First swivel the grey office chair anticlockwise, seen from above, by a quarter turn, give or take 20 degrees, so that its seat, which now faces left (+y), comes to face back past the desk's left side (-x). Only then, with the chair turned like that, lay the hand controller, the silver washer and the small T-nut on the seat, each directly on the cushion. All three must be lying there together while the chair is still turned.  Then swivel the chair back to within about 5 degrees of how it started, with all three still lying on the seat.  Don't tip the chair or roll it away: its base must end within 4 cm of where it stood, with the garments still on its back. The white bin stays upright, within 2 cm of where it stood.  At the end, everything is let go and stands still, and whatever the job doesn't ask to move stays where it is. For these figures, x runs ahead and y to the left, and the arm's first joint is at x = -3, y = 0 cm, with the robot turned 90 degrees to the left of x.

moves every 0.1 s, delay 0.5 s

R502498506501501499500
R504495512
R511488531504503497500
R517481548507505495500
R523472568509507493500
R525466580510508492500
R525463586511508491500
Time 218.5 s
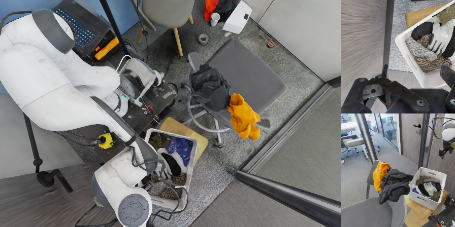C579 R467695200484597485570522568087e412600309

R524464589511509491500
R523465588511509491500
R523467588511509491500
R523468587511509491500
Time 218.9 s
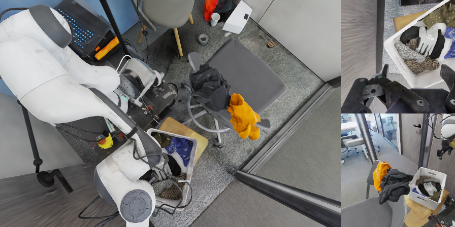C579 R473690214488599494574513566087e409600313

R523469586511509491500
R523469586511510491500
R522469585512510492500
R522469585512510492500
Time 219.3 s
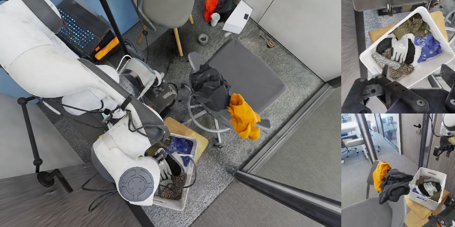C579 R483678242498600508579497561087e400603324

R522469585512509492500
R523471585511509492500
R523473585510509493500
R524481584508507495500
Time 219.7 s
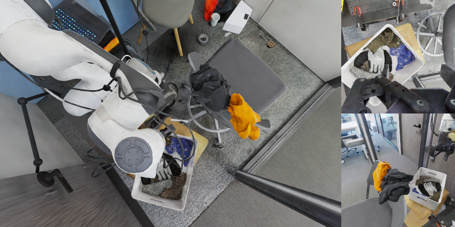C579 R490669264507598518583484554087e394606330

R525488584507506496500
R528497584504504498500
R531503582502504499500
R531507574501503499500
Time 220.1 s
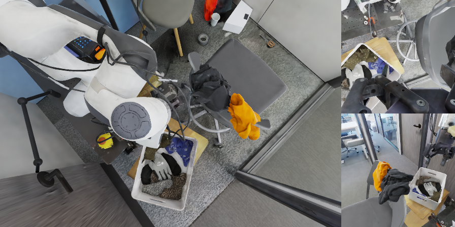C579 R500659292518594529585470544087e387611335

R529508567501503499500
R523505550501503499500
R518503536501503500500
R512500520502503500500
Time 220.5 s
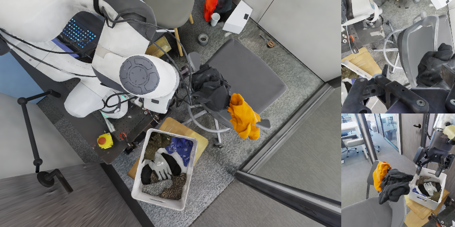C579 R508657318521592532585467541087e384613338

R509498510502502500500
R507496506503502500500
R506496505
R506495505
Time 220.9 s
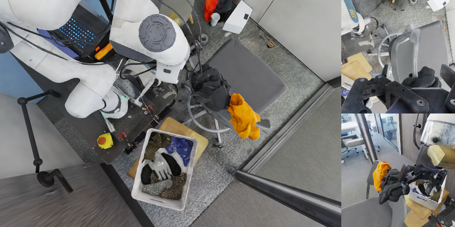C579 R514660333521593531585467541087e383614339

R505495505
R505495504
R503497503
R502498502
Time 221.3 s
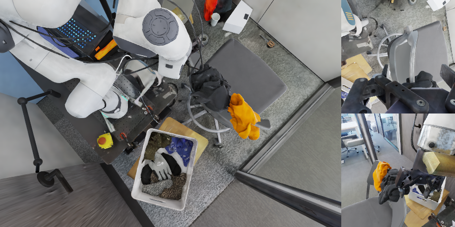C579 R515660333521593531585467540087e384614339

hold
hold
hold
hold
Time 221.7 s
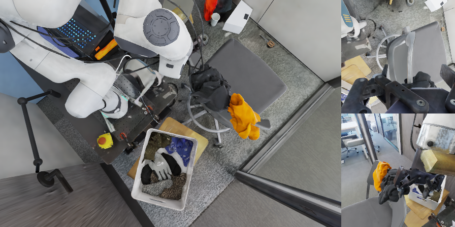C579 R516659334522592533586466538087e384613339

hold
R503507501499500500473
R506512501499500500473
R514527503499500500476
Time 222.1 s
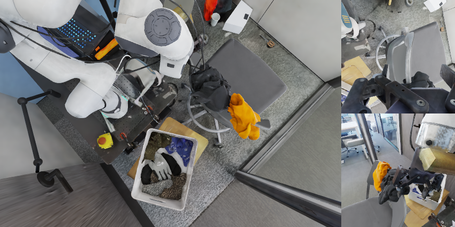C579 R516659335522592533586466538087e385613339

R520540504500501500486
R521550506
R520555507
R514550507
R510543507
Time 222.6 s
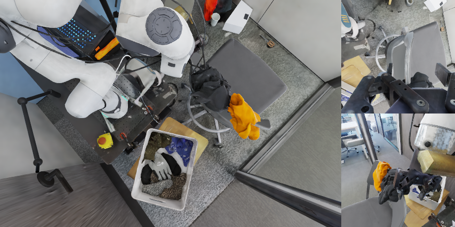C579 R519662336522592532586465538062e386612338

R505531504
R502521501
R500512498
R498507497
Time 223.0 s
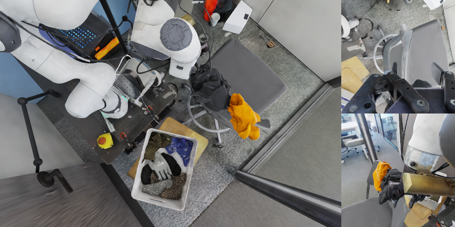C579 R525675339522592533587466537060e390610337

R498505496
R497505496
R497505496
R497505496
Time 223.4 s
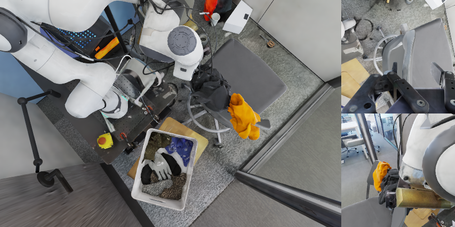C579 R527682341522592533587467536060e393609337

R497504497
R497503497
R498501498
R498499499
R499498499
R499498500
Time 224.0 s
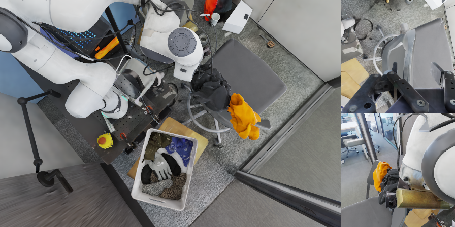C579 R527683341522592533587466537060e393609337

hold
hold
hold
hold
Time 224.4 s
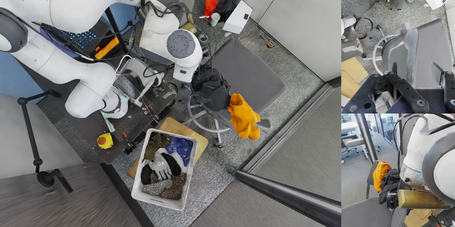C579 R526683340522592533586466538060e393609337

hold
R500501500500500501460
R500501500500500501460
R500501501500500501460
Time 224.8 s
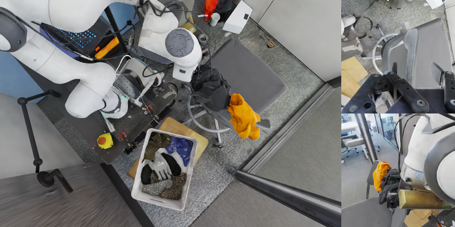C579 R526683340523592532586465538060e392609337

R500502501500500501460
R500502501500500501464
R501502501500500501473
R502502501500500500481
R502502501500500500481
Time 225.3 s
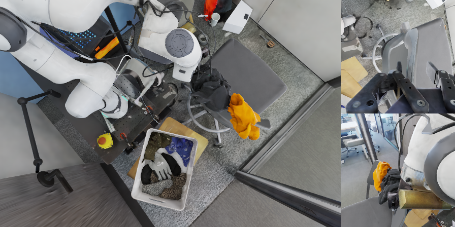C579 R526683340523592532586466538037e392609337

R501502499500499500481
R501502497
R501502491499497499490
R501502486498495499490
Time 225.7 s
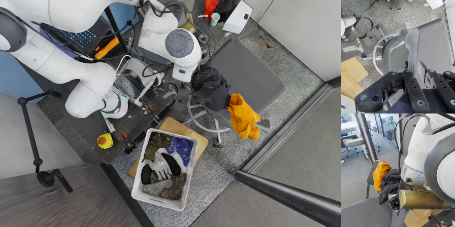C579 R526683340522592532586466538019e392609337

R501502477497492499490
R502502469496490498490
R503502459494487498490
R505502452493486498490
R508502444492484497490
R511502439491482497490
R516502434491480496490
R521502431490479495490
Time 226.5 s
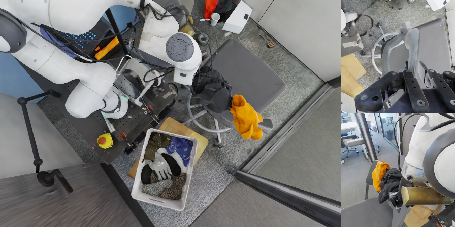C579 R526683336522592533582464545019e394608336

R526502431490478495490
R531502432491478494490
R535502434491478494490
R539502436492478494490
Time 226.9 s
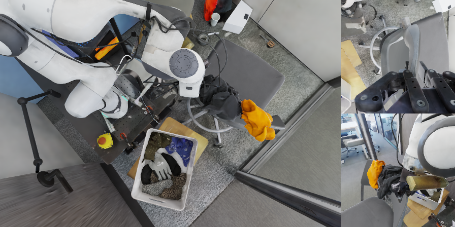C579 R530683320522593531570463562019e400605330

R544502440492477493490
R547502442493477493490
R552502446493477492490
R555502448494477491490
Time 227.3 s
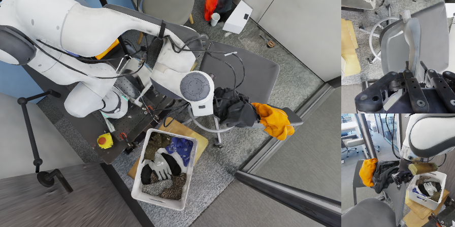C579 R539683304523593529552463577018e411602322

R559502452495477491490
R562502455496477491490
R565502460496477491490
R567502464497477490490
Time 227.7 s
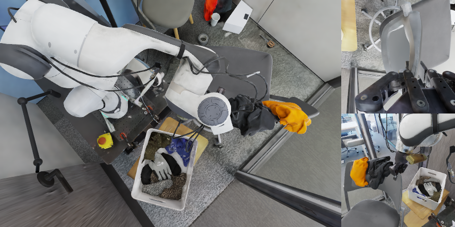C579 R551683290524592530531464588018e423600311

R567502471498477491490
R565502477499478492490
R561502483499480493490
R557502488499481493490
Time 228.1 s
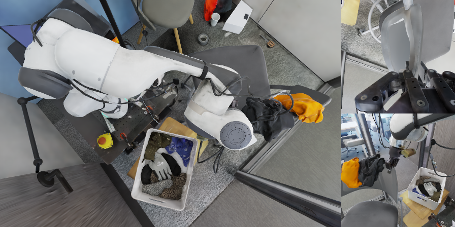C579 R567683280527591532508464593018e437603299

R551503492499483494490
R545503495500485495490
R537503498500488496490
R532503499499489497490
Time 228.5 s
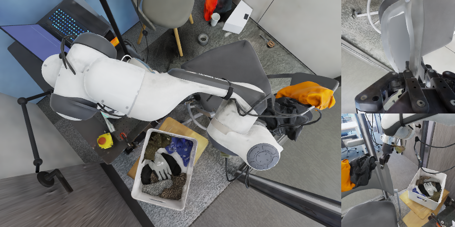C579 R581683275528588537489464593018e449609289

R524503500499491498490
R518503501499493499490
R512503501498495499490
R507504501498496500490
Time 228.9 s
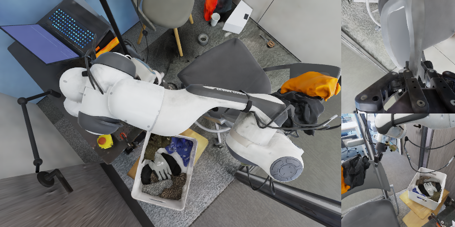C579 R594683273528586542475464590018e460617282

R504504501498497501490
R503504501498497501490
R502504501498497501490
R502504501498497501490
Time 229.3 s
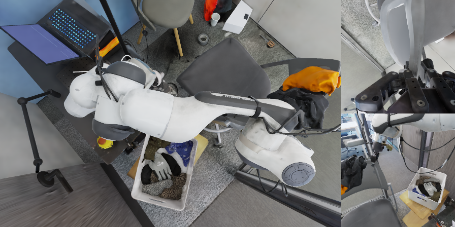C579 R599683273528585545469464588018e465622279

R501504501498498501490
R500503501
R499503501
R498503501
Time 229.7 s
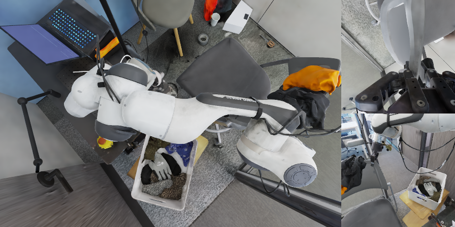C579 R600683273528585545468464588018e466623279

R497503500
R497503500
R497503501
R497503500500500501533
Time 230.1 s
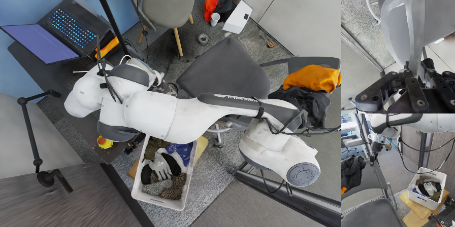C579 R601683273528585544467465588018e467623279

R496502500500500501533
R494495496500500501532
R495484490500501499522
R487470480500503500513
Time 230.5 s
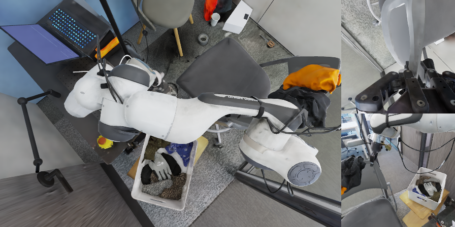C579 R601683273527586544467466588018e467624279

R479460473500505500500
R461460469500510504500
R446463468500514508500
R427474472500519513500
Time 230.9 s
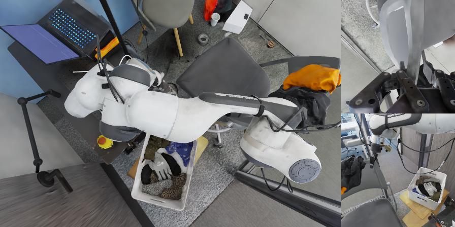C579 R600685274524586544466465587049e467624279

R414486477500523517500
R406500486500525519500
R403509494500527519500
R404520503500527518500
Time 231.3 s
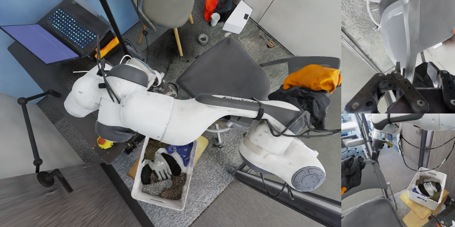C579 R593678268522587543469464588051e463621279

R405528510500526517500
R407534516500526517500
R410537518499526516500
R413539518498527515500
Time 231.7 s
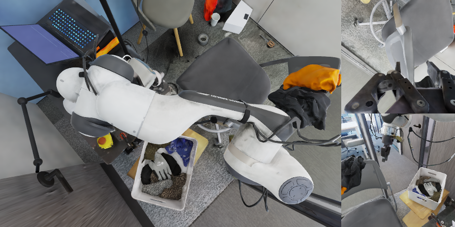C579 R571677263512591539492461592051e452612284

R414540517497527514500
R415540516496527514500
R415540515496527514500
R416540514495527514500
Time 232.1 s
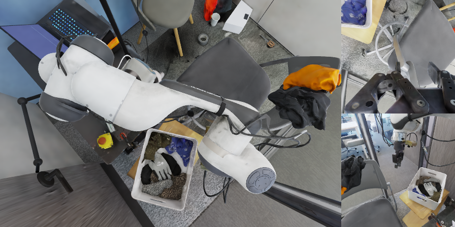C579 R546688267499592539518462591051e440605292

R417540514495526514500
R418541514495526514500
R419541514495526514500
R422543514494525513500
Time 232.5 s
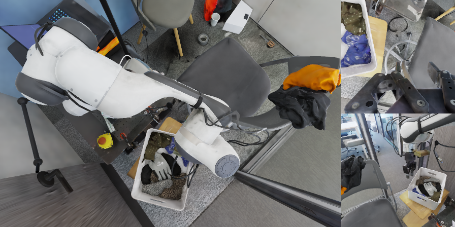C579 R523702273489591539542469585051e430601301

R423544515494525512500
R427547516494523511500
R429550517494521510500
R437549516494519507500
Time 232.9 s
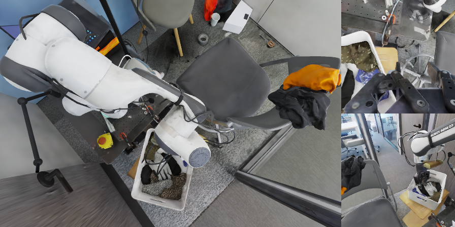C579 R499715279479588541562480576051e423600308

R444546515494517506500
R459535510494514503500
R472524505495513502500
R486512499495511500500
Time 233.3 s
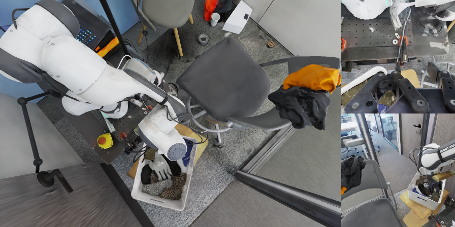C579 R477730285472585544576492565051e419600312

R495505495495510499500
R499501494495509498500
R501500494495508498500
R501500494496508498500
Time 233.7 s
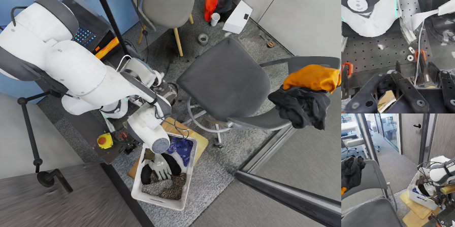C579 R462743291468583545581499559051e418600313

R500500494496508498500
R500499495496507498500
R500499498498505498500
R501499500499503498500
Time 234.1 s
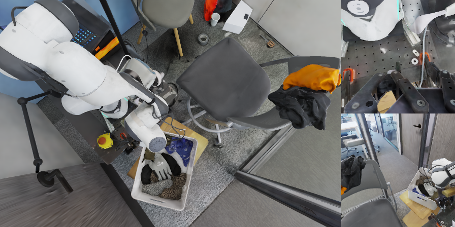C579 R461744291468583545582500558051e418600313

R501499502
R501500501
hold
hold
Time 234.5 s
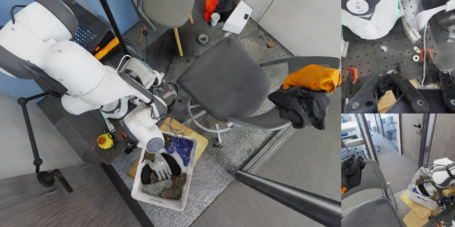C579 R460744289472585544585501553051e416600315

hold
hold
hold
hold
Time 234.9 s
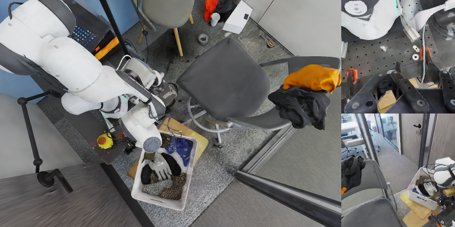C579 R460744290473586544586500551051e415600317

R501507503501494500476
R501513505501489499476
R500528510501476499479
R498542515502465499489
R497550519502462500500
R497554522502464501500
R499545519503474501500
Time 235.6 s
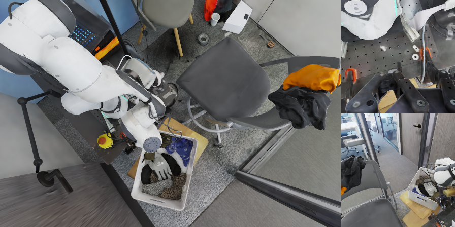C579 R461745290473586543583499555032e418600314

R500535516503483501500
R502521509503490501500
R503511503502494501500
R505504500501495500500
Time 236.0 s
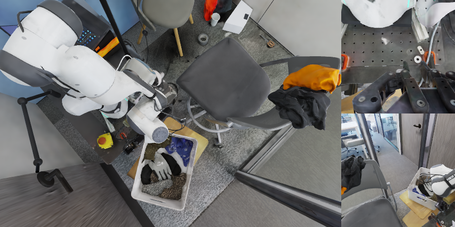C579 R460758295462587532562499578026e427601306

R505501498500496500500
R504500498500496500500
R503500498500496500500
R503500499500496500500
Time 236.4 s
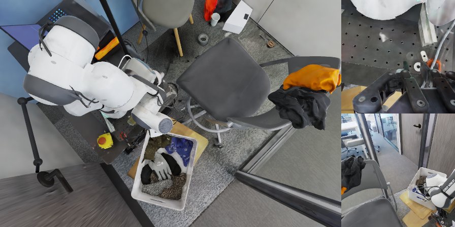C579 R459765298459586531556497583026e435602299

hold
hold
hold
hold
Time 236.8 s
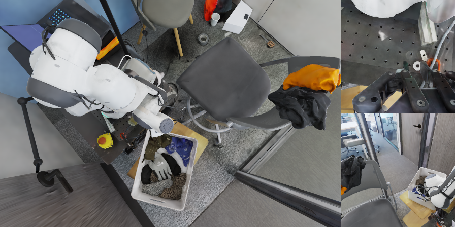C579 R460765298459586529554497584026e436603298

hold
hold
hold
R496504502
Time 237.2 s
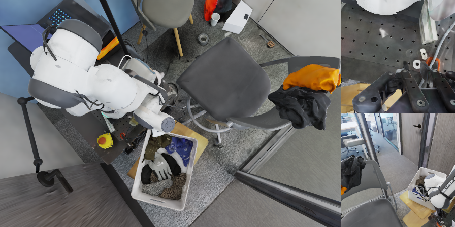C579 R461765298458586529552497585026e437603298

R494508503
R491514505
R489519507
R489518506
R490515504
R493511501499503500500
R496508499498503500500
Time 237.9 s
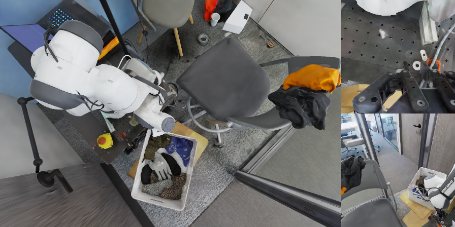C579 R460767299457586529551497586026e439604296

R497506498498503500500
R497505497497503500500
R498504497497503500500
R498504497497503500500
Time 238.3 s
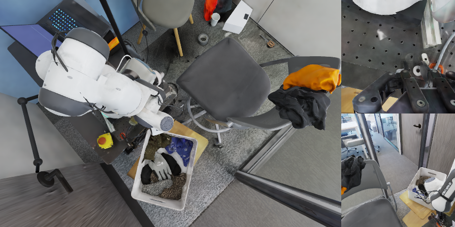C579 R458770300457585530550495586026e442605293

R498503497498503500500
R498503497498503500500
R498503498498502500500
R498503498
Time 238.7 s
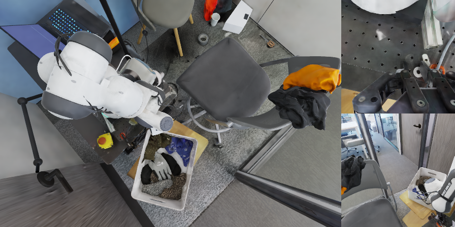C579 R458771301457585530551496586026e443606292

R498503499
R498503500
R499503500
R499503500
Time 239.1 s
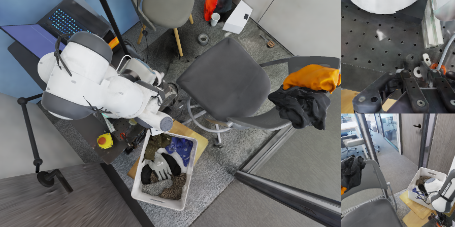C579 R458771300457585530552497585026e443606291

R499503500
R499503500
R499503500
R499503500
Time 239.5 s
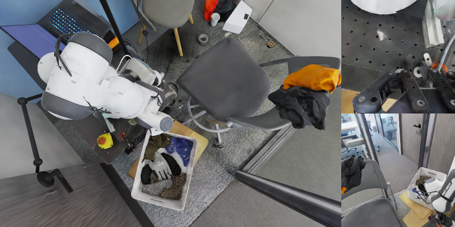C579 R458771300457585529552497585026e443606291

R499503500
R497503499
R495503498
R493503497
R491503496
R490502496
R488501495
R490498497
R492496499
R495496503
R498496505
R498496505
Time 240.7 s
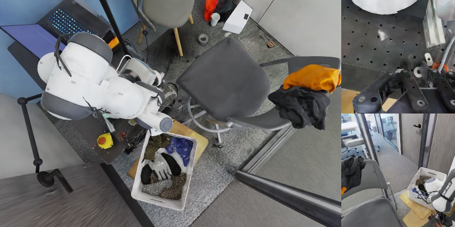C579 R457771299457585529553497585026e443606291

R498496505
R498496505
R498496505
R499496505
R499496504
R501497501
R501497499
R501498498
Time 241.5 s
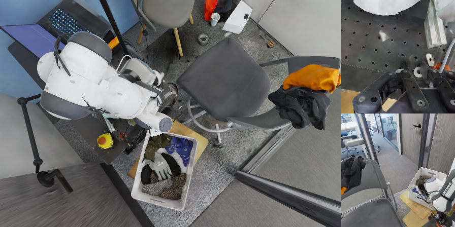C579 R457771300457585529553498585026e442605292

hold
hold
hold
hold
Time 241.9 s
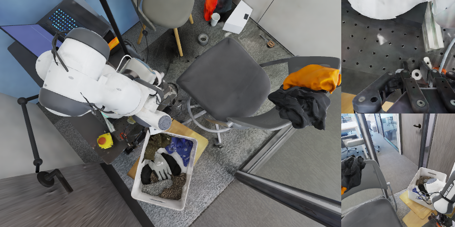C579 R456770300457586528553498585026e441605294

R501501501501504500500
R502501501501507500500
R504502502500514500500
R506502502500520499500
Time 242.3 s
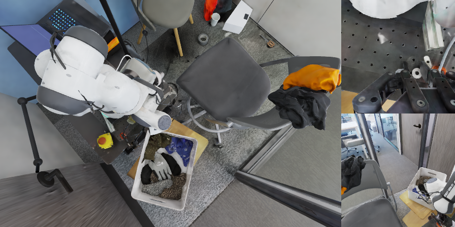C579 R457770300458586528552498585026e440604294

R505504501499519499500
R505505499499516499500
R505506498499509499500
R505506498499506499500
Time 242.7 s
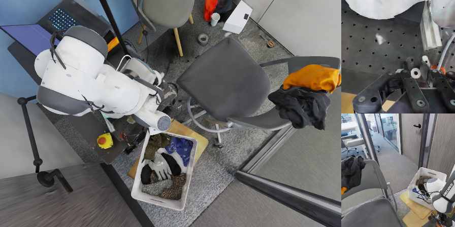C579 R457770301460586532559497580026e440604294

R504506498499503500500
R504506499
R503506499
R503507499
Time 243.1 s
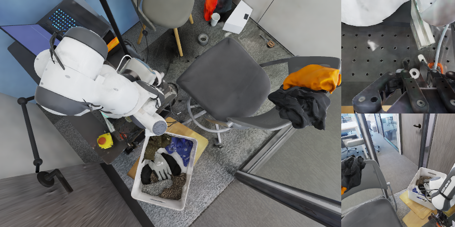C579 R458770302466586537570497571026e440604294

R503507499
R503507499
R503507500
R503507500
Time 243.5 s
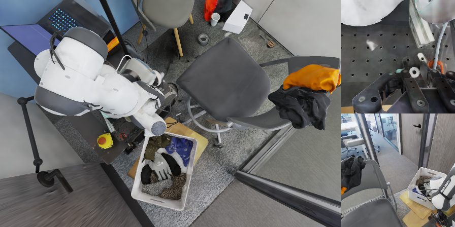C579 R458771302466587537570497571026e440604294

R503506500
R502505500
R503504500
R502504500
R502504500
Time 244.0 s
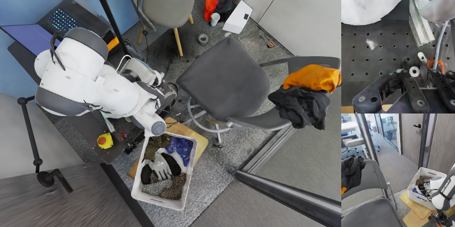C579 R458771302467587537570497571026e440604293

R502504500
R502504500
R502504500
R502504500
R502504500
R502504500
R501504499
R500504498
R499504497
R498504496
R498504496
R498504496
R498504496
R498504496
R498504496
R498504496
R498504496
R498504496
R498504496
R498504496
R498504496
R498504496
R498504496
R499503497501501501474
R499503499501501501474
R500502500501501500478
R500502501501500500483
R500502501501500500483
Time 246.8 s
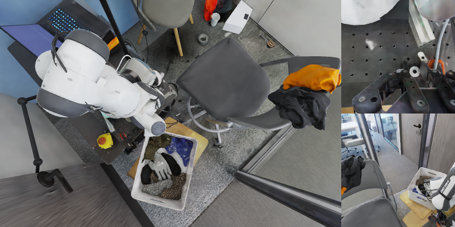C579 R458772302467587537571497570024e441605293

R500502501501500500483
R501499500
R501496500
R507485497
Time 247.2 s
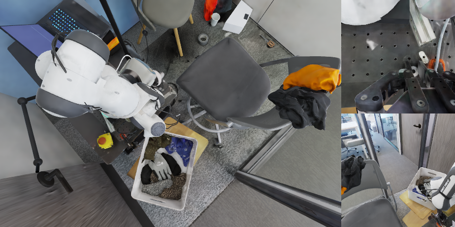C579 R458771301467587537572497570018e440604293

R513474494
R529463495500499500490
R541455497
R555459510499497500490
R569465524498496499490
R581475539499494499490
R579484552500494501490
R575492557501494502490
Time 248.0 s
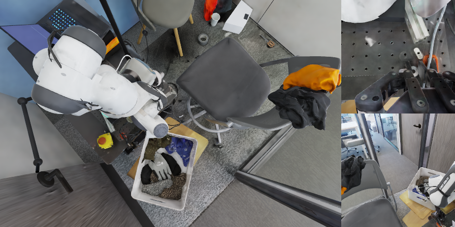C579 R464765300466586539571497570018e438603297

R574498558502494503490
R573502556503494504490
R574504553502493505490
R575506551502493505490
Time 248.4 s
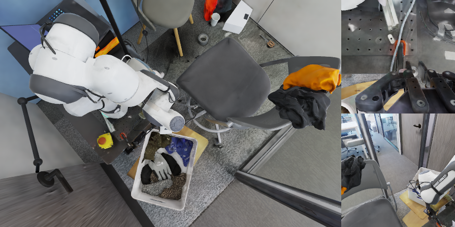C579 R487757309467588533566497575018e440603300

R577507550502493504490
R576509549501494504490
R574510547500494504490
R566515539500495505490
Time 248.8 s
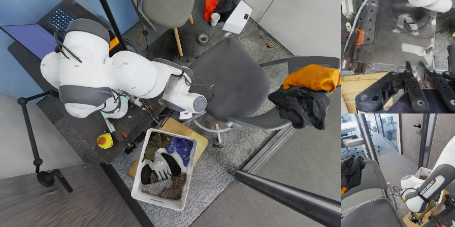C579 R509757326465588531561496579018e453609297

R559518532499495505490
R546523521499497504490
R537526514498498504490
R524525507498499503490
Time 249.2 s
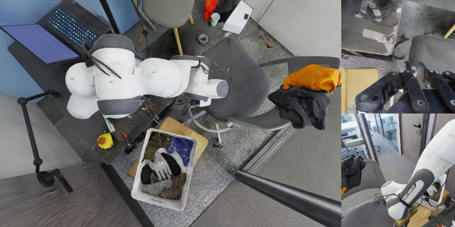C579 R528758340464588531556495583018e467618295

R516523502497499503490
R509518499497499503490
R506514497497499502490
R504509497497499502490
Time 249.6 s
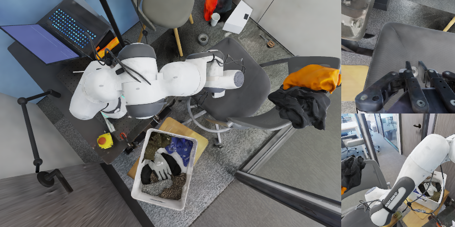C579 R544765350461587531554494584018e480631296

R503506496497499502490
R502502496497498501490
R502500496496498501490
R501499496496498501490
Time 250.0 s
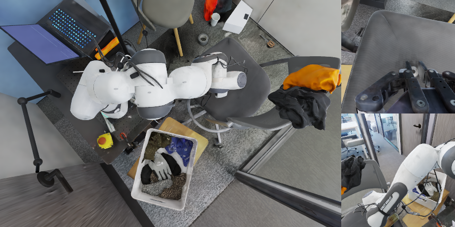C579 R546771351460586531554494584018e485637297

R501499496496498501490
R500499496497499501490
R500498497497499501490
R499498497
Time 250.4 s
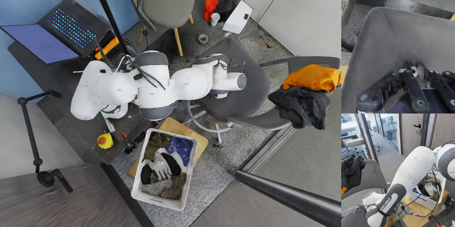C579 R547772351460586531554494584018e486639297

R499498498
hold
hold
hold
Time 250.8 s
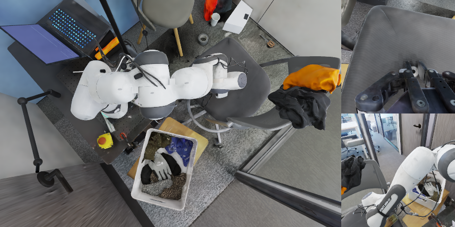C579 R547772351460587529553496585018e486639297

hold
R499498500500500500514
R499497500500500500508
R499488500500500500508
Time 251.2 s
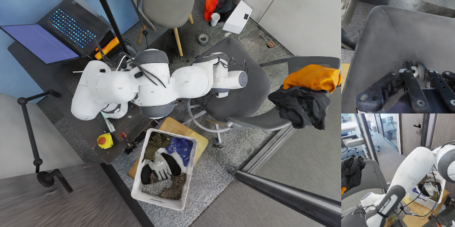C579 R547772350459587528553497585018e486639298

R499479500
R492468495
R483459491
R462460480502499501500
R442465470
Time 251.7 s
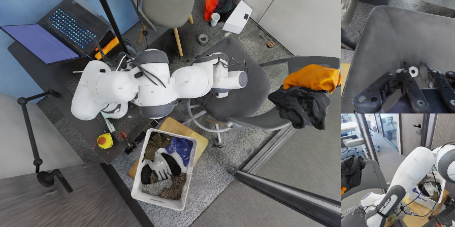C579 R547772350459587528553498585028e486638298

R424473460503498501500
R413480454504498501500
R408484452504497500500
R408487452504497498500
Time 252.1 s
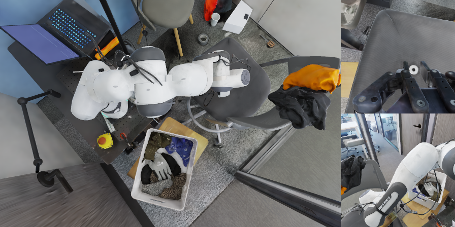C579 R544763346458587526552500586025e480631297

R409489453503497497500
R410490453503497496500
R410492454502497496500
R411494454502497496500
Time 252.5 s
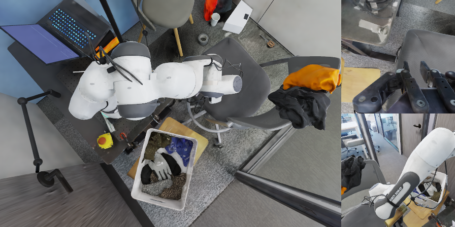C579 R526758334454585526550501586025e469621294

R414498455501498495500
R417501456501498495500
R425508466501498495500
R432514475501498495500
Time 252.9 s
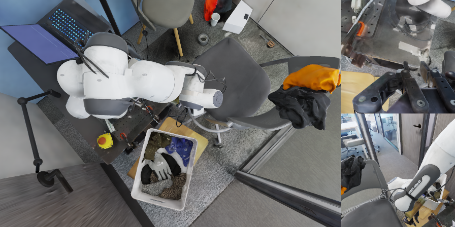C579 R500755319451583527548500588025e454610295

R445521488500498495500
R455525496500498495500
R468522500500498495500
R477518500501498496500
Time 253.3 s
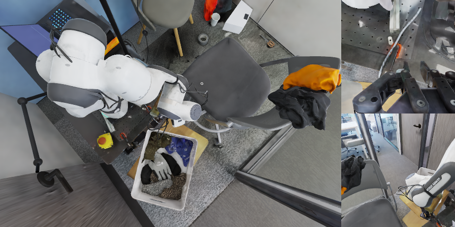C579 R476755305449582527547500588025e441604299

R487512498501498496500
R494508498501498497500
R497506497501498497500
R498505497501498497500
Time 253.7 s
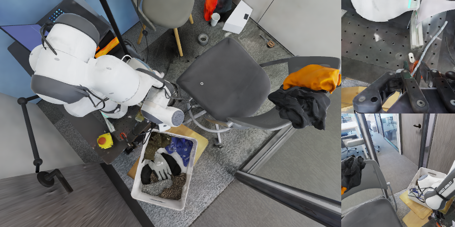C579 R461762303451583526547500589025e437602301

R498505497501498497500
R498505497502498497500
R497505498501499498500
R498503499
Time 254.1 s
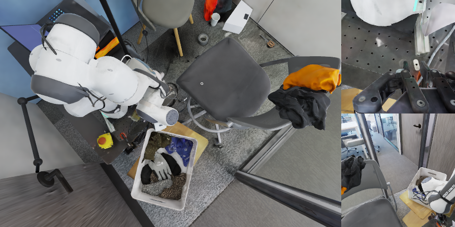C579 R459763303451583526546500589025e436602301

R499502500
hold
hold
hold
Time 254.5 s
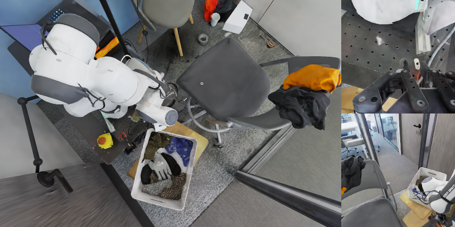C579 R459764303453584526546498589025e437602300

hold
hold
hold
hold
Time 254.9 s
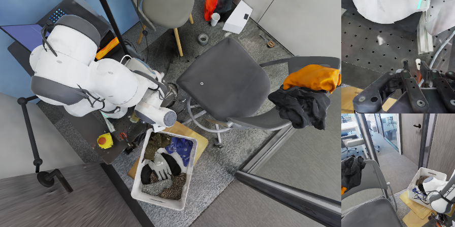C579 R458764302453584526545497589025e437602300

R498504502
R496507504
R492513507
R488517510
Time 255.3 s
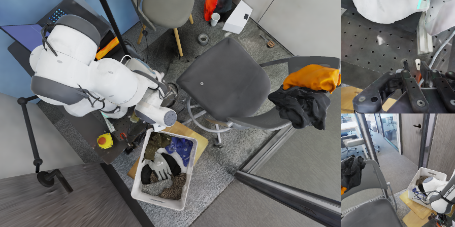C579 R458764303453584526545497589025e437603300

R489516509
R491514507
R500500500500500500500
R500500500
R502498499
R502498499
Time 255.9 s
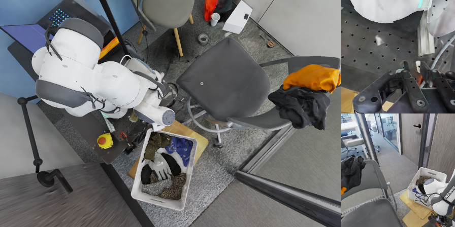C579 R456767304453584526544497590025e439603298

R502498499
R502497499500504500494
R502497500500508501494
R501497502501517502495
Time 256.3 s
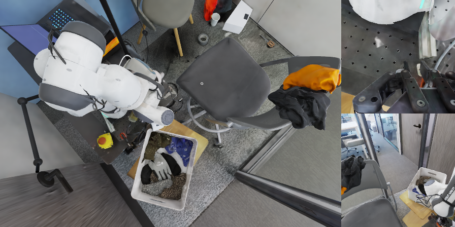C579 R456768304453584526544496590025e440604297

R501496504501525503500
R500496505501529504500
R498496505501530504500
R498499505501523504500
R497500505501517503500
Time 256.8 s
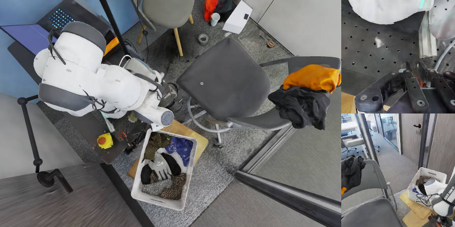C579 R456768304454584529548496588019e440604296

R497502505500511502500
R497504506500507502500
R498504505500505502500
R499505504500505502500
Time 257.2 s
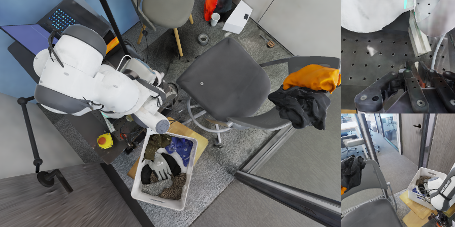C579 R456768305462583541570496572019e439604295

R499504504500505501500
R500505503500504501500
R500504503500504501500
R500504503500504501500
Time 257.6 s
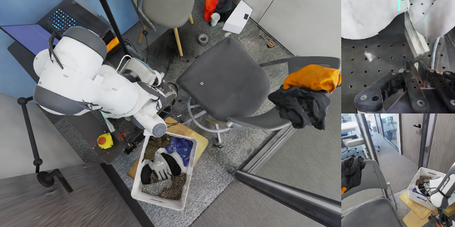C579 R456769306463582543573497569019e440604294

R500503503500504501500
R501502502500504501500
R501502502500504501500
R501501502500504501500
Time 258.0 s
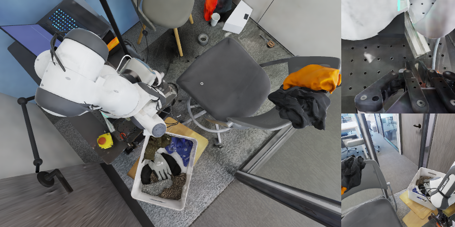C579 R455769306463582544573497568019e440605293

R501501502500503501500
R501501502
hold
hold
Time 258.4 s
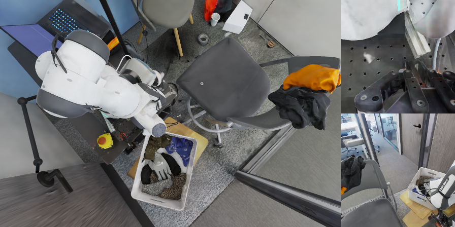C579 R455770306463582544574497567019e441605292

hold
hold
hold
hold
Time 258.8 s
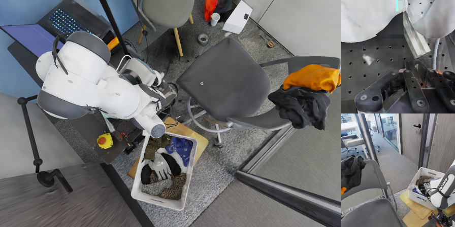C579 R455770306464582545575497566019e441605292

hold
R500499498
R499499496
R497500493
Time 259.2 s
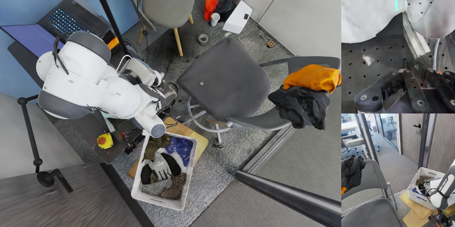C579 R455770306464582545576498565019e441605292

R495500490
R492500487
R489500485
R487500484
R487500483
R486499484
R486499484
R488499488
R489498490
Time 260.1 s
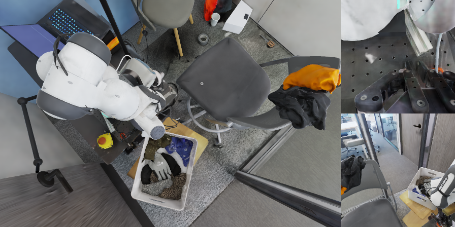C579 R454770303464582545576498565019e441605291

R491495493501497500500
R492492495501496500500
R495491498501489499500
R498491501500481499500
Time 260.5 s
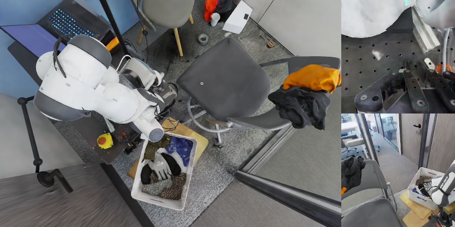C579 R453771301464582545577499564019e441605290

R501491504500477498500
R502492505499475498500
R499492502499482499500
R496492498500488500500
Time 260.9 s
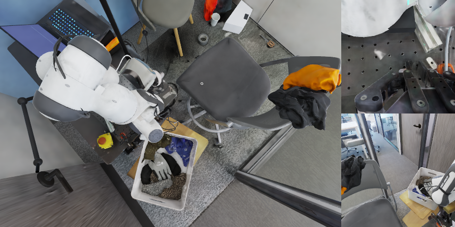C579 R453770300464582544576498565019e441605290

R493493495500494500500
R492493493500496501500
R492493493500496501500
R492493493500496501500
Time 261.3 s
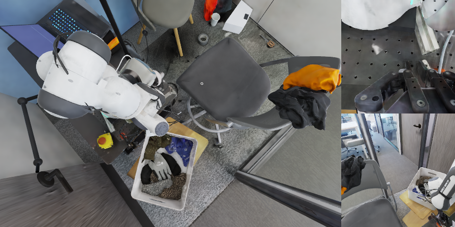C579 R455770303458583536562497579019e442605292

R493494493
R495496495
R496498497
R497500500
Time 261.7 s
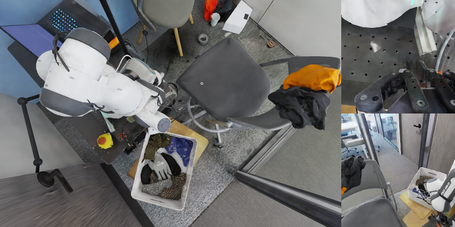C579 R455770303456583534559498581019e441605294

R497501501
R498501502
hold
hold
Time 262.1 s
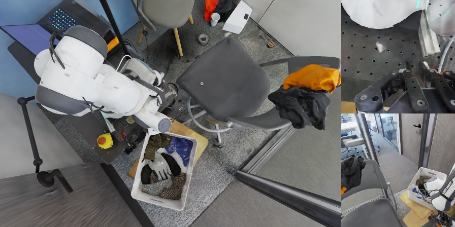C579 R455768302455583533558498582019e440604294

hold
hold
R502501502500504499500
R503501504500507500500
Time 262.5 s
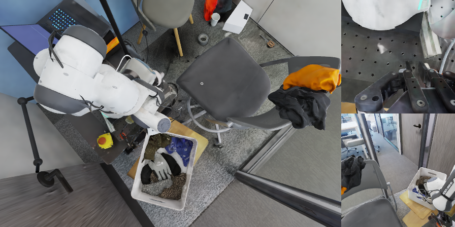C579 R454768302455583533557498582019e439604295

R504501509501514500500
R506502513501520501500
R506503514501520501500
R506505512500518501500
R505507509500512501500
R503508507500508501500
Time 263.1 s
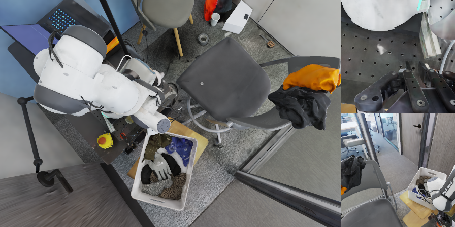C579 R454768303457582537562498578019e439604295

R503508506500505501500
R503508506500505501500
R503508506500504501500
R503508505500504501500
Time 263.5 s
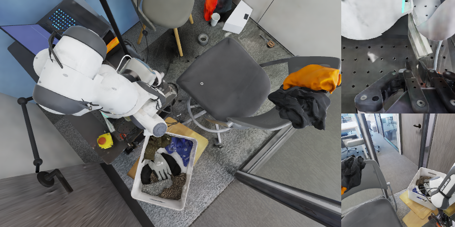C579 R455768305462582543572497569019e439604294

R503508505500504501500
R503508505500504501500
R503507505500504501500
R503506505500504501500
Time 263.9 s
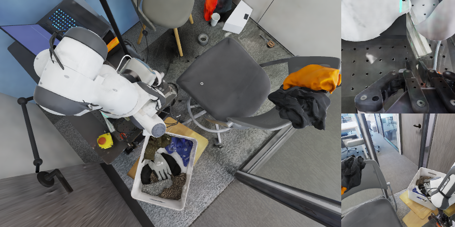C579 R455769306463582543573497568019e440604293

R503506505500504501500
R503506505500504501500
R502505505500503501500
R502504504
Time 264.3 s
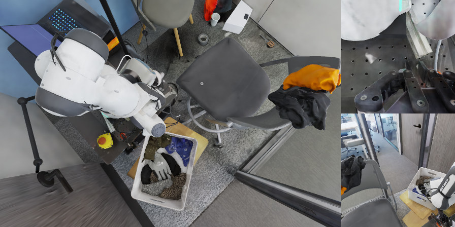C579 R455770306463582543573497568019e441605293

R502502503
R502502503
R502502503
R502502502
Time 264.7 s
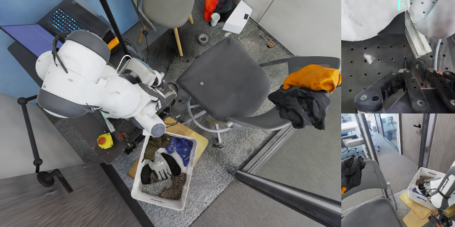C579 R455770306464582544574497567019e441605292

R502502502
R502502502
R502502502
R502502502
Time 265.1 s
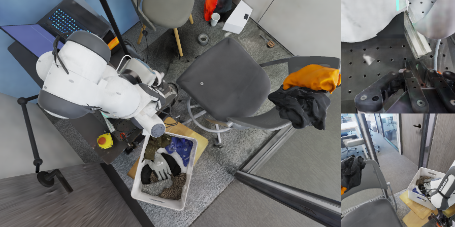C579 R455770306464582544575497566019e441605292

R502502502
R502502502
R501502501
R500502499
R499502496
R497502493
R495502490
R493503487
R491503484
R490503482
R489503481
R489503481
R490503483
R491503484
R493502487
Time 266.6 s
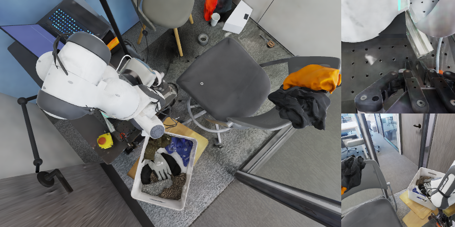C579 R454770304464582545576498565019e441605291

R494502489
R494502490
R495502491
R495502491
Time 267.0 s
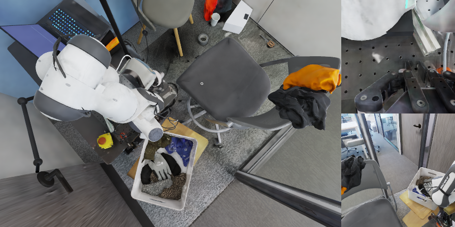C579 R452770302464582545576498564019e440605290

R495502491
R495502491
R495502491
R495502491
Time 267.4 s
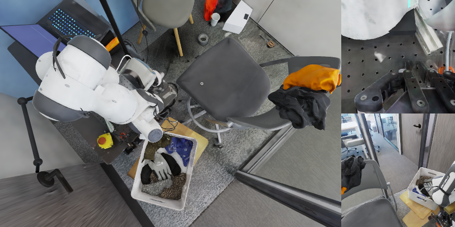C579 R452771301464582545576498565019e440605290

R495502491
R495502491
R495502491
R495502491
R495502491
R495501491
R495500491
R495499491
R495497491
R495496491
R497494493500491499500
R499493495500484499500
R502493499499475498500
R506493503499469498500
R507493504499470498500
R507493503499473499500
R504493499499481499500
R502493496499488500500
R500493494500493501500
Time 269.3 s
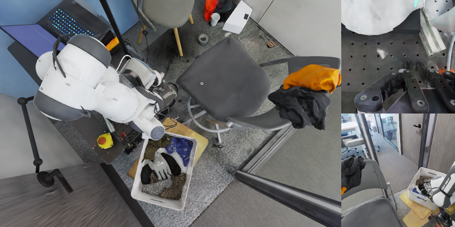C579 R452770301458583538565498576019e441605291

R500494493500495501500
R500494493500496501500
R500494493500496501500
R500494493500497501500
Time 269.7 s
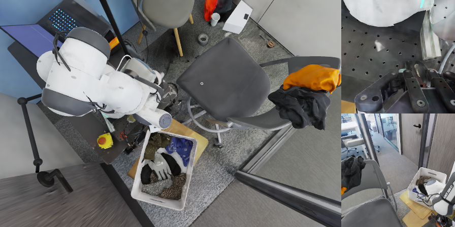C579 R454770304453584529549497587019e442605294

R499495494
R499496496
R499498498
hold
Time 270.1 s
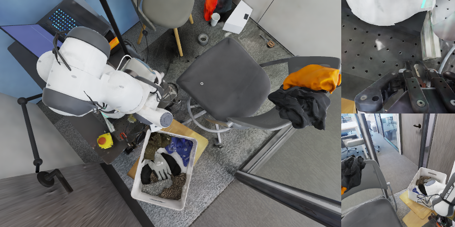C579 R454770304452583528546497589019e442605294

hold
hold
hold
hold
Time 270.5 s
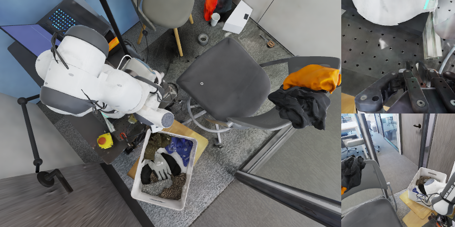C579 R454769302451583527545498589019e441604295

hold
hold
hold
hold
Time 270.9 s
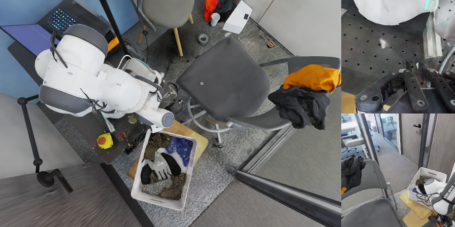C579 R454769302451583527545498589019e441604295

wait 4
R500501501500505500500
R500502503500510500500
R500503506501517501500
R500504508501523501500
R500505506500520501500
R500506503500515500500
R501507502500509500500
R502507502500506500500
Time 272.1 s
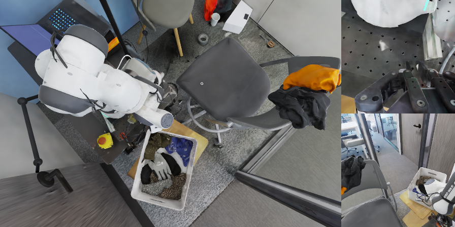C579 R454769303453582532553497585019e441604295

R502507502500505500500
R502507502500504500500
R502507501500504500500
R502506500500504501500
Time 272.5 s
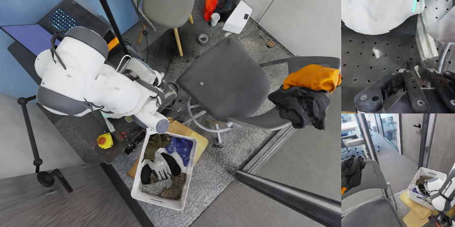C579 R453769304457582537562497578019e441604294

R500505496500504501500
R500505493500503501500
R499505489
R498505487
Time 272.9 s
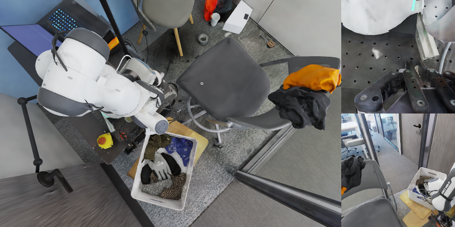C579 R453770304457582538563497578019e441605293

R498505486
R498505486
R499505488
R500504489
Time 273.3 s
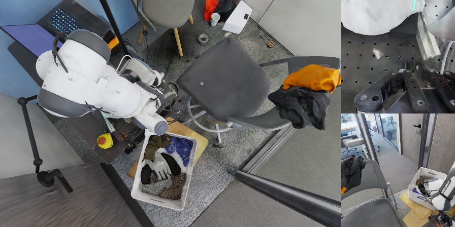C579 R452770303457582538564497577019e441605292

R502504492
R503504495
R503504496
R503504497
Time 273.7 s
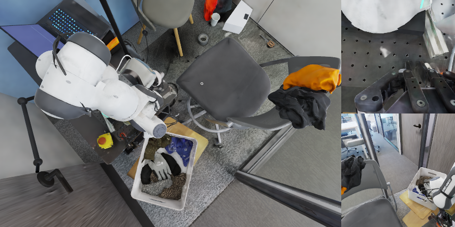C579 R451770299458582538565498576019e441605291

R503504497
R503504497
R502504498
R502503499
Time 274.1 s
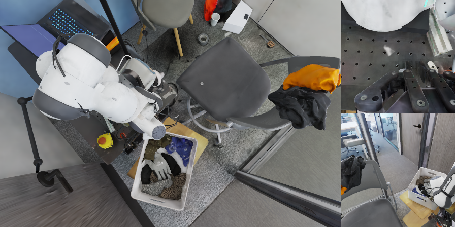C579 R451770298458582538565498576019e440605290

R501502500
hold
hold
hold
hold
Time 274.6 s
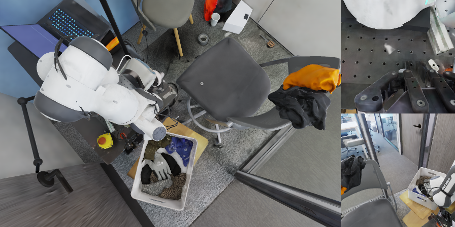C579 R451771298458582539565498576019e441606289

hold
R500496500
R500493500
R502492506
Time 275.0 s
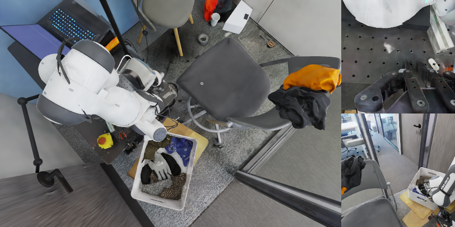C579 R451771298457581539565497576019e442606288

R504491511
R505491518
R506492524
R504495521
R501497517
R499498511
R498499507498503500500
R498500506498503500500
R498501506498503500500
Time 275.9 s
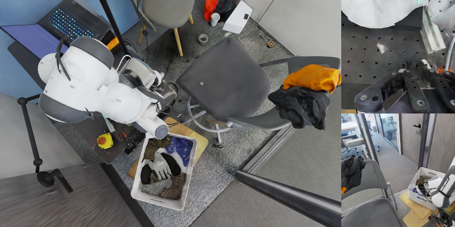C579 R454771302457582539564496577019e443606290

R498502506498503500500
R499502506498503500500
R499502506498503501500
R499502506499503501500
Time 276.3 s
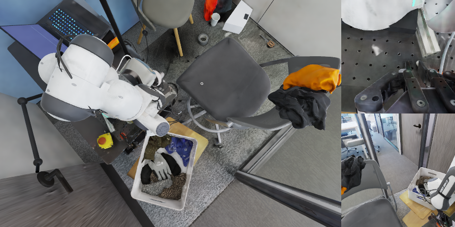C579 R454771303457582539563496577019e443606290

R499502506499503501500
R499502506499503500500
R499502506499503500500
R498502506
R498502504
R498502504
R498502504
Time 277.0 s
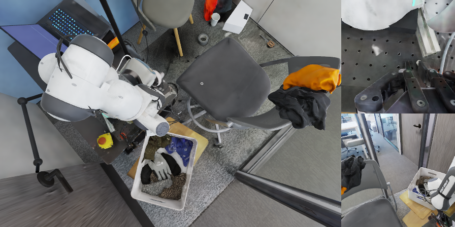C579 R454771303457582539564496577019e443606290

R498502504
R498502504
R498502504
R498502504
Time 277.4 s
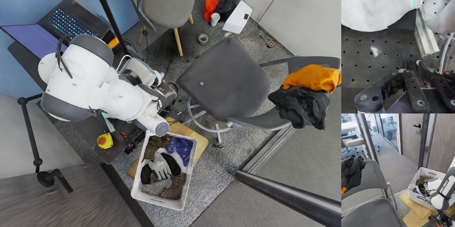C579 R454771304458582540565496576019e443606290

R498502504
R498502504
R498502504
R500500502
R501499500
R502495500
R502491499
R502490501499504501500
R501490503499507501500
R499491505500509502500
R497491507501509502500
R496492505501507502500
R496492503500504501500
R497492501
R498492500
R498492500
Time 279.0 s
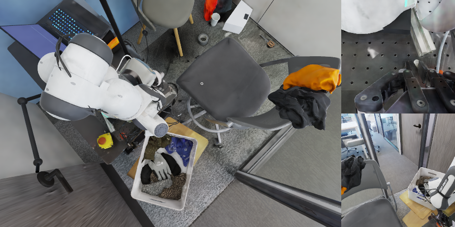C579 R455771305461581543571497571019e443606291

R498492500
R498493499
R499495499
R499497500
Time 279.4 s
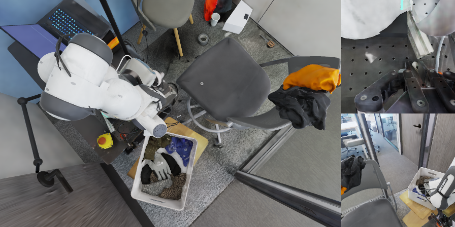C579 R454770306461581544572497569019e442605291

hold
hold
hold
hold
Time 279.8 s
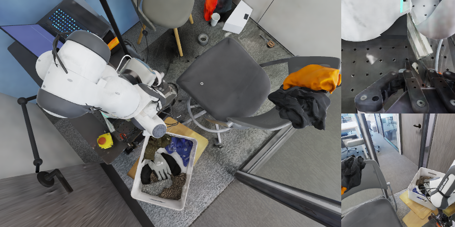C579 R454769305461581544573497569019e441605293

hold
hold
hold
hold
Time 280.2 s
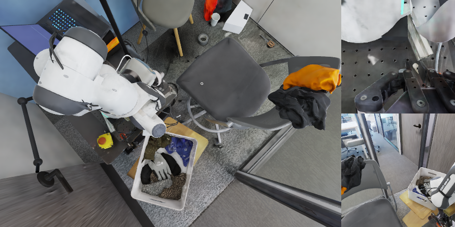C579 R453768306461581544573498569019e440604294

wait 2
R501502500
R500503501
R500504501
R500505501
R501506500
R502506499
R503507498
R503507498
R503507497
R503507497
R503506497
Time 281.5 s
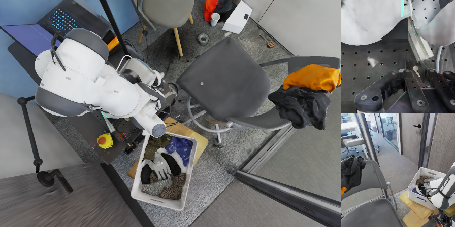C579 R453769306461580544573498569019e441605293

R503506497
R503505497
R503505497
R503504497
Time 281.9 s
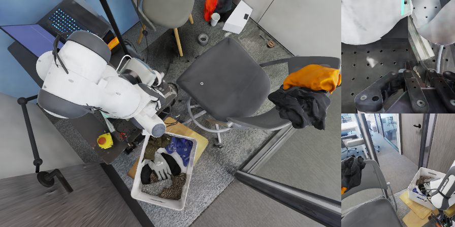C579 R453770306461581544573498569019e442605292

R503504497
R503504497
R503504497
R503504497
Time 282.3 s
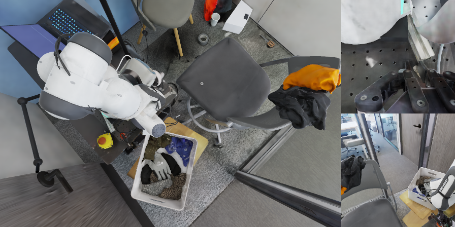C579 R453770306461580545573498568019e442605291

R503504497
R503504497
R503504497
R503504497
R503504497
R503504497
R502504495
R502504493
R501504490
R500504487
R499504484
R498504482498500499500
R498505481
R497505481
R496505481498500498500
R496505480
R496505482
R496504482498499498500
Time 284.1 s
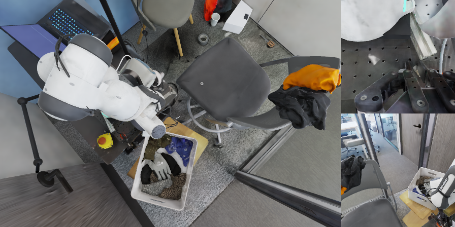C579 R453770304461581544573498568019e442606290

R497504485498499498500
R497504487498499498500
R498504488498499498500
R498504488498499498500
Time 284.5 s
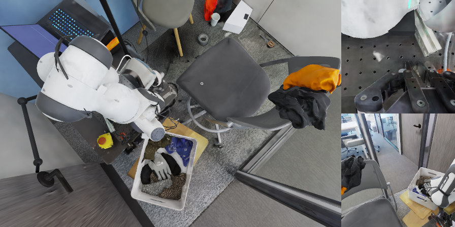C579 R452770302461581544574498568019e441606289

R498504489498499498500
R498504489498499498500
R498504489498498498500
R498504489498498498500
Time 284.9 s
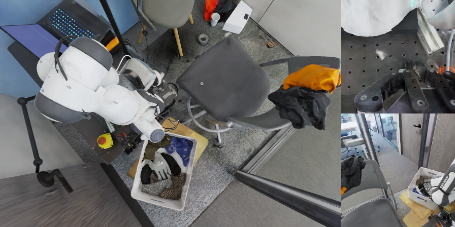C579 R452771300462581544574498568019e441606289

R498504489498499498500
R498504490
R498504490
R498504490
R498504490
R498504490
R499504492
R500504494
R500502496
R501500499
R501496499
R501492499
R501490499498494498500
R501488499498490497500
R501489500498479497500
R500491500498470497500
R500493501498463497500
R501494501499460497500
R501494500499463497500
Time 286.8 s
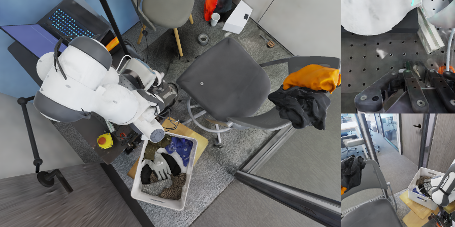C579 R453770300462582543573498569019e441605290

R501495498499467498500
R500495497499478498500
R499495496500486499500
R499495495500492499500
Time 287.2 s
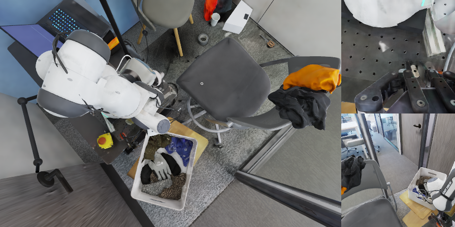C579 R454770301452584526545498589019e442605294

R499495494500494499500
R499495494500495499500
R498495494500495499500
R498495495500496499500
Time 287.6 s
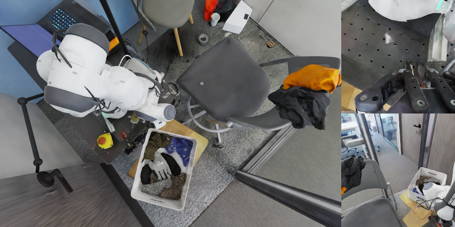C579 R454770302449584516527498596019e443605296

R498495496
R497496497
R495497498
R495498499
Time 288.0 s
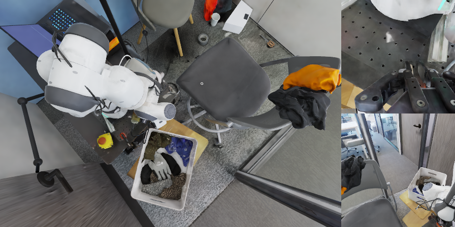C579 R455770302449585515524497597019e442604296

R496499500
R498500500
hold
hold
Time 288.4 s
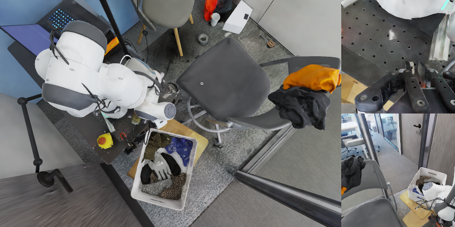C579 R455769301449585514522497597019e441604297

hold
hold
hold
R501502501
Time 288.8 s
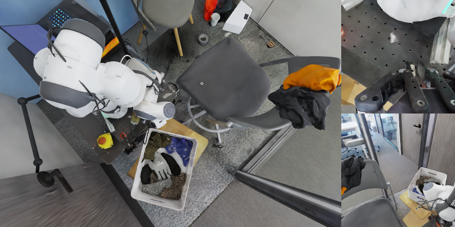C579 R454768301449585513522498598019e440604298

R501503501
R501505501
R502507501
R502508501
R503509502
R504510502
R505510503
R506510503
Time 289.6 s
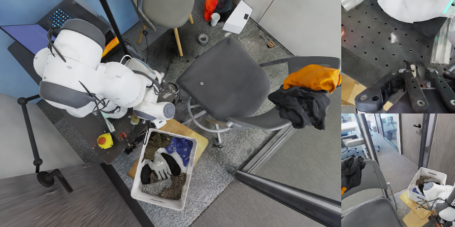C579 R453769300449585513522498598019e441604298

R506509503
R507509503
R507509502
R506509502
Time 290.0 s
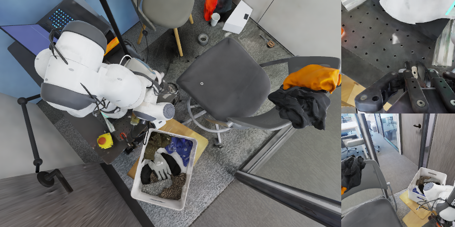C579 R453769300448584513521497598019e441604297

R506509503
R506508503
R506507503
R507507503498503500500
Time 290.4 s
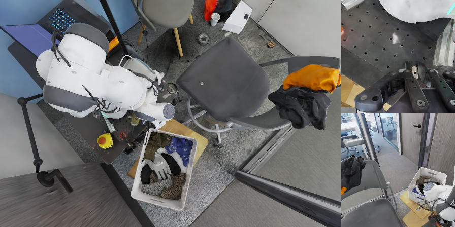C579 R453770300448584514520497598019e443605296

R507506503498503500500
R505506503
R503504502
R502503502
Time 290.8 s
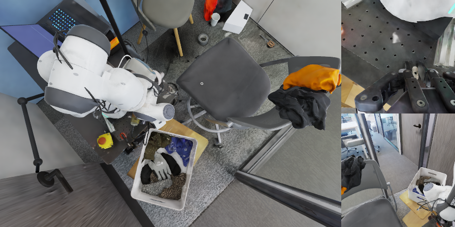C579 R453771300448584514520497598019e444605295

R502503502
R502503502
R502503502
R502503502
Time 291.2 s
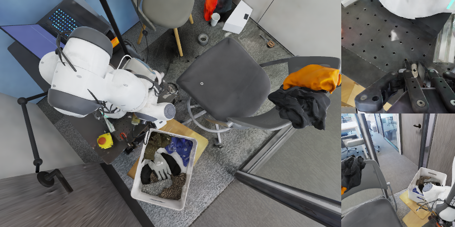C579 R454771300448584513522498598019e445606294

R502503502
R502503502
R502503502
R502503502
R502503502
R502503501501500499481
R502503501501500499481
R501502501501500500485
R500499501501501500491e499499501
R500496501501501500491
R501493500501501500491
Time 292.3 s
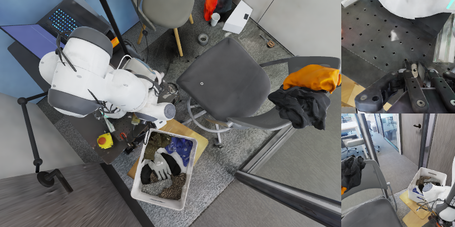C579 R454771300448584513522498598015e445606294

R508482499
R515470498
R529458499
R541449502
R554452514500499499491
R562459525501500499491
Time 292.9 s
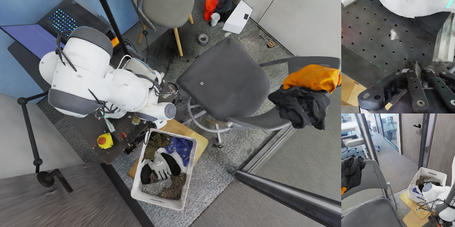C579 R455771300448584514523498597009e443605296

R568471538502501500491
R571481546502503501491
R573490553503505502491
R573495556504506503491
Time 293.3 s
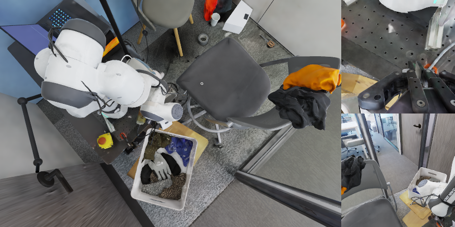C579 R466762300448585514525499597009e441604299

R573499559504506504491
R572501560505506505491
R572503561504505505491
R571504560503504505491
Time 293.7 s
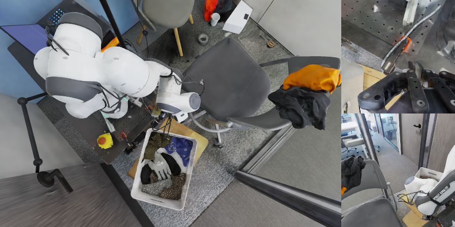C579 R491756311452587512525500597009e446606300

R571505559503504504491
R572504559502503504491
R571504557502503504491
R570504555502502504491
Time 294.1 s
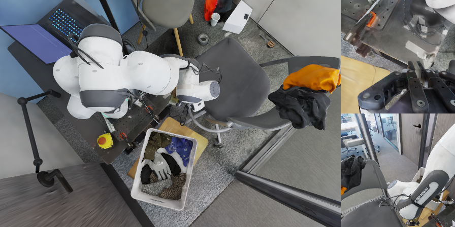C579 R513757328453586517531499595009e461614298

R564507548502502503491
R558511541501501503491
R546514530501500503491
R536515522501500503491
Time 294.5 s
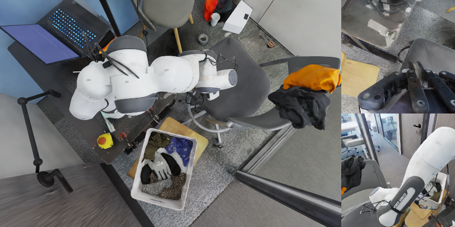C579 R533760346453586520536498593009e476627299

R525514514501500503491
R518511509
R511506505
R507502504
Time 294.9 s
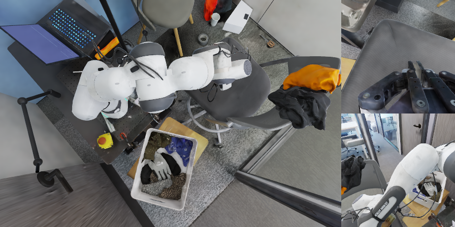C579 R547765357453586521538498593009e486639303

R504497503
R503495502
R503494502
R503495502
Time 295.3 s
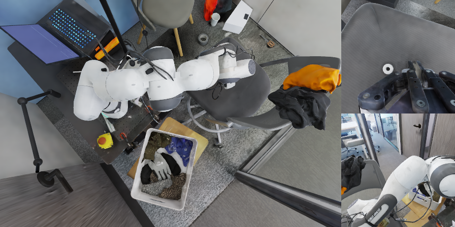C579 R553774360452585522539498592009e492649306

R503495501
R503495501
R502495500
R502495500
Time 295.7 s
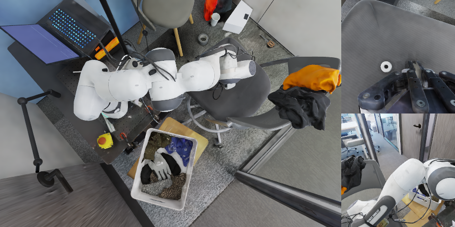C579 R553774361451585522539499592009e493651306

R502495500
R501495500
R499495500
R498496501
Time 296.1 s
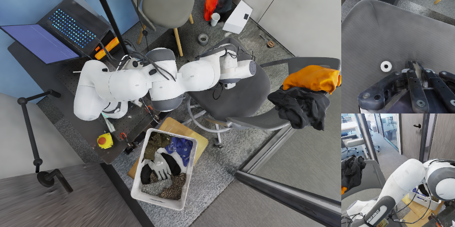C579 R554774361451584522539499592009e493651306

R498496501
R498497501
R499497500
R499497500
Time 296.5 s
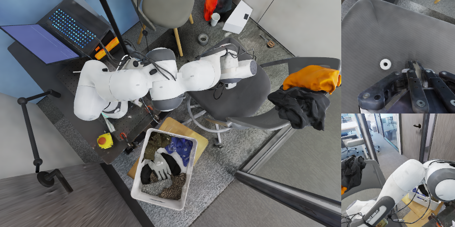C579 R555774361451585521539499592009e493652307

R499497500
R499497500
R499497500
R499497500
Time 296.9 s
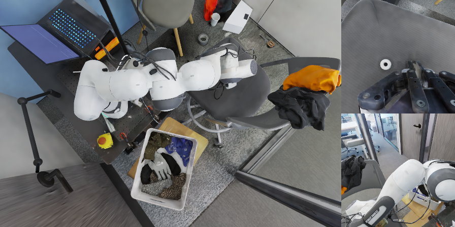C579 R554773361451584521537499593009e493652307

R499498500
R499498500
R498499501
R498499501
R498500501
R498500501
R498499500501500500540
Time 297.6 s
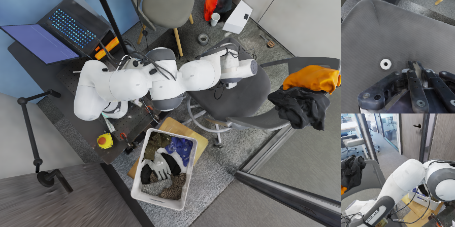C579 R555773361451584521537498593009e493652307

R498498500501500500540
R498490500500500500540
R498483500500500500540
R493471500500496500540
R488462500500493501535
R473461501499484503526
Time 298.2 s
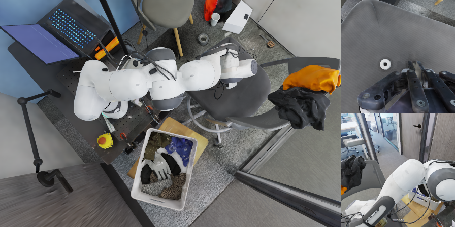C579 R555773361451584522537498593014e493651307

R461464501498477504517
R448472500497468505507
R440480499496461504500
R436484499495458504500
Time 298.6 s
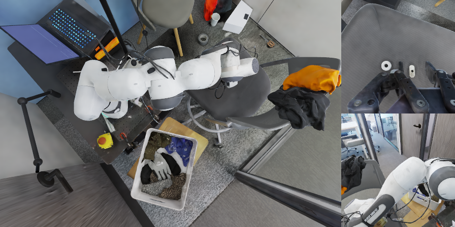C579 R553766361450584520535498594051e491648307

R435486498495456504500
R436485497495456504500
R438484496496456504500
R437487496496456504500
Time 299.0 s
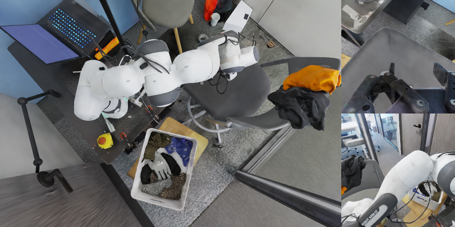C579 R540755363440580506509499600069e488641310

R435491497496457503500
R437498499497461502500
R440504500498464502500
R457506499499472500500
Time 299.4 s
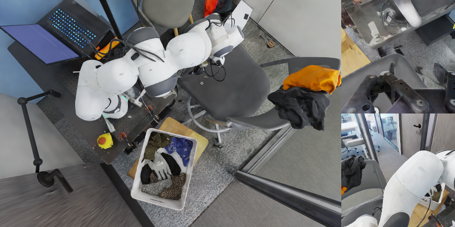C579 R516750365438574473461500592069e482633317

R473507500500479499500
R492505500501488497500
R504504500502493496500
R511503502503496496500
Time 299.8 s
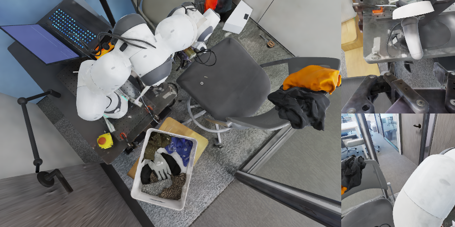C579 R496749366446569451432499573069e477628322

R513503503503497496500
R513503503503497496500
R513503504503497496500
R510502503503498496500
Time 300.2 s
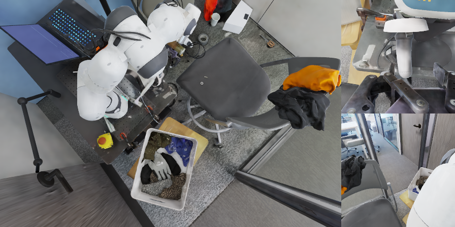C579 R486750365452566442422499562069e474626326

R506501503502498497500
R503500502
hold
hold
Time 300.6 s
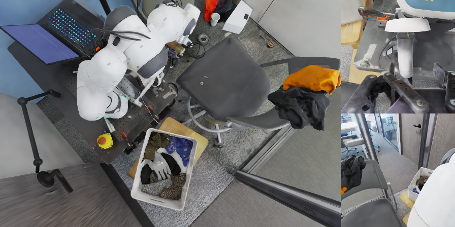C579 R488751365455568442421499561069e474625326

R498501500
hold
hold
hold
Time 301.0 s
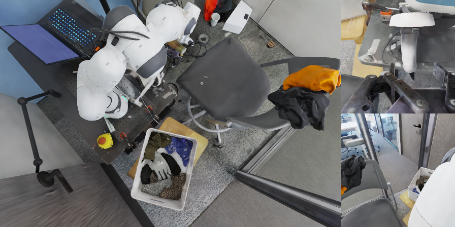C579 R490751366457570442420500560069e473625326

hold
hold
hold
R497505497
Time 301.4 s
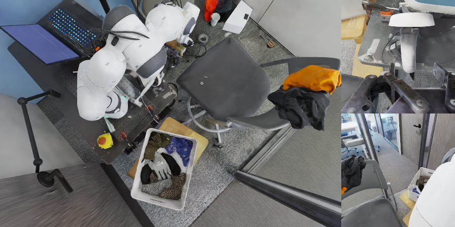C579 R489751366457570442420500560069e473625325

R493510493
R486520483
R480529476500500500500
R478533472
R479533471
R485525478
R490518485
R495510493
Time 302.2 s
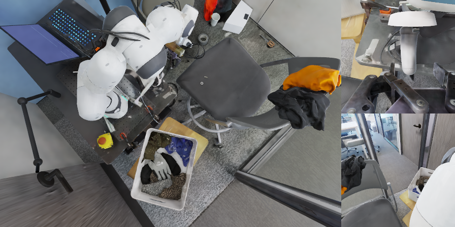C579 R486756362458570443419499559069e474625324

R499506498
R501503500
R501503500
R501503500498501499500
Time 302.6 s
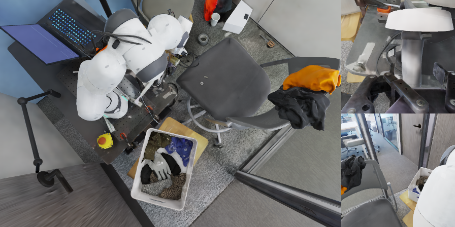C579 R481763355457570443419498558069e474625322

R501503500498501499500
R501503500
R501502500
R500502501
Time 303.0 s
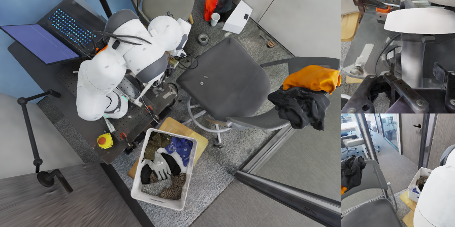C579 R480764355457570443419498558069e475625322

R500502502
R500501502
R501501502
R502501502
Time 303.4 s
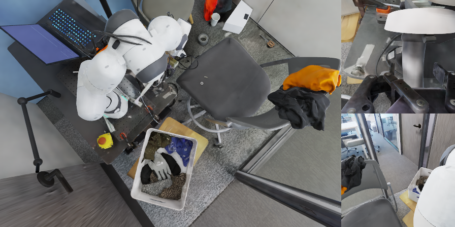C579 R480764354458570442419500559069e475625322

R502501501
hold
hold
hold
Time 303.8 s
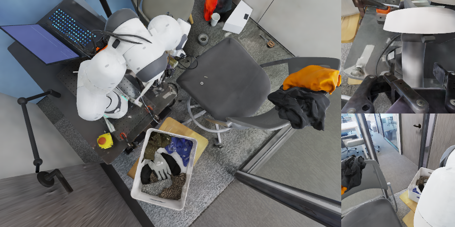C579 R480764354458570442419500559069e475625323

hold
R500499499499500500460
R499499499499500500460
R499499499499500500460
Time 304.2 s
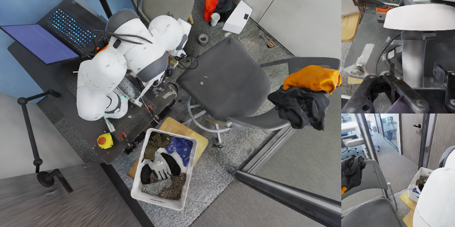C579 R481765355458570442419500559069e475626323

R499499499499500500460
R499500499500500500460
R499500499500500500463
R499500498500500500463
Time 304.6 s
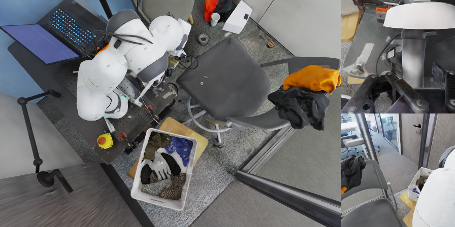C579 R481765355458570442419500559055e475626323

R499500498500500500463
R499499499
R500498501
R503495505
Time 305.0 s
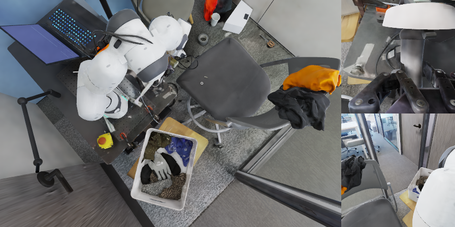C579 R481765355458570442419500559038e475626323

R507493509
R513489517
R517486525
R524485531
R529485534
R542485528
R554487521502501502490
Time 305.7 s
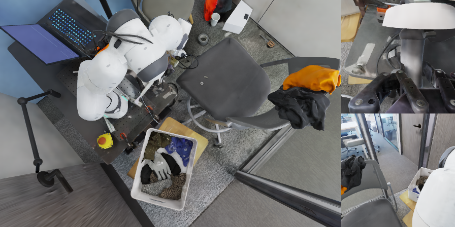C579 R482764356458569441419501559038e475626324

R570491507504500501490
R582494495505498500490
R587498484507496498490
R588500478509495496490
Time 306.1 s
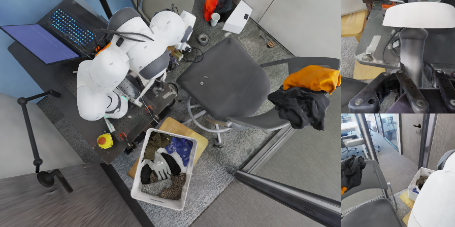C579 R491759363460570441419503558038e477629326

R587502475510494495490
R588503475512493494490
R589504475512492493490
R589504476512492493490
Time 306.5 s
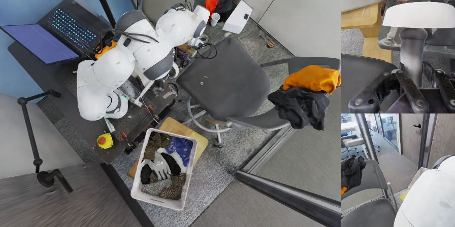C579 R516757362464574443419505558038e481633326

R588505477512492493490
R587507478512492493490
R578513480511493494490
R570519482509494496490
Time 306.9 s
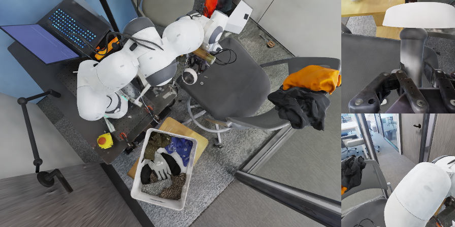C579 R542757353473581447416508554038e484637322

R554526487507495498490
R542531491506496499490
R530531496504496500490
R522529499504496500490
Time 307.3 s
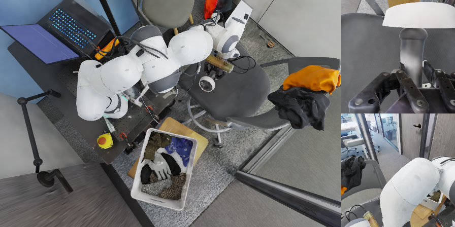C579 R564757346482586453415510551038e488642319

R517522501503496500490
R514516503503496499490
R512510503502497499490
R510506503502497499490
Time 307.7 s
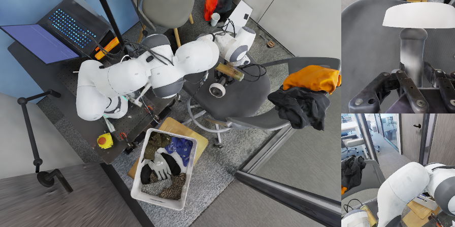C579 R576766340484588456414509550038e492651318

R510503502502497499490
R509501501502497499490
R509500501502497499490
R509500501502497499490
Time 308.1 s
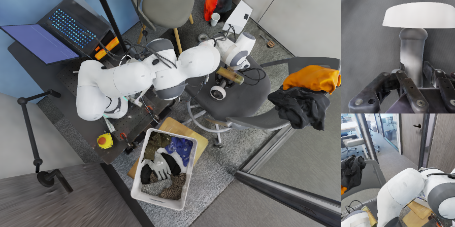C579 R577771341484589457414509550038e494656318

R508500501502497499490
R507501500502497500490
R504501500
R502501500
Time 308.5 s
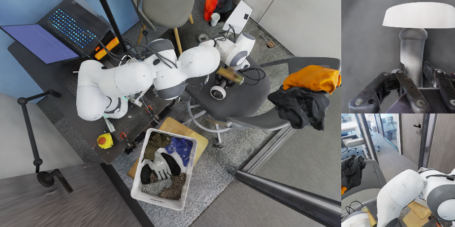C579 R578772341484589457414509550038e494657319

hold
hold
hold
hold
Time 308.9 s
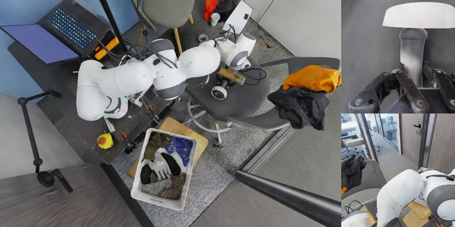C579 R580772341486589458413509548038e494657319

R499499501500500500523
R499499502500500500523
R500495503500500500523
R500492504500500500515
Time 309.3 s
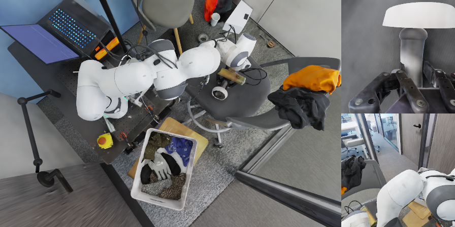C579 R580772341486590458412509547038e494657319

R501482508500501500506
R501473512
R501458516
R500445519501502502500
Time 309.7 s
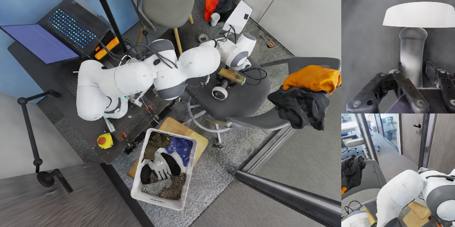C579 R580772341486590458412509547054e494657319

R497433513504504501500
R495426506507506500500
R490420491510509498500
R486416478513511497500
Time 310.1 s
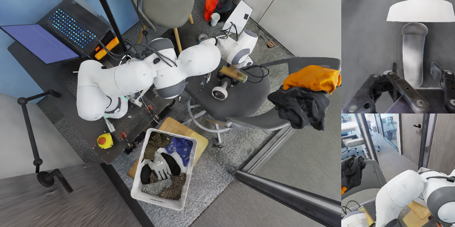C579 R583765345488590458413511547061e493655321

R479418464515512497500
R474421455515513496500
R471427447515513495500
R468434443515513495500
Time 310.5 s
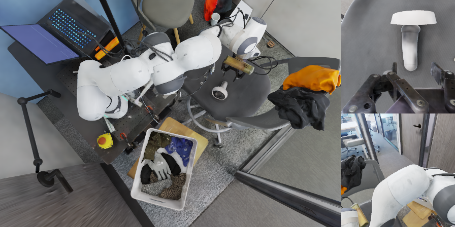C579 R586744349489593465416510553061e490646318

R466438441515512495500
R466441440515512494500
R467442440514513494500
R467443441514513494500
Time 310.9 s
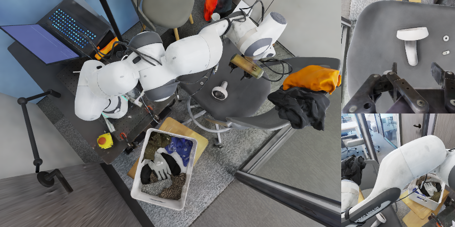C579 R586722338490598481423505564061e482633309

R468443443514513494500
R470444444514513494500
R474446445514513494500
R477448445515513494500
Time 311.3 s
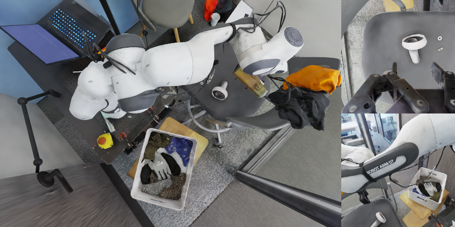C579 R582698317496600502434496575061e467618297

R489455444516514495500
R501460443518515495500
R520470443519515495500
R536478443520515495500
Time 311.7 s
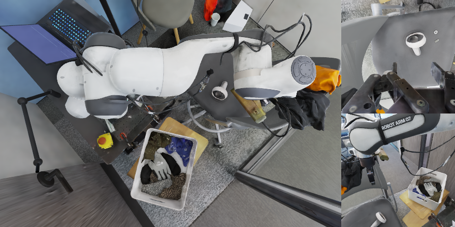C579 R579681300505598517443489581061e456611293

R545490449518511496500
R549499455516509498500
R542505468513506500500
R533506479509505501500
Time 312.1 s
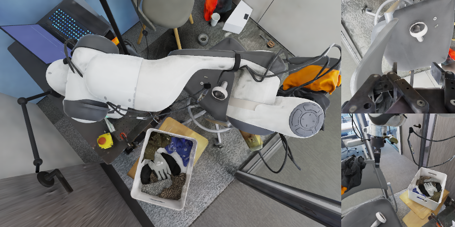C579 R580665279519593532457479588061e453611287

R521505490506503502500
R511502497503503503500
R503500499501503504500
R499499499500503505500
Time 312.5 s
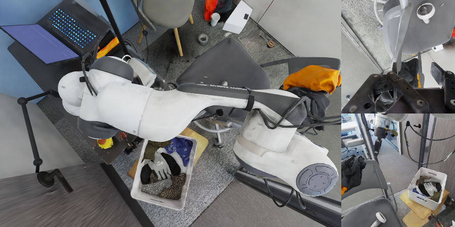C579 R591663266526587541461471587061e459618279

R496501498500503505500
R496503497500503505500
R497504497500502503500
R499504498
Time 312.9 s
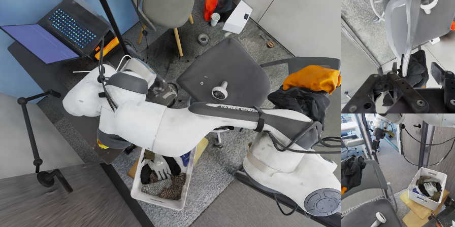C579 R597664264528585545461467586061e466626274

R499503500
hold
hold
hold
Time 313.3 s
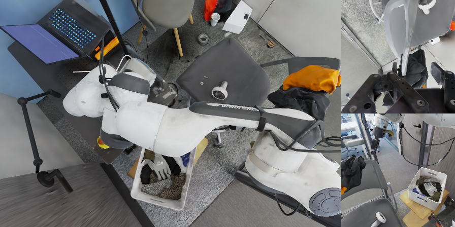C579 R597664264526586545464466587061e467627274

hold
R500506504
R501512507
R504527514
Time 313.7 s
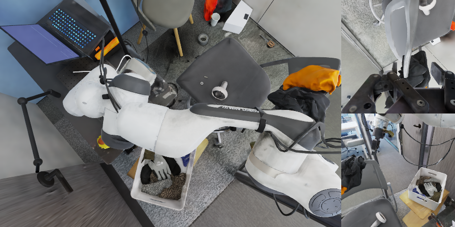C579 R597665263526586545464466587061e468627274

R507540520500501500500
R508545523
R507544523
R504531518
R502520512
R499509506
R498504503
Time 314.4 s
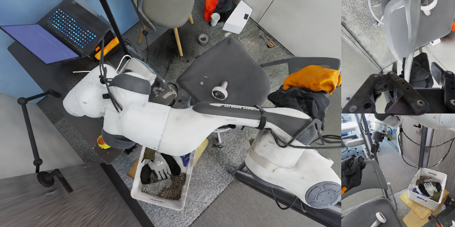C579 R599675268525586545465465587061e468627274

R498501502
R497500502
R497500502
R497500502
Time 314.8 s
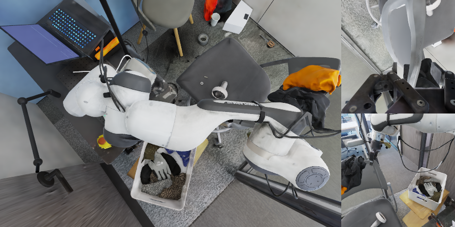C579 R601682272524586545466464587061e469627275

R496501502
R495501502
R495501502
R497501501
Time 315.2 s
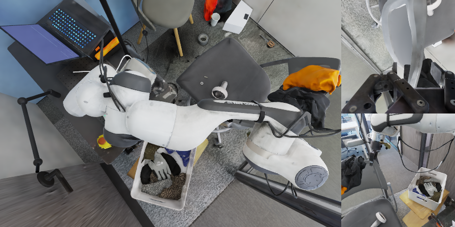C579 R601682272525586544466465587061e468627275

hold
hold
hold
R502499501
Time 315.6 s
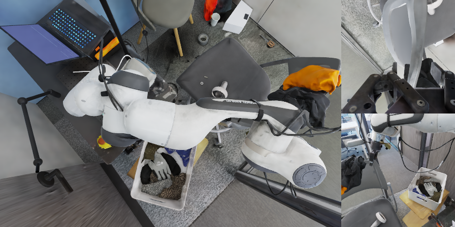C579 R600682272526586544466466587061e467625275

R502499501
hold
hold
hold
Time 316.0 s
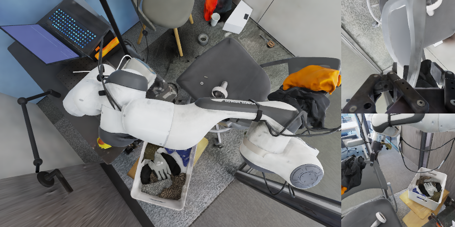C579 R600682272526586544465465587061e466625275

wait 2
R502500500500500500460
R502500500500500500460
R502500500500500500460
R502501500500500500460
R502501500500500500463
R502501500500500500473
R502502501500500500482
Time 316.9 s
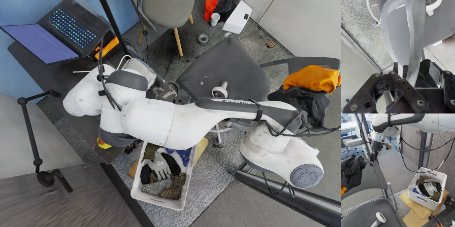C579 R600682272526586545465465587047e466625276

R502502501500500500482
R500502501500501500483
R498502501
R493502500499503501490
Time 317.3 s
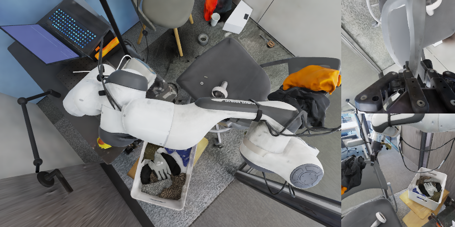C579 R600682272526586544465465587018e466624276

R487502500499505502490
R478502500499508503490
R468502499498511505490
R456502500497514507490
R447502500497516508490
R436502503497519510490
R427502506497521511490
R420502512497523512490
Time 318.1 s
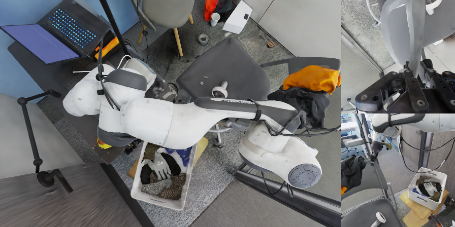C579 R599682272527586544468465588018e464622277

R415502517496524513490
R414502524497525513490
R414502529497525513490
R418502535498525512490
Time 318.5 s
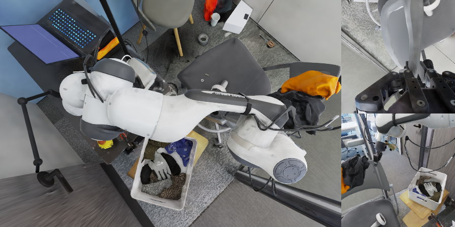C579 R587682273528587540485463592017e453613283

R421502540499525512490
R426502544500525511490
R430502548500525511490
R435502553501524511490
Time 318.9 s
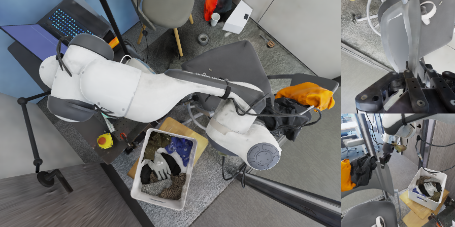C579 R569682278526591534510463592017e439604296

R438502557502524511490
R443502561504524510490
R447502564504524510490
R453502567505523509490
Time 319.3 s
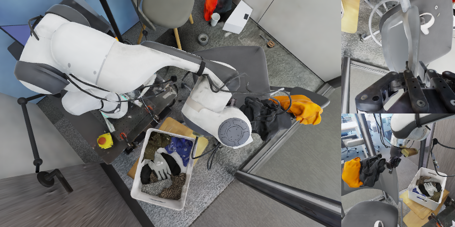C579 R552682289524593529534464587018e425601312

R458502569505523509490
R465502570506522508490
R472502569506522507490
R479502564506520506490
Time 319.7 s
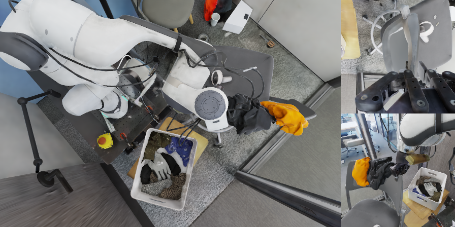C579 R539682301522593528554464576018e413602324

R485502560506518505490
R490502551506515504490
R494502545505513504490
R497503537505511503490
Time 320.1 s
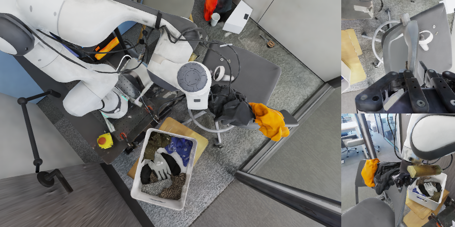C579 R529682321521593529573465558018e401607335

R499503531504509503490
R500503524503507502490
R501503518503505501490
R502503512502503501490
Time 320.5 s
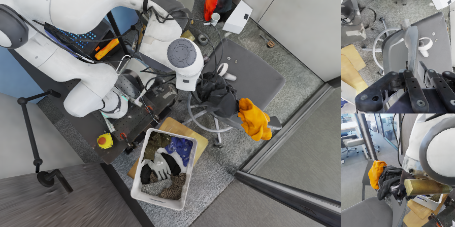C579 R526682334522593530583466545018e394610340

R502503508
R502503506
R502503506
R502503506
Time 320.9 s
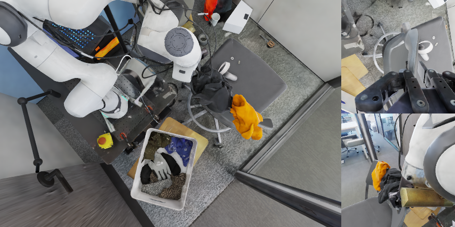C579 R525681340522592531586466539018e392611342

R502503506
R502503506
R502503506
R502503505
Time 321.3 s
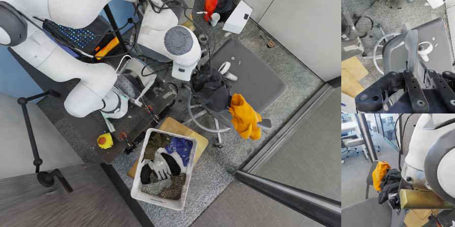C579 R525681340522592532586466538018e392612342

R502503504
R502503504
R502503504
R502503504
R502503504
R502503504
R502503504
R502503504
R502503504
R502502503500501500540
R502501503500501500540
R500492500500501500540
R496485494500501501533
R490470484500502501523
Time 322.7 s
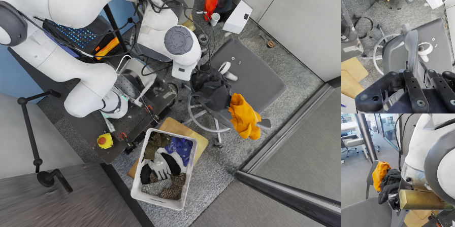C579 R525681341523592532586466538018e392612342

R484458476500502502514
R479450467498502503500
R476448462498502503500
R478460465497502504500
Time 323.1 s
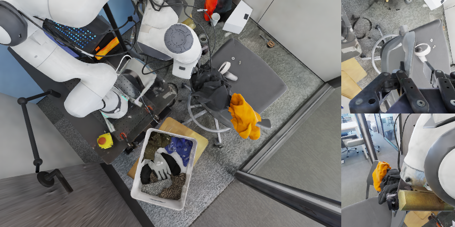C579 R526679343524591533585464538046e391612342

R481472469497503504500
R486488478497503504500
R489499484497503505500
R490504487497503505500
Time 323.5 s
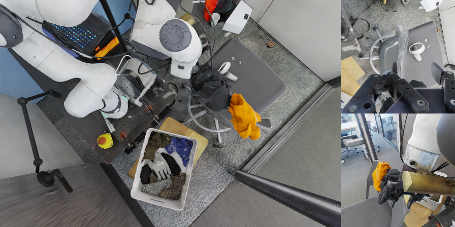C579 R524665337525590535584462538060e390612341

R490505488497503505500
R490505488497503505500
R491505488497503505500
R493503490498503504500
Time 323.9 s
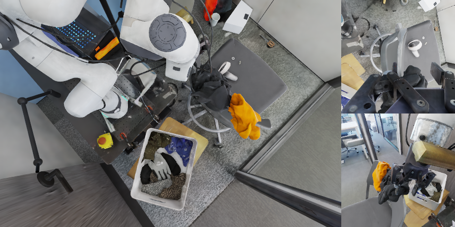C579 R522657332526590535584461538060e389612340

R495502494499502502500
R497500498
hold
hold
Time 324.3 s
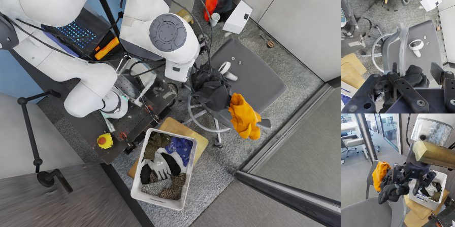C579 R520658331524591533585464538060e389612341

hold
hold
hold
hold
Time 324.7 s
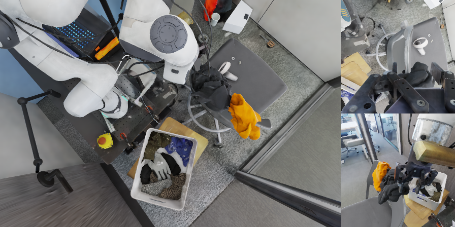C579 R519658329522592532587466537060e389612341

hold
hold
hold
hold
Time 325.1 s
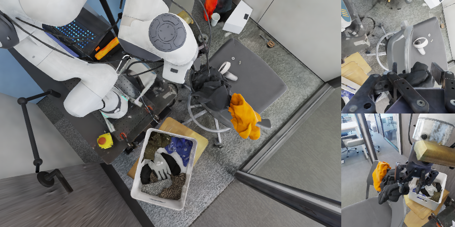C579 R519658329523592532587466537060e389612341

hold
hold
hold
hold
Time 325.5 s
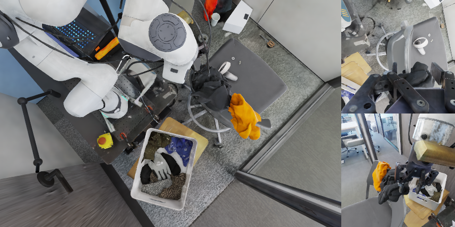C579 R519658329523592532587466537060e389612341

hold
hold
hold
hold
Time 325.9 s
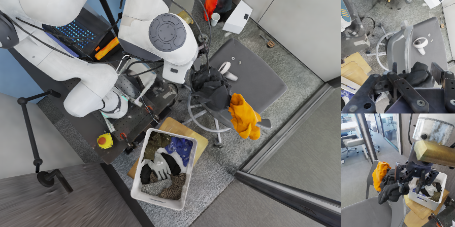C579 R519658329523592532587466537060e389612341

hold
hold
hold
hold
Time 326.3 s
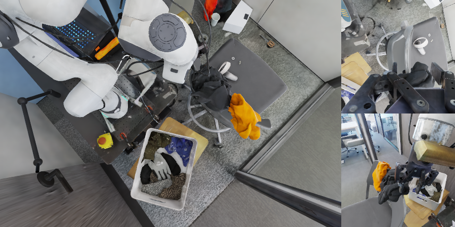C579 R519658329523592532587466537060e389612341

done
